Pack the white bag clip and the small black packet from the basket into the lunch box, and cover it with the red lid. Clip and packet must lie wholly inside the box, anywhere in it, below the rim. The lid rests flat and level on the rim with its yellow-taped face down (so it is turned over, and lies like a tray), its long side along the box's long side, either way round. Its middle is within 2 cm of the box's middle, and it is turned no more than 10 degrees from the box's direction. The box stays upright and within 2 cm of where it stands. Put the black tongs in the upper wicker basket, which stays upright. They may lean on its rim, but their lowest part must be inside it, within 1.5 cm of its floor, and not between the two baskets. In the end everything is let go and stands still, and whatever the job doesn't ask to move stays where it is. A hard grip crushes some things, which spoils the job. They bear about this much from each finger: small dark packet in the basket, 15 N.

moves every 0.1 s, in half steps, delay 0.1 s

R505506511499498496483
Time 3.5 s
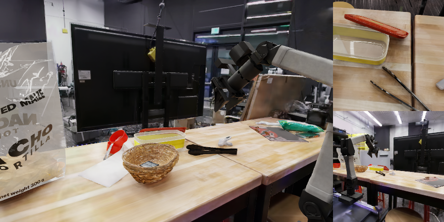C511 R555533430456568559580500560073

R509512520498494492483
R521530551496486483492
R533554578491480473509
R554584604485472464500
R568604611482462459500
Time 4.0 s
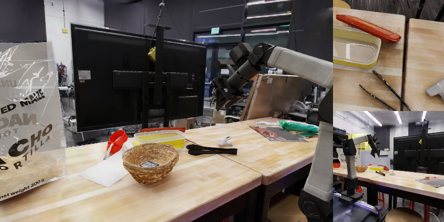C511 R558534440458569558578494563057

R584610607481456463500
R590608600480450470500
R600606589483448480500
R600606583484448485500
R596600565486452491500
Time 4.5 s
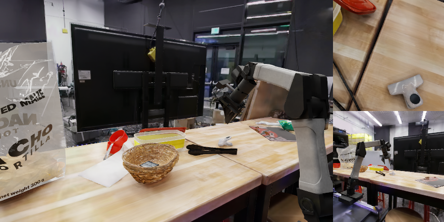C511 R578553465463582544563487577056

R585594551487456497500
R557572529490462500500
R534554512492470502500
R510534498493478504500
R496522493493484504500
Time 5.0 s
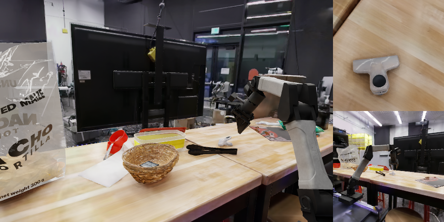C511 R595566476458584534548488587056

R492518492493490504500
R492522492490494502500
R493526489490496502500
R496526491490496502500
R496524491490496502500
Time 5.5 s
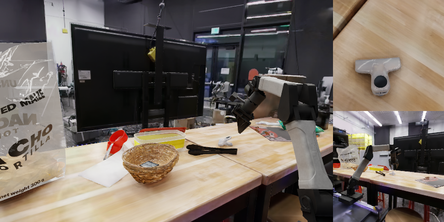C511 R595565476456583533544488589056

R498522490490498500500
R498516492494500499500
R501506496
hold
R500492502
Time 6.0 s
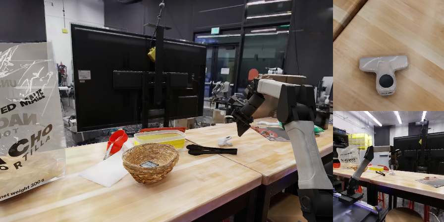C511 R594569475455585528543493590056

R501490504
R501490504
R501490504
R501490504
R500490502
R502490500
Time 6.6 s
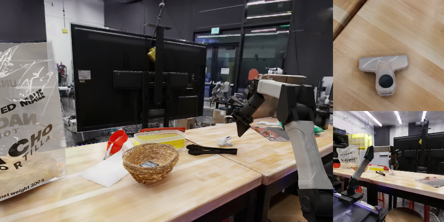C511 R594570475455585528543493590056

R502492500
R502492500
R502496500
hold
hold
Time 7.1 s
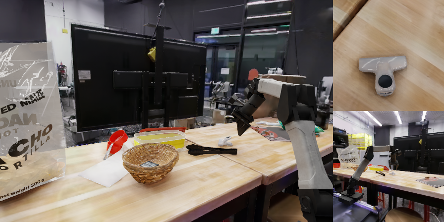C511 R594568475455584530543491590056

hold
R492506502498498500500
R483512506
R464528513494492501500
R445544520492488502500
R440560525490486500500
R444574522486488501500
R457572519485492499500
R467564518488494501500
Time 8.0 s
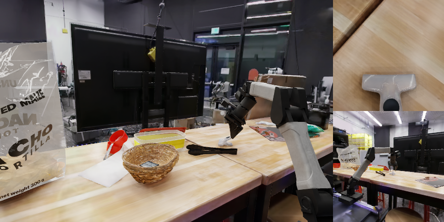C511 R585574477454585524537494593056

R477548516492496500500
R481540515494496499500
R486532512494498501500
R490528511
R493526506494498501460
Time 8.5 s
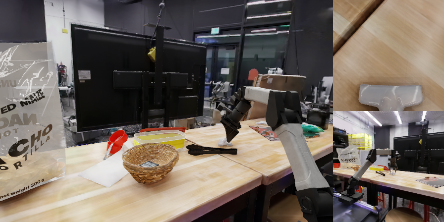C511 R582579479453586521535497594056

R493526506494498501460
R493526506494498501472
R493526506494498501487
R493526504494498499488
R496526499494498499488
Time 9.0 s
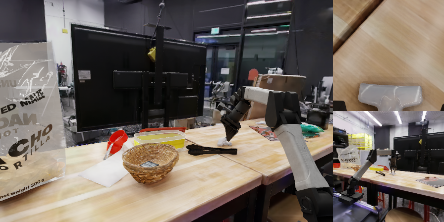C511 R582579480453586521535496594028

R497526495494498499490
R497526495494498499490
R497526495494498499490
R497524495494498499490
R497524495494498499490
R499524494494498499490
R499524494494500499490
R499524494493500498490
R500524492493500498490
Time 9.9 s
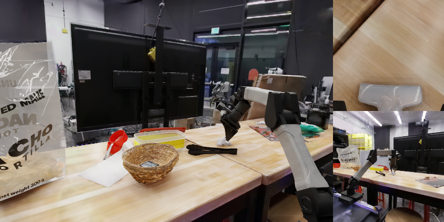C511 R581579480452585521535496594028

R500524492493500498490
R500524492493500498490
R500524492491500498490
R500524492491500498490
R500510492495500497490
R500500492498500499490
R492468492506502499490
R482436492514504497490
R448410488517514496490
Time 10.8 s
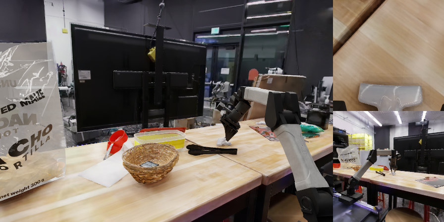C511 R581579480452585522535496594028

R416386485522524497490
R399372483527532500490
R403358491532538505490
R414350494535546510490
R419352495536550514490
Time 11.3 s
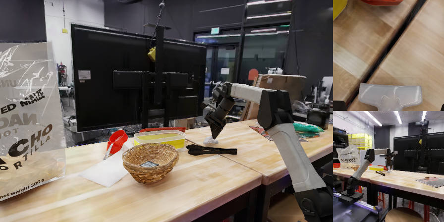C511 R561574475459587526542493591028

R420362491533552517490
R421370486532550521490
R410376479529550526490
R409382473528550530490
R410384470526550533490
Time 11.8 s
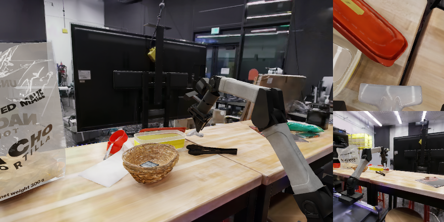C511 R540566471464583542561487578028

R412386470527550535490
R409388464524548541490
R402390460523548546490
R403398458522544546490
R407404457520542547490
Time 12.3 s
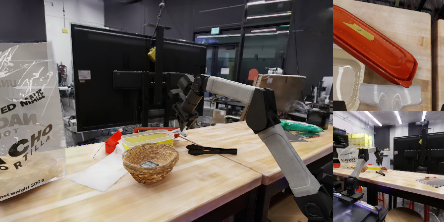C511 R521563462469578555579490560028

R431410469518534541490
R453416483517528537490
R484420502515522529490
R503424512513518521490
R516430515513514518490
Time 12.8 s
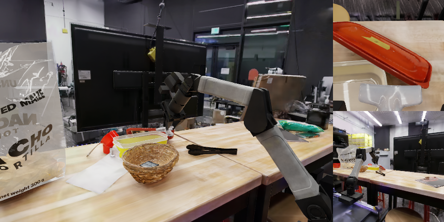C511 R506560453466572561587499550028

R515430513512512516490
R515434511512508514490
R515434511512508514490
R513434511512506514490
R512436507511504512490
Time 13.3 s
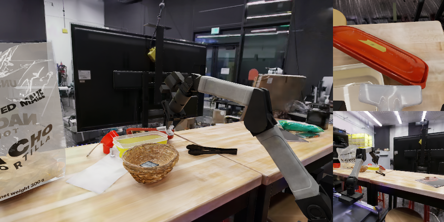C511 R506559454468571563589500546028

R507444504511502510490
R502464500506500507490
R498490499
R498514499
R498526499495500495490
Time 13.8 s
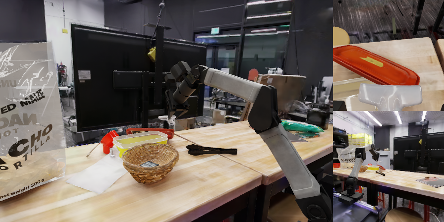C511 R508548455464564568590503544028

R498528499495500495490
R498528499495500495490
R498526499495498495490
R498526499495498495490
R498524499497498495490
R498522499
R498516499
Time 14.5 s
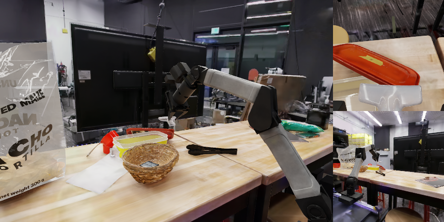C511 R508550455465565567590503544028

R496504501
R498496500
R498494500
R498492500
R498492500
R498492500
R498492500
R498492500
R500492500
R500494500
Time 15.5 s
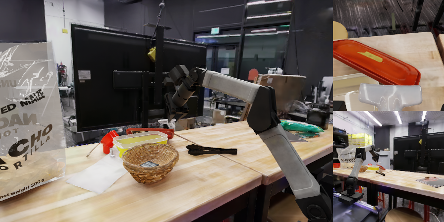C511 R508552455465566566589502545028

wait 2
R493492496501498504490
R486486491503496503490
R473480482506492507490
R461474476508488508490
R447478468510484508490
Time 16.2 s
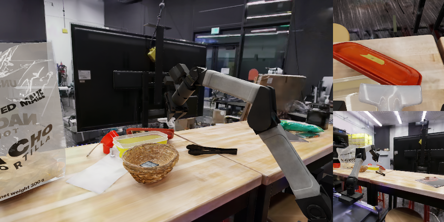C511 R506550455463565567589503546028

R442480465510482508490
R441488469510482506490
R442496475507484504490
R446508480507486502490
R443520485504486501490
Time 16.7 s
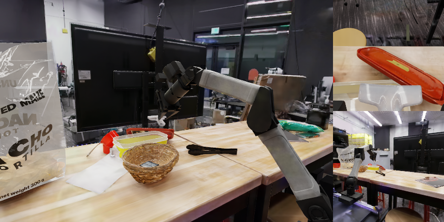C511 R496547449454559566583503555028

R454524487504488499490
R463520491502490500490
R478510493
R487502497
R491500498
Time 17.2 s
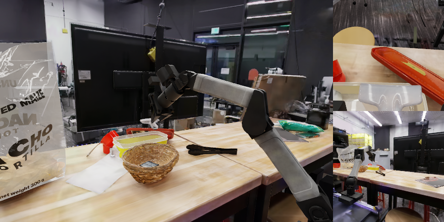C511 R489551447450559564580502561028

R491500498
R493500498
R495502497
R495504497
R497504497
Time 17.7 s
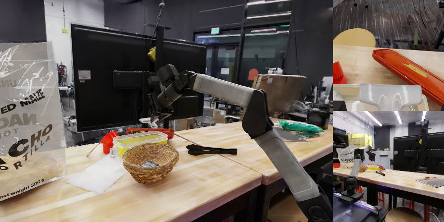C511 R489550447449558564579503561028

R500504498
R500506500
R502506500
R502506500
R502506500
R502506500
R500518502
R499528502497502495490
R499544504494502491490
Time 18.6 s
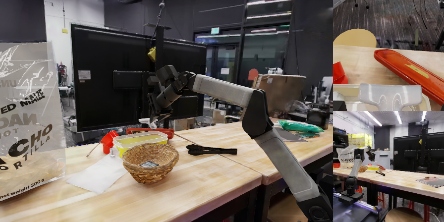C511 R488552447449558563579502561028

R498546507494502491490
R498554507493502489490
R498558509493502489490
R499556506493502489490
R501552506493502489490
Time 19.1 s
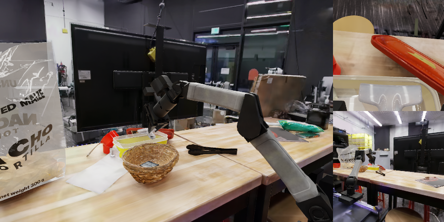C511 R486563448453564561579500561028

R503546505494502491490
R505542505494502491490
R507532502496502493490
R507524502496502493490
R509518502497502495490
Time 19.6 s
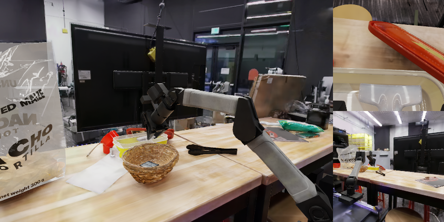C511 R486571448456568559579498561028

R507512502
R509502502
R509500502
R509500502
R509500502
R509500502
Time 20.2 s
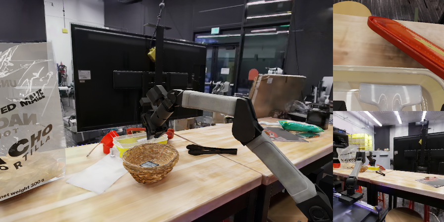C511 R486573448457569558579498561028

R507498502
R504496501
R500496502
hold
hold
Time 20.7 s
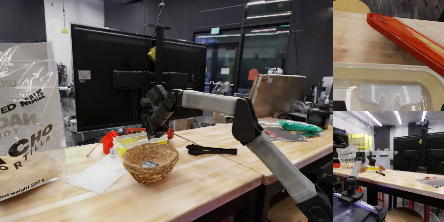C511 R486573448458570558579497561028

hold
hold
hold
hold
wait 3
R500498500500500500518
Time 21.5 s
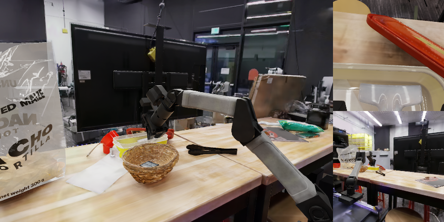C511 R486573448458570558579497561028

R500498500500500500518
R500498500500500500515
hold
R503492497500500500500
R505480497503500503500
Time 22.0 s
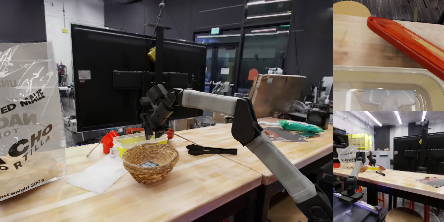C511 R486572448457569558579497561045

R507454496506500507500
R511428493507500513500
R517406504510498516500
R526392514513498519500
R538410538511498518489
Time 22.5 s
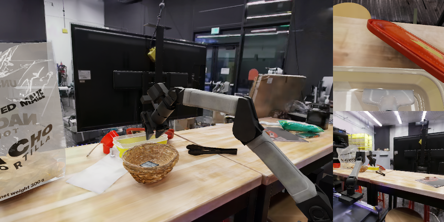C511 R487569448456568559579498561045

R546436561508498515489
R546470571507496511500
R543492566504494507506
R524504541501492504500
R507502519501490504500
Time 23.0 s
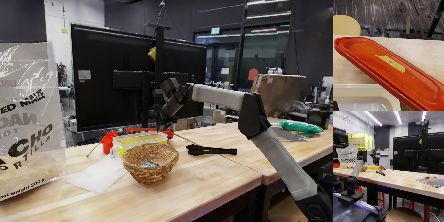C511 R497565461456565562581500558034

R492502508503490505500
R485514499500490502500
R487524499498492500500
R490526500498494499500
R490530500498494499500
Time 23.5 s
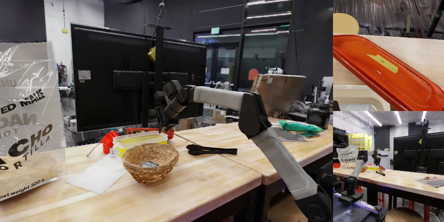C511 R498567464455565561581500559034

R490534500495496497500
R491526498
R491516498
R493504498
R493498498
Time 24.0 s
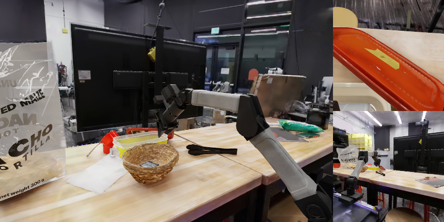C511 R498572464457568560580499559034

R493496498
R493496498
R493496498
R496498499
R496498501
R498498500
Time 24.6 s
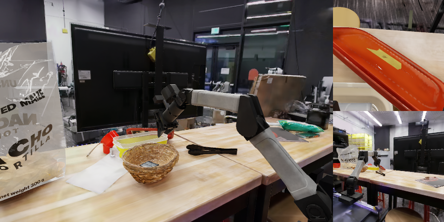C511 R497571464455568559580500560034

hold
hold
R499498502502500501495
R499498502502500501495
R500498502502500500492
R502502500500500500492
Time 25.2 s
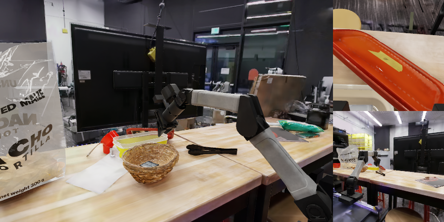C511 R496571464454567559579500561026

R503504497500500498492
R503504497500500498494
R503500497500500498492
R501496498500500500494
R501496496500500500496
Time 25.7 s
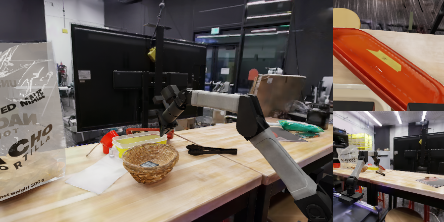C511 R497572464455567559579500561006

R501496496500500500495
R501496498
R501496498
R501496498
R501496498
R501496498
R506496499
R513496501
R522498505500504500500
R531496509
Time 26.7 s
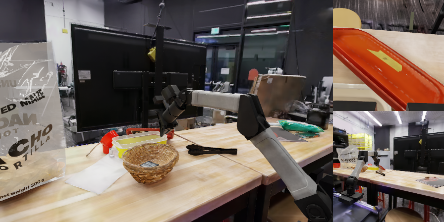C511 R497572464454567559579500561002

R536496514500506500500
R542496519500508500500
R547496524500510498500
R550496527500510498500
R550496529501510498500
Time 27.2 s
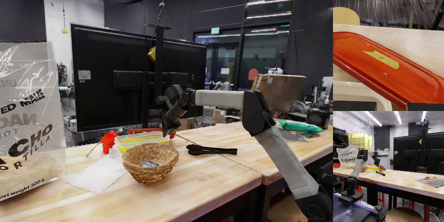C511 R501572463455567559580501560002

R552496528502510500500
R545496526502510500500
R541496525502510500500
R528496522502508500500
R523496519504506499500
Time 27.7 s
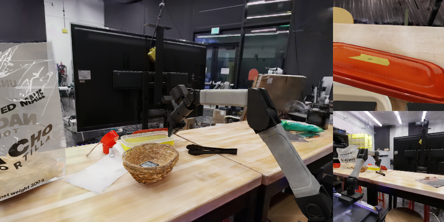C511 R506572465456567560582502558002

R519496518503506497500
R519496518501506498500
R519496518501506498500
R519496518501506498500
R519496518501506498500
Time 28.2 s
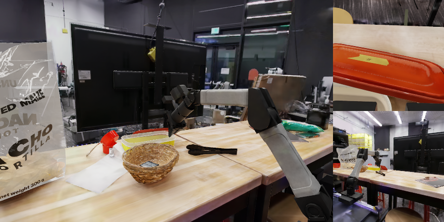C511 R507572466456567560582502557002

R514496515
R509496510
R499498506
R494500501
R492502500
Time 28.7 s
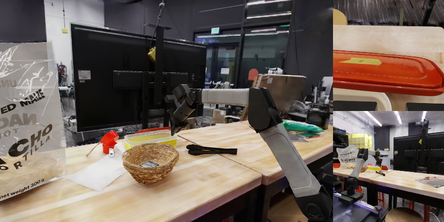C511 R510571468459568561583501555002

R492502500
R491504498
R491506498
R494506499
R496506501
R496506501
R496504499
R496504501
R498504500
R498504500502500500500
R500504500503500497500
R509504504
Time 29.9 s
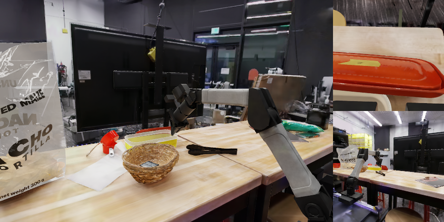C511 R510571468459567562584500555002

R518506506503502495500
R527506508503504495500
R532504507501506496500
R541502507501506496500
R549498507499508496506
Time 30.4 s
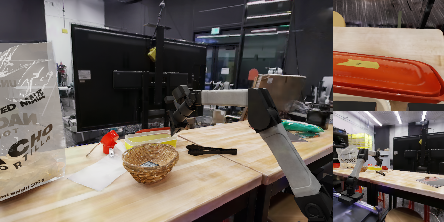C511 R510572469459566563584499555003

R556498511499510496500
R563498512499510494500
R560498508499510494500
R557498505499508494500
R545498499497506495500
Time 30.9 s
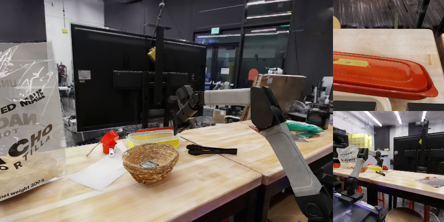C511 R514572471460565565585500552003

R540498496496506493500
R536498495496504493500
R534498494496504493500
R534498494496504493500
R534498494496504493500
R533498492496504493500
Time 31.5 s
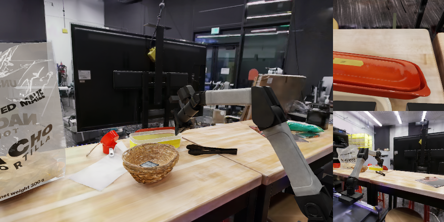C511 R515572472461565565586500551003

R527498491497502495500
R517498492
R504498493
R497498495
R495500495
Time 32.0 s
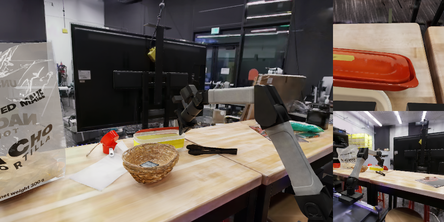C511 R520572472464567565587498550003

R493498496
R493500496
R493500498
R493500498
R496498499
R496500499
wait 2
R498500500500500500526
R498498500500500500526
R496498501500500502518
R494496501
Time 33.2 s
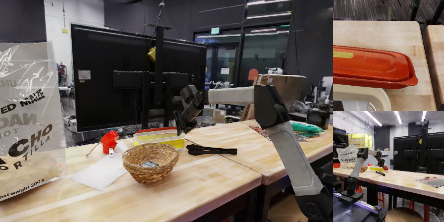C511 R521572471465568564586496550030

R493494504
R493494504
R492480502504502507500
R494468501506502509500
R497434497511500512500
R500402492516500517500
R486390468517496519535
R471392447513492519535
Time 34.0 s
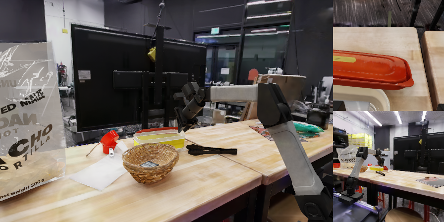C511 R521565471463564567586497550035

R443418411504486516524
R424446383495480512500
R428474380489480507500
R442484389486484503500
R457486389486486501500
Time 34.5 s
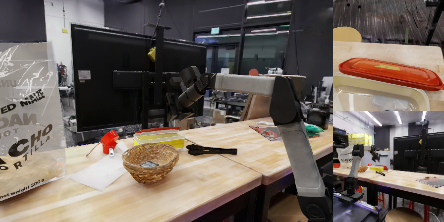C511 R509550453450558564580502561064

R461486380484484502500
R467486380485484499500
R469488380485484499500
R475502379483484496500
R480512377482484492500
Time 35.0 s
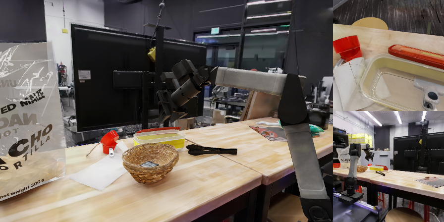C511 R500547430442561553571507570064

R486524376481484488500
R493530378480484486500
R502538380480486484500
R507542383479486482500
R510546382481486480500
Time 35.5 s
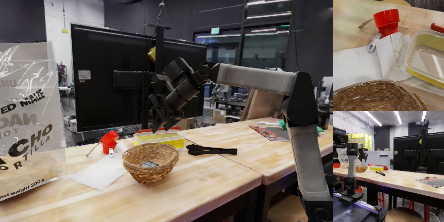C511 R496550407440569540562509578064

R512548380480486478500
R514542406483490481500
R516534432488494484500
R516522465491500490500
R512512483492502494500
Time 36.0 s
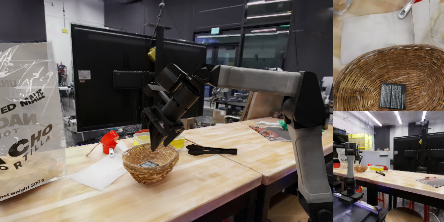C511 R496557388444578528554509584064

R508504492495504497500
R507502496
R505502497
R505502497
R505500497
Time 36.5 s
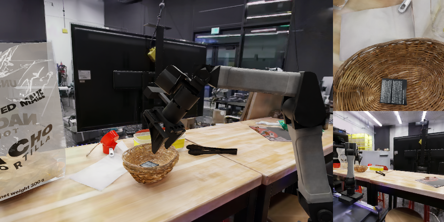C511 R497558387446579527555509583064

R503500497
hold
hold
hold
hold
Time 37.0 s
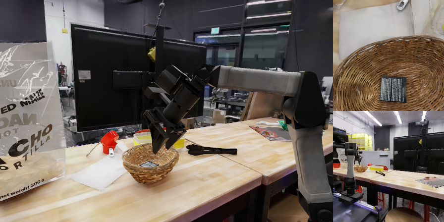C511 R498558387447580527556510582064

R495508503500500498500
R490518509
R476540518498500492500
R462562524497500488500
R451578528497502486500
R450582533496502484500
R456568529497502488500
R461550524499500494500
R469536518
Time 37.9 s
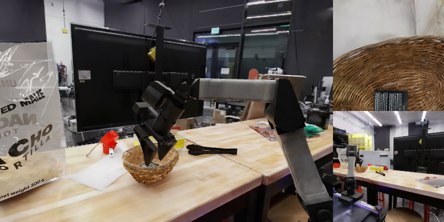C511 R492571390455585526559506581064

R473530515499498496500
R475522514
R479520513
R488520509500498498495
R490520509500498498495
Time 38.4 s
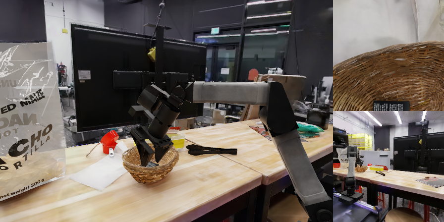C511 R490573392455585526559506580063

R489520507500498498495
R489520507500498498495
R489518507500498498495
R489514507500498498495
R491502504500498502495
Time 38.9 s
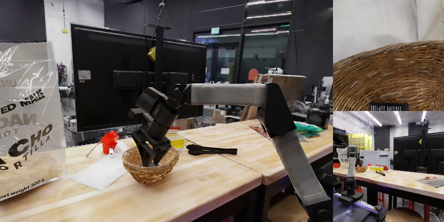C511 R489575392457587526559505580051

R492492502503500503495
R496492499501500504495
R498494499500500502495
R498494499500500502495
R498494499500500502495
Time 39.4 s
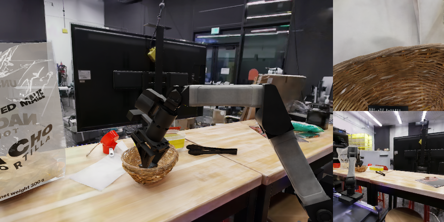C511 R488576393457586526559506581042

R500494498500500502495
R500494498500500502495
R500494500500500502508
R500496500
R502496500
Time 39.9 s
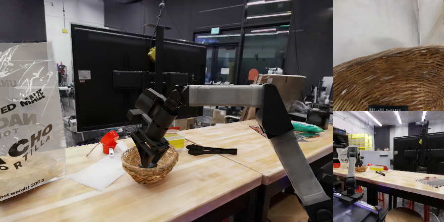C511 R488576393456586526559506581042

R501496498
R502496500
R504496499
R504496499
R504496499
R504498499
R504498499
hold
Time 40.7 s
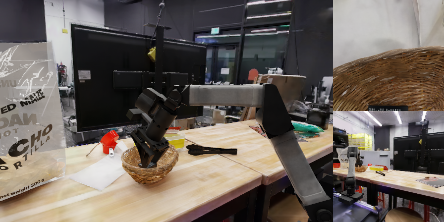C511 R488575393456586526559506581042

hold
R502504500
R500504500
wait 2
R500488500500500502500
R500476500501500506500
R500440500505500513500
R500406500508500523500
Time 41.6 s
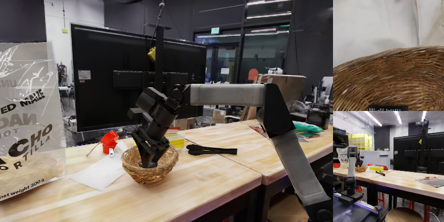C511 R488574393455585526559506581042

R493366506510502535500
R487342513512502542500
R481322523516504548500
R480318528516506550500
R492324533516508550500
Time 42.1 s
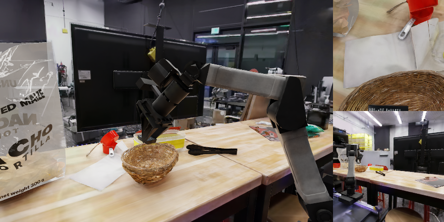C511 R486549394437571531556515581042

R505334536515512546500
R520336540517514545500
R527328543518516547500
R537348549516520541500
R542366554515522537500
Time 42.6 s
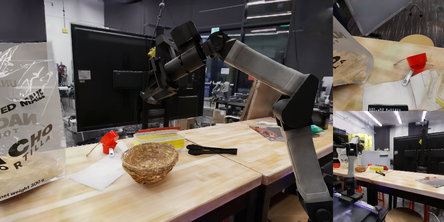C511 R487517399421546540555524580042

R550400568513528530500
R551426584512534524500
R543454601510538516500
R533480609507540513500
R512512610503536505500
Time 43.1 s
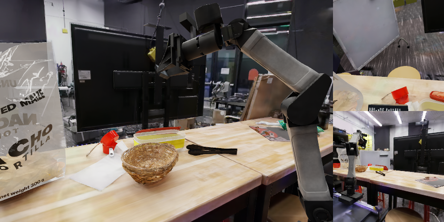C511 R497499413423527557563527573042

R499534605500534500500
R479568602496528493500
R459604601492526485500
R446644600487522479500
R444672598483520471500
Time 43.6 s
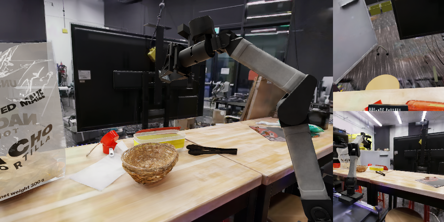C511 R497506431434528570576525561042

R448686591480518470500
R453688586482518469500
R464668573483516473500
R471650560486514477500
R483612547490512484500
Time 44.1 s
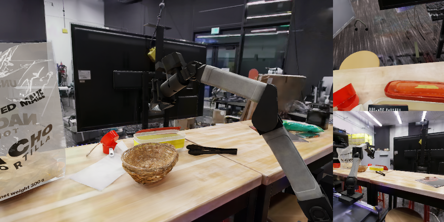C511 R488540445448549571584514552042

R490574535494510491500
R496536526497510497500
R496520519500508500500
R496520517500508500500
R496522515500506498500
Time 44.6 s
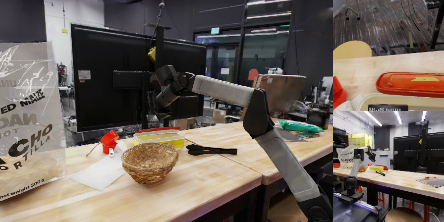C511 R487549448453553570586511550042

R497524515498506499500
R497524515498506499500
R497522513
R498514511
R499502506
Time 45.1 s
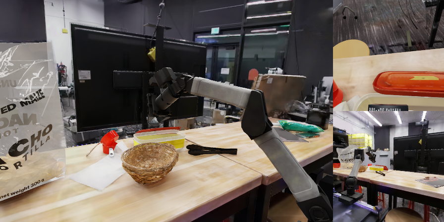C511 R487552450455555571587510548042

R499492502
R500492500
hold
R501506498
R501506498
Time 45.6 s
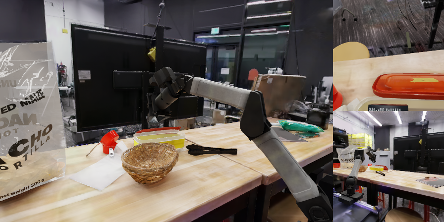C511 R486551451455553571588511547042

R501506498
R501506498
R501506498
R501506498
R500518500499498496500
R498530500497498495500
R493554506494496491500
R488566511493494489500
R485588516492492485500
R483604516489490482500
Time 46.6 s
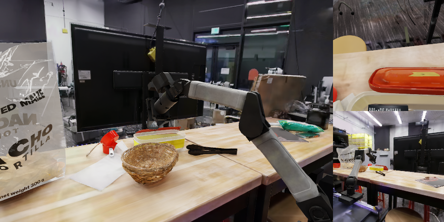C511 R486559451457558570588509547042

R484594512490490484500
R487576505493492487500
R490542500496492493500
R492518500499494496500
R492506500500494498500
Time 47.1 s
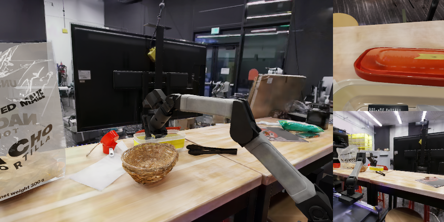C511 R485576453462566565588503548042

R492506500500494498500
R493502498500494500514
R495498497500494500513
R495496497500494500508
R495496497500494500500
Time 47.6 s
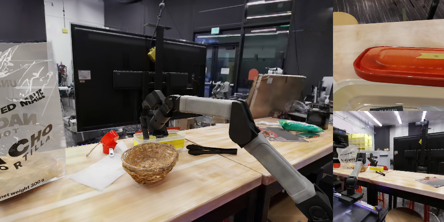C511 R485577453463566565588503548058

R496496499
R498496499
R498496500
R498496500
R499496502
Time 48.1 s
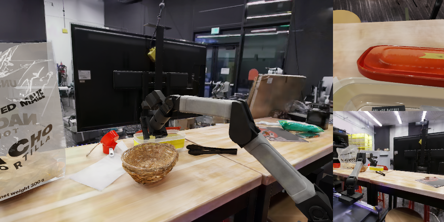C511 R485577453461567563587503550053

R499496502
R500496502
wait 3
R502486500502500501500
R502472500503500503500
R505434497509500510500
R509394494512500516500
R503372485515496521500
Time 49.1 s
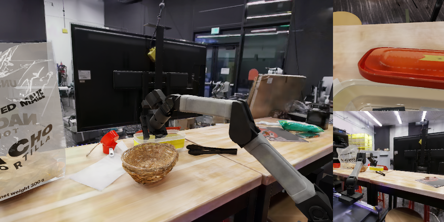C511 R484576453460566564586503550053

R497354478518494524500
R466376463518484524460
R437410452518474522460
R413442439517466519460
R400460426516460517481
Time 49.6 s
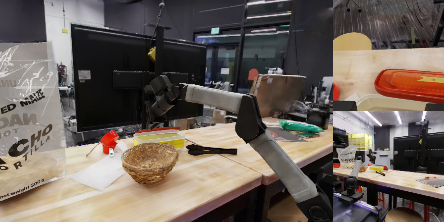C511 R483560452452557567584508553019

R396466420518460514500
R395476425518460514500
R397492422517460512500
R394508419517458510500
R402528419516460506500
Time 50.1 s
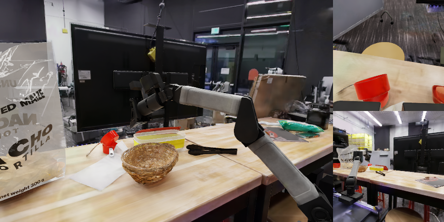C511 R464555437431545557566508575000

R408542417513462503500
R417566421510464500500
R423586422509466494500
R442586438506474492500
R458574453504480493500
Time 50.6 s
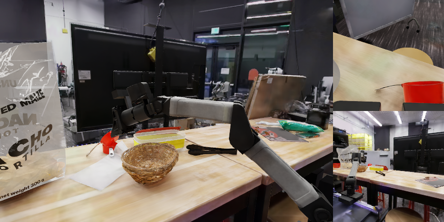C511 R448562423419541543548503588000

R474548471503488495500
R484522485502494500500
R489510490
R491510490
R491512490
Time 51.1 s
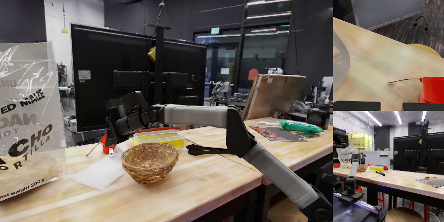C511 R445569419418542539543501590000

R493512487
R493514489
R495516489
R498516490
R499514494
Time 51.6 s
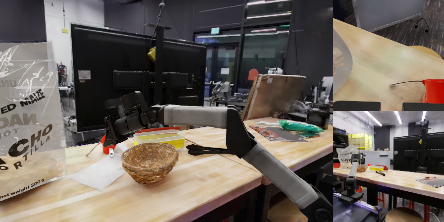C511 R444569418417541538542501591000

R500508500
hold
R501496504
R500494502
R500494502
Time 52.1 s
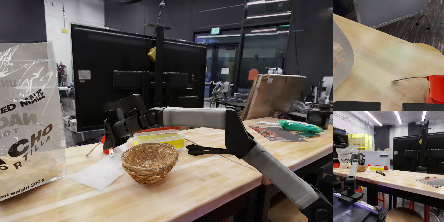C511 R444571417418543538542501591000

R500494502
R500494502
R500494502
R500494502
R500494502
R499504504
R497514505500500498500
R494528508499500496500
R490542509499500494500
R492552508496500493500
R493556506496500491500
R499548502496500491500
R501540504496500491500
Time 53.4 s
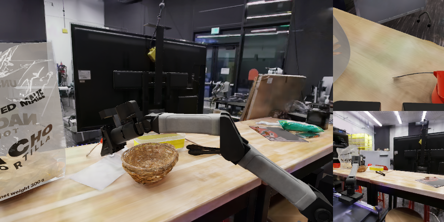C511 R441578418418545537542500591000

R505530503496500493500
R503524503497500495500
R505522503499500494500
R505522503499500494500
R507520502499500494500
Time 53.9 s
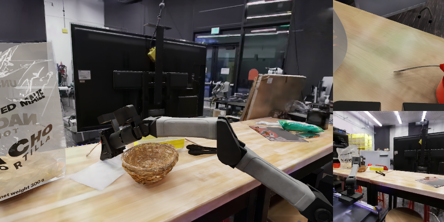C511 R441583418419547536541500591000

R507514502
R510510506
R512510507497502495500
R515510511496502493500
R520510514496502493500
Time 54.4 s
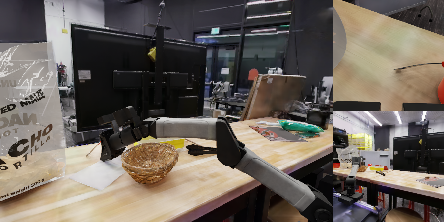C511 R441584418420547536541500591000

R523510519496502491500
R528514522496502491500
R530512522495504489500
R532510521495504489500
R536510522497504486500
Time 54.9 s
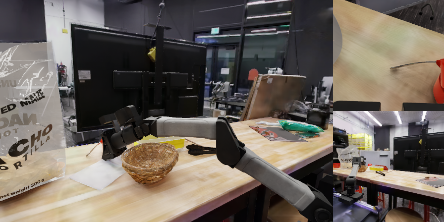C511 R442584420420549535540501591000

R539508525497506486500
R542508527496506484500
R544510528496506484500
R542508529496508484500
R537510524497508486500
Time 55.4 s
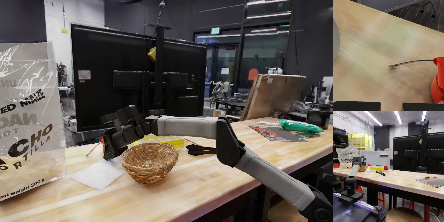C511 R443584420420550533540502592000

R536502520499508488500
R531498519500506490500
R531492517500506492500
R531486517500506492500
R531486517500506492500
R531486517500506492500
R531486517500506492500
R531486517500506492500
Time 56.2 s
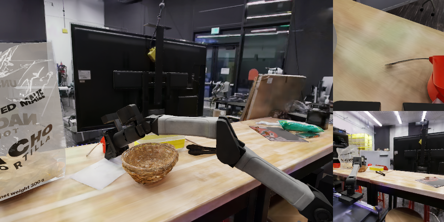C511 R444584421421551533540502592000

R527486516501506494500
R519488512501506496500
R505488503
R494488491
R489488488501498506500
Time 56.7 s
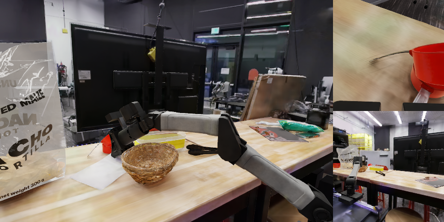C511 R449584425425556537544500590000

R489488490501498506500
R488488495501498506500
R486488495502498508500
R486490495501498506500
R488492495
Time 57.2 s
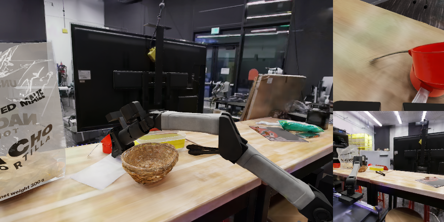C511 R450583425425555537544500590000

R493496496
R493496498
R496496499
hold
R498504500
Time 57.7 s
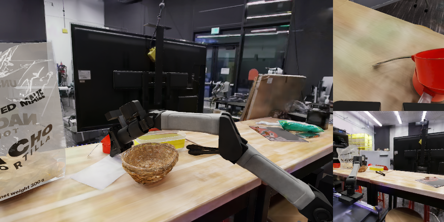C511 R448581424424553537544500590000

R500510500
R502514500
R502518500
R502518501
R502518501
R504504499500500498500
R508492498
R512472497500504502500
R516454498501510506500
R517454504502526508538
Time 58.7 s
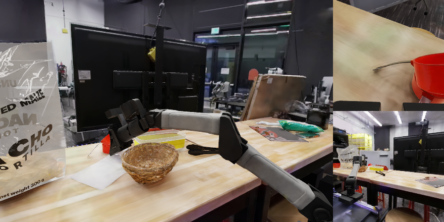C511 R448580425423553537544500590000

R517448510503544514538
R514444515505556519531
R517450520505562521510
R518468524505556519500
R517482529504548516500
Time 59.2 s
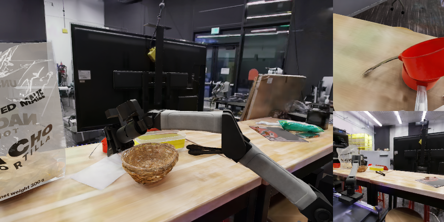C511 R450579425433550555563500578039

R515498527502534510500
R508506523501522506500
R502518518500514502500
R499530513500510500500
R498534511500508498500
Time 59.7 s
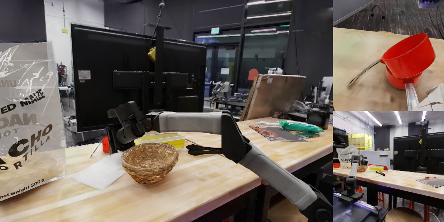C511 R451579427440547565574501567039

R500536508500506498500
R499528506
R499522506
R499522506
R503524505
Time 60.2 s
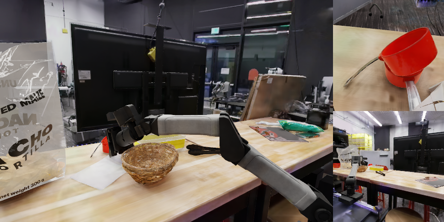C511 R451582428441547566575501566039

R503520505
R503522505
R503520505
R503518505
R503518505
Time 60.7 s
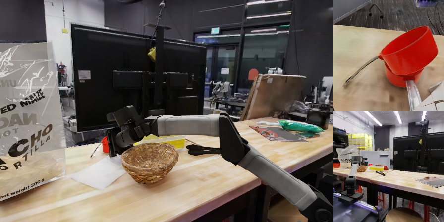C511 R451583428441547566575501566039

R503514503
R503512503
R502512501
R502508501
R502506500
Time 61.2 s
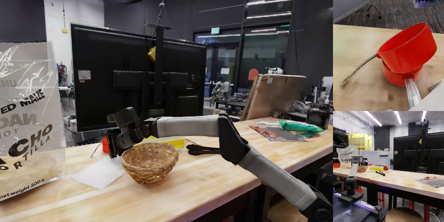C511 R451584429442546567576501565039

R501506498
R501506498
R501506498
R502506500
R501506498
R502506500
R501506498
R502506500
R501506498
R506506501497500497500
R509504502
R512506505497498495500
R515506504497498495500
R518506506495498495500
R520506507494498493500
R520506507494498493500
R520506507494498493500
R520494507497498495500
R520484507497498497500
R520464507498498500500
R522444507499498504500
R522426507502500508500
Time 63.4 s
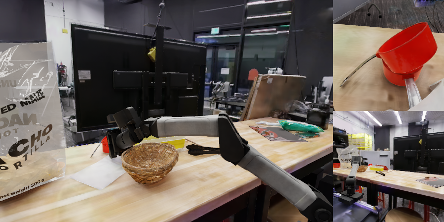C511 R451584429442547566576501565039

R520410505503500512500
R516404506503500514500
R512398507506500515500
R508400506506500517500
R503400505507500519500
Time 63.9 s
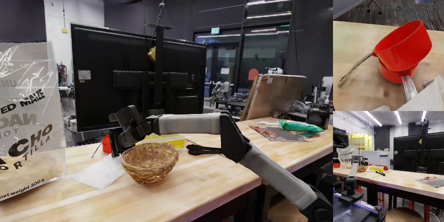C511 R453583429443549566576501565039

R503400505507500519500
R501400506507500519500
R501402506507500519500
R501400506507500519500
R501404506507500519500
R499420504506500517500
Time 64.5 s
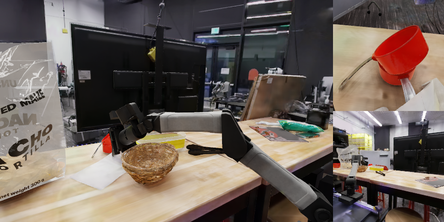C511 R454579429442548566576502565038

R499448502505500511500
R494486501
R494516499
R496526499
R496526501
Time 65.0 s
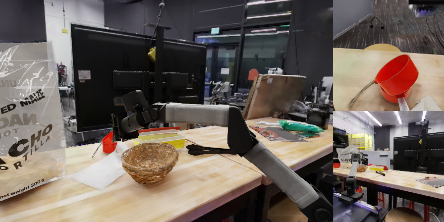C511 R454567430439541567576506565038

R496526499
R498524499
R498524499
R498520499
R498514499
R498508499
hold
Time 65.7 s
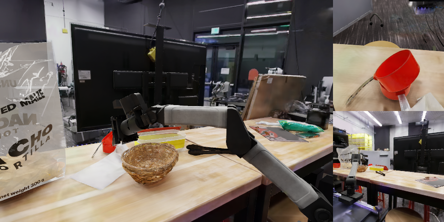C511 R454571430440543567576505565038

hold
R500494500
R500494500
R500494502
R500494502
R500494500
R500494500
R500494500
R500494500
R501496506505498497490
R503496512510496491490
R507498521517494484500
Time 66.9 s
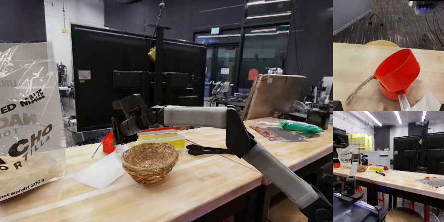C511 R454571430439543567575504566028

R509502527521492478500
R514512532526492471500
R519522537526492465500
R520528538524494465500
R520530538523496466500
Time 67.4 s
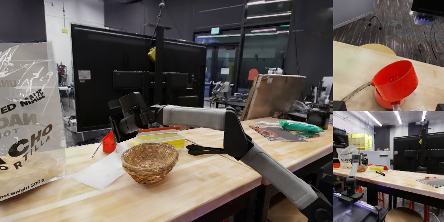C511 R453569433439539569570487570028

R521528528514498474500
R519524518509500479500
R515532513504502485500
R513542511501504485500
R511550512499504486500
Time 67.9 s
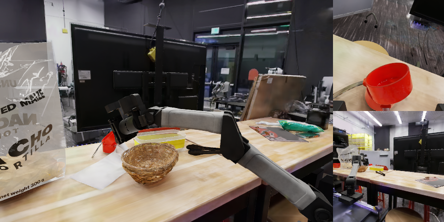C511 R454570437440539570566475571028

R511558512497504486500
R511554510497504486500
R513546509497504488500
R513542509497504488500
R514540509497504488500
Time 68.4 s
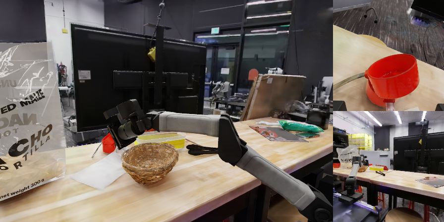C511 R454575437442541570565473571028

R514540509497504488500
R514538509497504488500
R514532509498504490500
R514528509498504490500
R514524509498504492500
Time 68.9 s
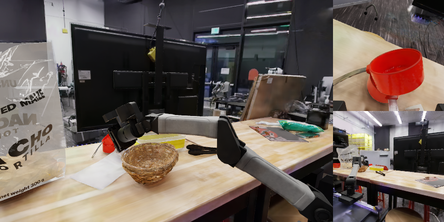C511 R454578437442543570565472571028

R514522509498504492500
R514524509498504492500
R514524507498504492500
R512522505498502492500
R509520502498502492500
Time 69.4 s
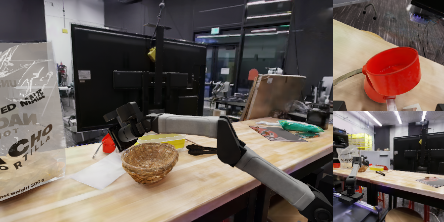C511 R455578438443543570565472570028

R506520499499500494500
R501514498
R499502496
R497498495
R497498497
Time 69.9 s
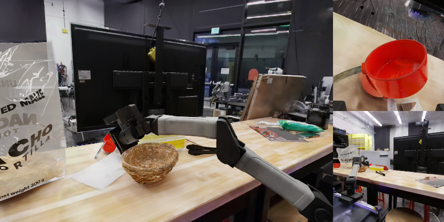C511 R456581439446545571565469569028

R497498495
R497498495
R497498497
R499498496
R499498496
R499498496
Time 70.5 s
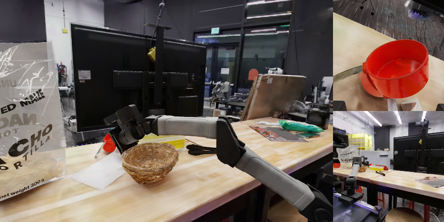C511 R456581439446545571565469569028

R499498496
R499498496
R499498496500500500495
R499496496500500500495
R500498498500500500495
R500500498498498500495
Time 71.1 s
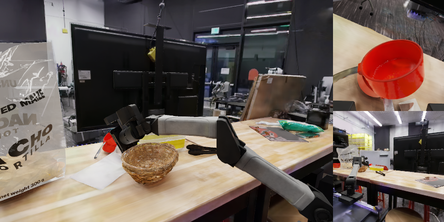C511 R456581439446544571566469569021

R500498500500500500495
R500500498498500500495
R499502496498500500495
R500502498500500500495
R500502498500500498495
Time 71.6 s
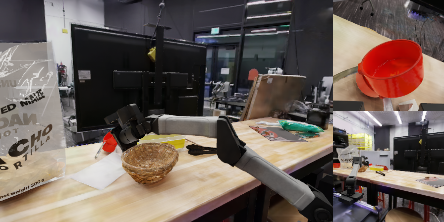C511 R456581440446544571566470569012

R500502498500500498495
R500502498500500498495
R498510499500500500495
R498512499
R498510499
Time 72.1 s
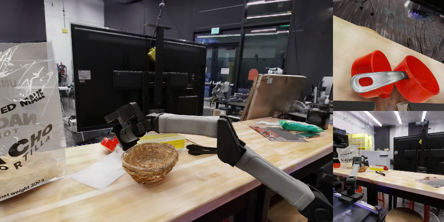C511 R456579439446545571566470569003

R498512499
R500510498500500498507
R500510498
R503512495
R506512492497500497500
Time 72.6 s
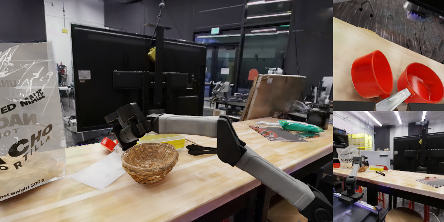C511 R456579440446544572566470569003

R510512491495498495500
R515514486494498493500
R517514486492498494500
R520516483492498492500
R519514485491498490500
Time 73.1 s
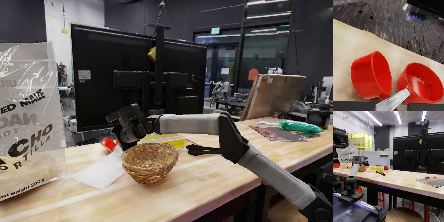C511 R456579439445542572567471568003

R517514486493500489500
R516516488493500489514
R516516488493500489505
R516514488493500489500
R510494498499500496495
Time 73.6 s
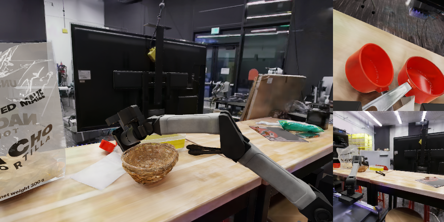C511 R458582438446546571566470569008

R505496495497498497513
R499486502500500502507
R499484502500500502509
R496486501501500504506
R494486501503500503508
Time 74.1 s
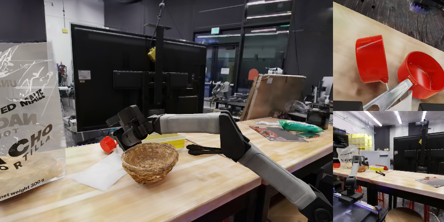C511 R459583437448549570564469570015

R494488501503500505505
R495488503
R494490501
R494490501
R494490501
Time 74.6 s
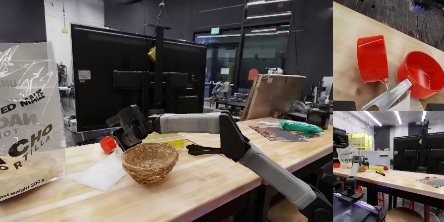C511 R460583437448549570565469570020

R494490501
R496490501
R498490500
R500490500
R500490500
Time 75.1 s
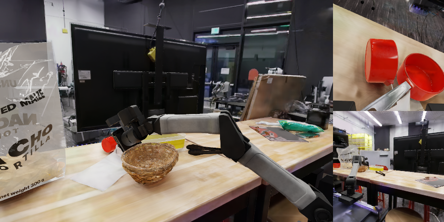C511 R459583437447548570565470570020

R500490500
R500490500
R500490500
R500490500
R500490500
R500492500
R502478500501500504500
R501466498
R505434495504500509500
R511404495506500515500
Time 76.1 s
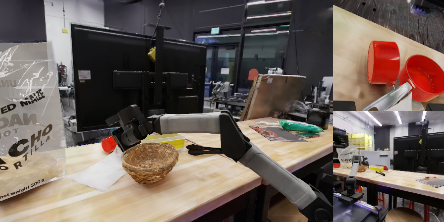C511 R458582436446547569564470571020

R516374496507500521500
R518360500510502524500
R518366506507504527500
R519386510502506526500
R532428529488512528523
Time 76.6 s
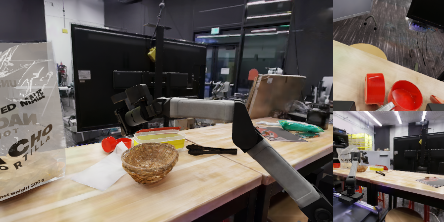C511 R460558434439537570567476570020

R541456550477520532523
R563478573460530540512
R583496597449538545500
R595508604440544550500
R595512594437544552500
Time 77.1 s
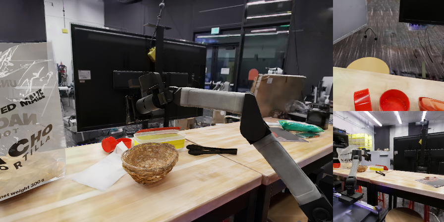C511 R468550442440535572578503563043

R591510577436544557500
R588508565436544559500
R590502558437546561500
R593498560439548562500
R599496558439550562500
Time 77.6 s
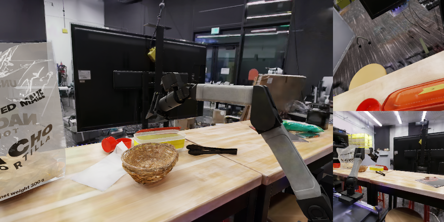C511 R486550458448543574583548530043

R600496556441550562500
R601496552441550564500
R602496547441552564500
R603496543443552563500
R601496541445552561500
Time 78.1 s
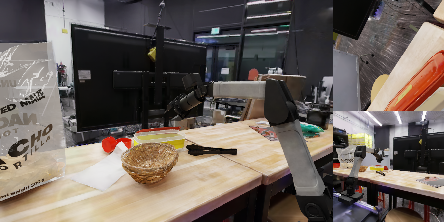C511 R506548469454550574561578485043

R589512536449546552500
R576530533453542544500
R550556527460532528500
R528574522466522514500
R515566519475514506500
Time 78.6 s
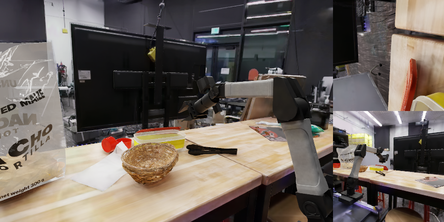C511 R520550474458557571531582453043

R509566520480510501500
R511568520483508498500
R513562519485508496500
R514554517486508495500
R515548519489508497500
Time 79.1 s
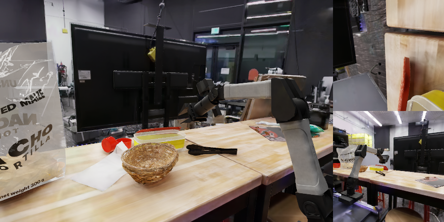C511 R519553475458559569528581448043

R515548519489508497500
R515548519488508495500
R514544517491506496500
R513530511493506496500
R507510504
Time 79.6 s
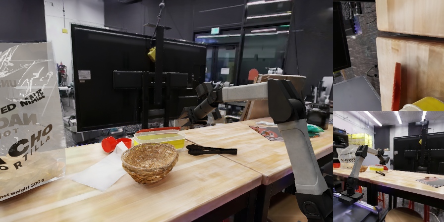C511 R520558476460563567528578444043

R502496500
R500494500
R500494500
R500494500
R498494499
R498494499
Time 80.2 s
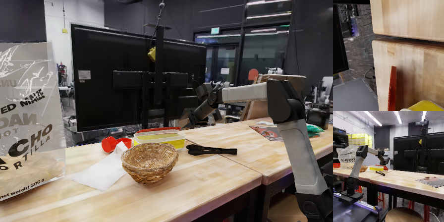C511 R521560477461564567528577443043

R498494499
R500494500
R500494500
R500494500
R496500507
R493506514500498502500
R488516526
R479526534499496502500
R478534538
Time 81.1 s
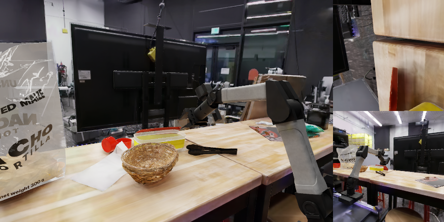C511 R521560478462564567528577443043

R480532536
R485524530
R485512530
R486502526
R487500524503498503500
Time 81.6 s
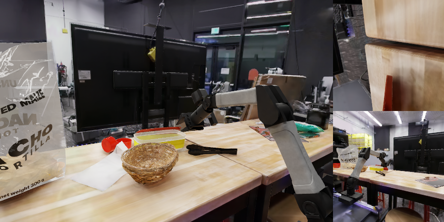C511 R518567483462566565529575441043

R490500519
R492500516
R496504509
R498506509
R498508507
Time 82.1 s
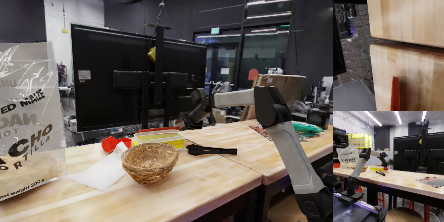C511 R517566485462564566528576442043

R498508507
R498508507
R497502505
R499498502
R498494500
R498494500
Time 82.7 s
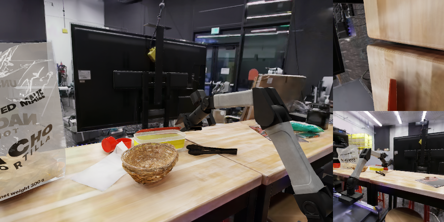C511 R517568485461565565528576441043

R499494502
R499494502
R499494502
R500496502
hold
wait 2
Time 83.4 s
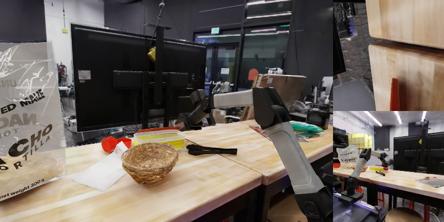C511 R516567486461565566528576441043

hold
R500500500500500500460
R500500498500500500460
R500500498500500500471
R500500498500500500491
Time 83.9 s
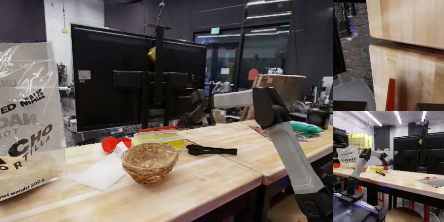C511 R516567486461564566528576442010

R500500498500500500491
R500500498500500500491
R500486498502500501491
R500472498505500503491
R500442498510500506491
R501412498517500510491
R495372497526498512491
R491336496536496512491
R480296493551488508491
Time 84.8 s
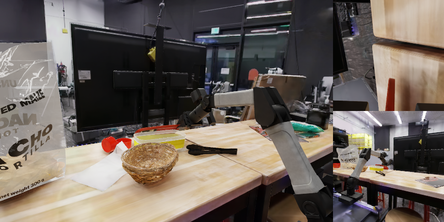C511 R516563486460562567527578444009

R471278484562484501491
R468278471568482494491
R465288457569482489491
R466306444573484478491
R471314441575486471491
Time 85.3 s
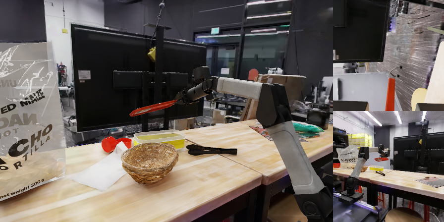C511 R510530485452536580533592478009

R474340436576488459491
R476362434576490451491
R479410437570494442491
R480446443563498435491
R484460442564500425491
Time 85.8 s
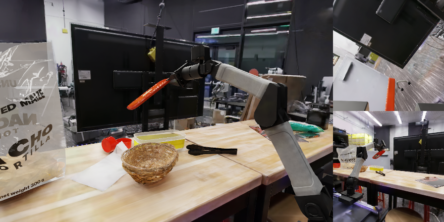C511 R501507474448513584556580523009

R489454437568502417491
R495450435567502420491
R500454440564504423491
R507460443561504421491
R513456443561506421491
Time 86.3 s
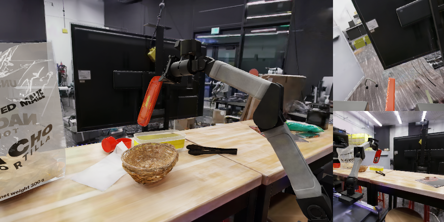C511 R493507462447508584582531548009

R510456440564506415491
R505458435565504410491
R500468440561504413491
R498478449556504416491
R491514461549504414491
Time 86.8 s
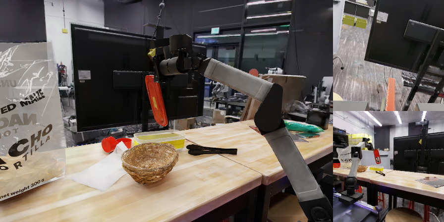C511 R488506449447507584579468552009

R480552470543504407491
R467598475536502403491
R457628477531500400491
R454648480525498401491
R456650482522498404491
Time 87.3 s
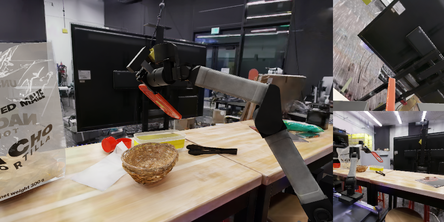C511 R483518442449515585547422541009

R467632481518496415491
R477614481517496426491
R492582483513498441491
R499558486512498456491
R504534491507500469491
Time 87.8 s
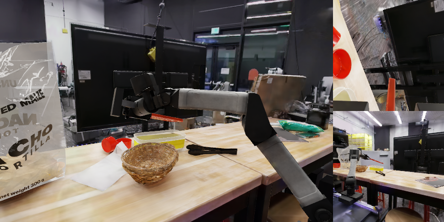C511 R476541439454529584506407535009

R507522494505502480491
R505510495505502488491
R504508493503502489491
R502510493502502491491
R502506493502502491491
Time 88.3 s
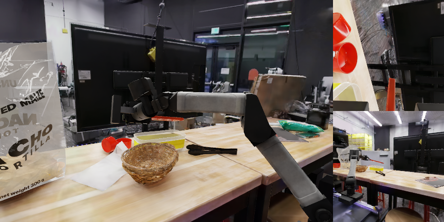C511 R476544439456530585499406533009

R502508493502502493491
R501508494501502494491
R501510498
R502510500
R500506502
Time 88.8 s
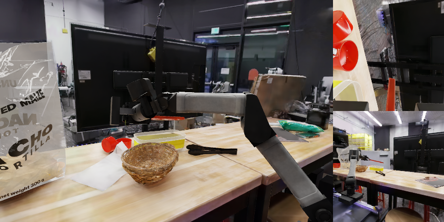C511 R476544438458531585496405532009

hold
hold
R500496502
R500494502
R500494502
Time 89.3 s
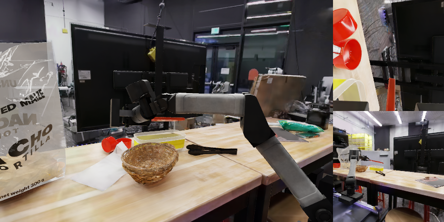C511 R477546438459532585495406532009

R500492502
R500494502
R500494500
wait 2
R500510502500500498491
R500522502501502496491
R500544502500504492491
R500566502501504485491
R501578504500504484491
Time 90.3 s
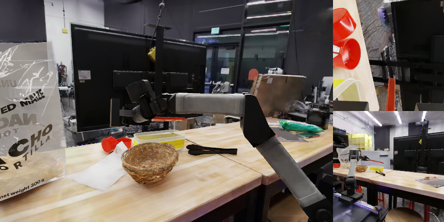C511 R477546438459531586495405532009

R499580502498502482491
R499562502499502486491
R498542500500500490491
R502526501501500494491
R502520500
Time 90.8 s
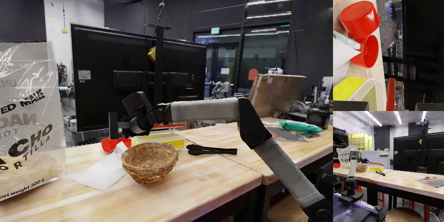C511 R477556438463536586488407534009

R502518500
R502514500
R502514501
R502514500
R502510500
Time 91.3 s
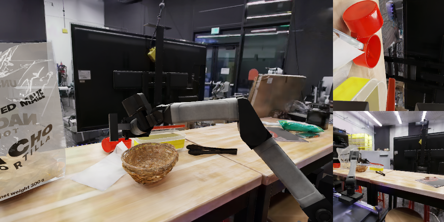C511 R477557438463536586487407534009

hold
hold
hold
hold
hold
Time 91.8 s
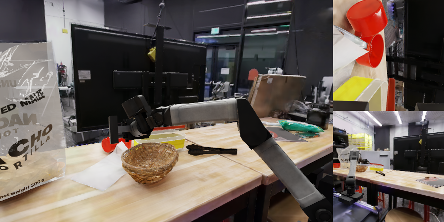C511 R477559439463536586486407533009

R500498500500500500514
R500498500500500500507
R500498500500500500515
hold
R500498498500500502520
R500498498500500502511
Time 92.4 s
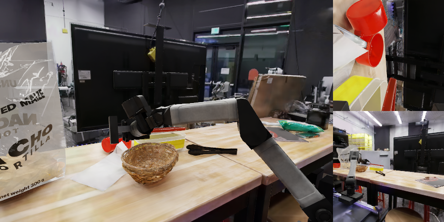C511 R477558439464536586486407533028

R500498498500500502508
R500500498
R500498498
hold
hold
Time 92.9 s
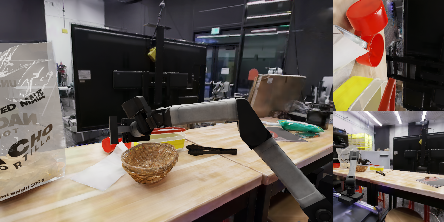C511 R477559439464536586486407533037

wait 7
R503492495
R508486490
R513482478500496500500
R518476471500494498500
R520462464499494502500
R520452462499494504500
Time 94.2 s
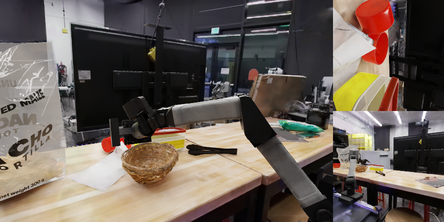C511 R479559435463537585483407533037

R525442469499494506500
R529436476500494508500
R546448511495496505493
R558462544490496500493
R580484573480494495500
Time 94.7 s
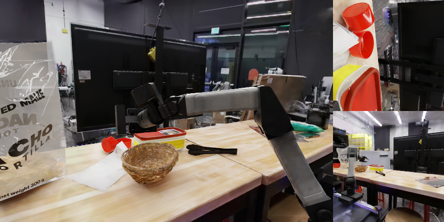C511 R484546430458534584488406532030

R603502601473496490500
R605518592472496486500
R588524567472492486500
R575532539472488486500
R572538526470486489500
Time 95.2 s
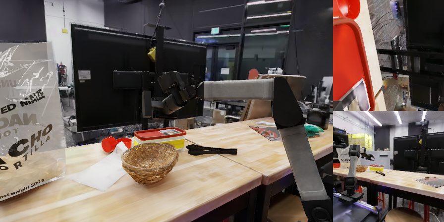C511 R503542449461543582490410542031

R593544527466488488500
R613544534463490491500
R610542529465492492500
R592540515468492493500
R583548496464490494500
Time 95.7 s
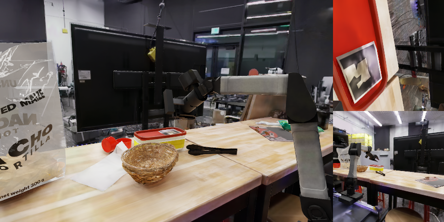C511 R523546457461556573488418556031

R585558487460490495500
R598566480454490499500
R613568481454494499500
R598562472457496500500
R576558465459494502500
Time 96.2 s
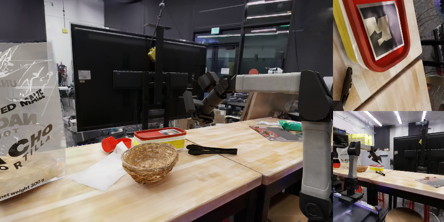C511 R543553458461569561489431572031

R573564453456494507500
R583572445449496510500
R592576437448500513500
R587570436448502513500
R555556439456498513500
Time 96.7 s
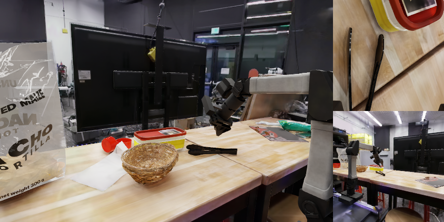C511 R561563452459580544495450586031

R530542447464496513500
R511526460476494510500
R503516470483494506500
R501508479489496505500
R502508483490498502500
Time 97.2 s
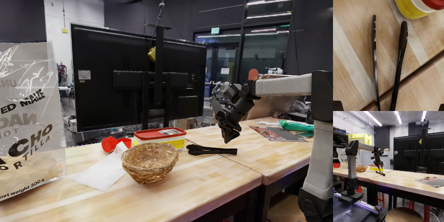C511 R566569446455583532497462593031

R504506485492498502500
R505508486492498502500
R505506488492498502500
R506506492
R503504495
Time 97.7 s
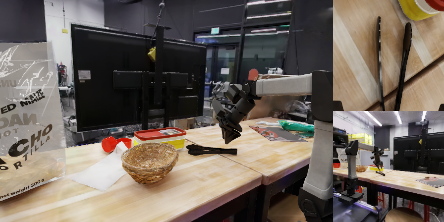C511 R567569445454584530497465594031

hold
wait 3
R493508504500500498500
R486514503497496497500
R470530503493492496500
R456546507488488495500
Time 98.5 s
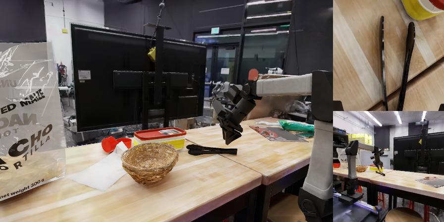C511 R567570444454584528496467594031

R449556508486486493500
R449552512488486493500
R458536514491490496500
R463528515493492498500
R470522513495494497500
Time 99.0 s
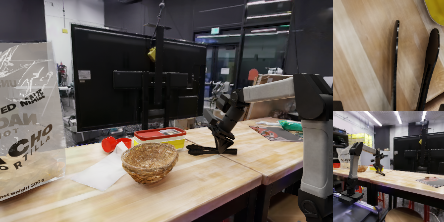C511 R561580444456588516488476596031

R476520510497496497500
R481512507
R485504508
R488502509
R488502509
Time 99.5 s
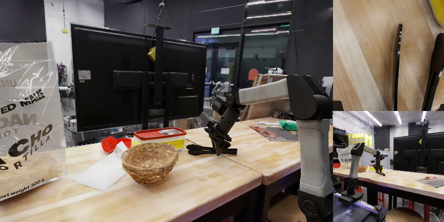C511 R558583444457589513486479597031

R488502509500498500469
R488502509500498500469
R492502508500498500483
R495502503
hold
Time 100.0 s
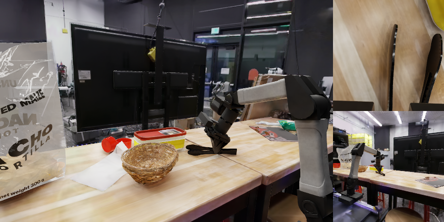C511 R557583446457589513486479597005

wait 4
R507492496502502501496
R516482490505504503496
R531454482512506505496
R545426473519508510496
R538386470530506515496
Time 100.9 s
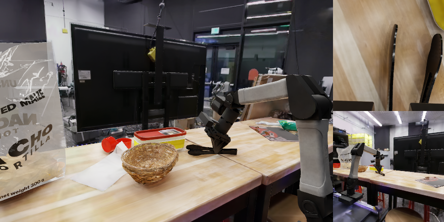C511 R558581444456589514486478596005

R531362474538504520496
R490370476533490519496
R455390476525478517496
R417410473516464515496
R391418465512454516496
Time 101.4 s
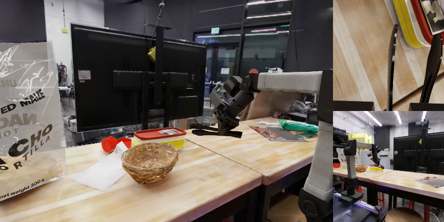C511 R557558441446579529485457589005

R396438462507454513496
R412456462504460509496
R416464452501460506496
R410460444502456508496
R404460437500454508496
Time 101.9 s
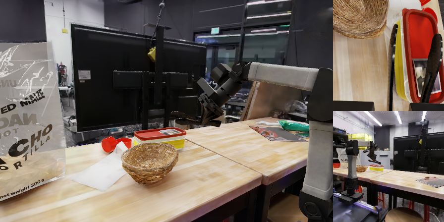C511 R536547434434573515464451579005

R408464434500454508496
R420474433498458507496
R428484431497460505496
R425490419495456503496
R416492409495452503496
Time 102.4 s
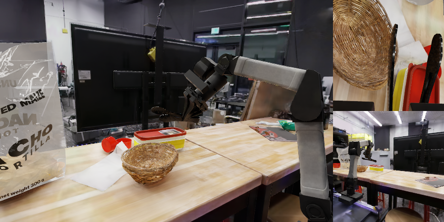C511 R516542422429570495444449565005

R422496410493454504496
R438502414493460504496
R445508408490460502496
R440512399490458500496
R437516394490456500496
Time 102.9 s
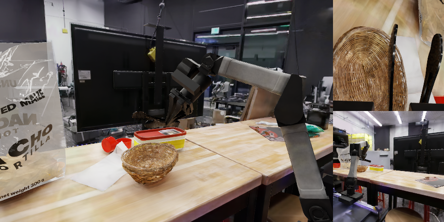C511 R500544405433569472428450549005

R443522392487458499496
R468518417489468498496
R482510445492478500496
R498496474494488501496
R502488489497494503496
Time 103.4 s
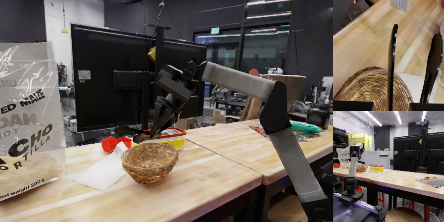C511 R490549388444568454417454533005

R503488497
R504490499
R504494501
R504492501
R502492501
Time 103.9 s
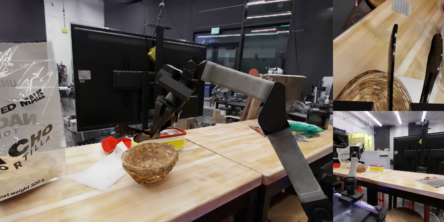C511 R490548387444568452417454532005

R502494500
R502494500
R500496502
R500496502
R500496502
R500496502
R500496502
R500496502
R500496502
R500496502
R500496502
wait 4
R502508501500500498496
R502518501499502494496
R503544503495502489496
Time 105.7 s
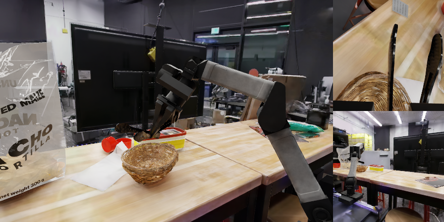C511 R490548387444567451417454532005

R503568505491502482496
R501586506490502478496
R498588509490502478496
R498590507490502478496
R495588505490502478496
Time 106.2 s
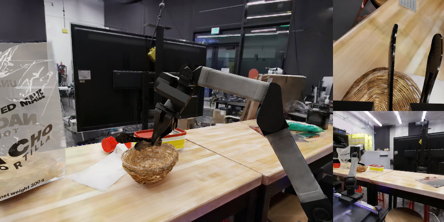C511 R491556387449569449414462534005

R497570503494500483496
R497556503495500487496
R499542502495500489496
R499536502496500491496
R500534502498500490496
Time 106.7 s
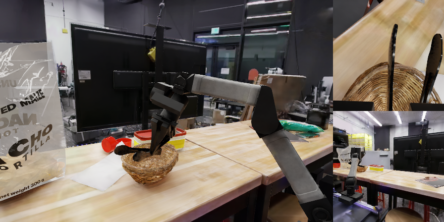C511 R490563388453571447412468536005

R500528500498500492496
R500524500499500494520
R500524500499500494520
R500524500499500494518
R500522500499500494500
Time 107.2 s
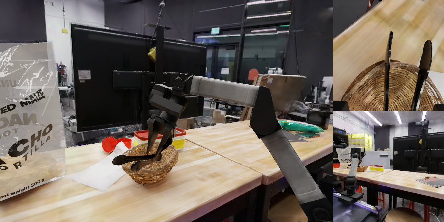C511 R490564388454571447412469536026

R502520500
R502512500
hold
R498496500
R498496500
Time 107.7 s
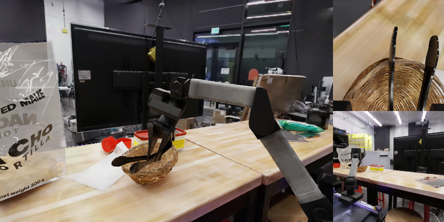C511 R491567388456572446411473536024

R498496500
R498496500
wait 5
R506488507500502502500
R509480512501504504500
R523458527504510509500
R537436542507514513500
R546414555509518518500
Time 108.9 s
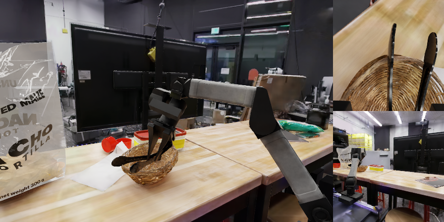C511 R492567390455572448412472537024

R547400557512518522500
R539418540508514517500
R528442524505510511500
R516470508501504506500
R511480502
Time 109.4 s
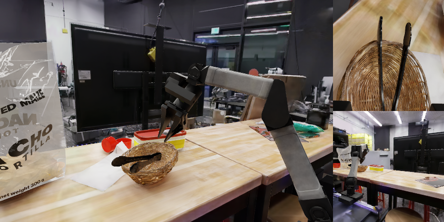C511 R498554399443570457419461544024

R510480498
R510480498
R510480498
R510480498
R510482498
R507484496
R505492495
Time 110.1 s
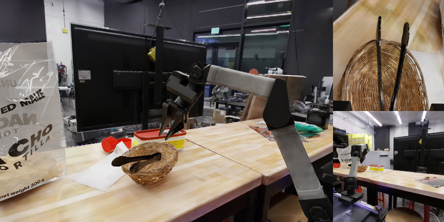C511 R499552400442569458420460544024

R503500495
hold
hold
hold
hold
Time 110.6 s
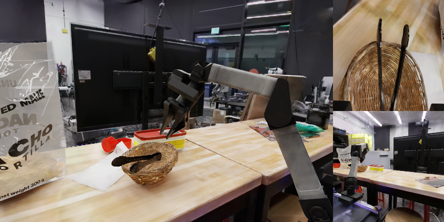C511 R500551400442569457420460544024

hold
hold
hold
hold
hold
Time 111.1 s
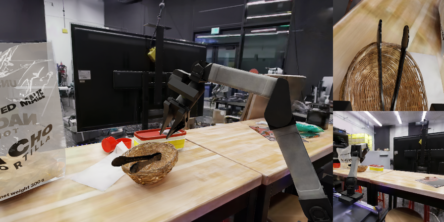C511 R500551399442569457420460544024

hold
hold
hold
hold
hold
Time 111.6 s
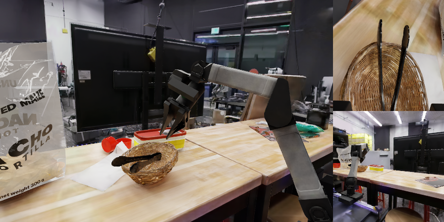C511 R500551399442569457420460544024

hold
hold
hold
hold
hold
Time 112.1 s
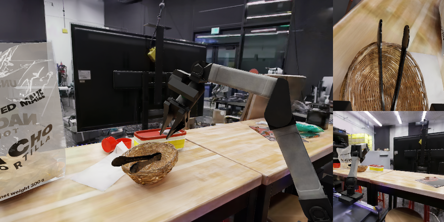C511 R500551399442569457420460544024

done
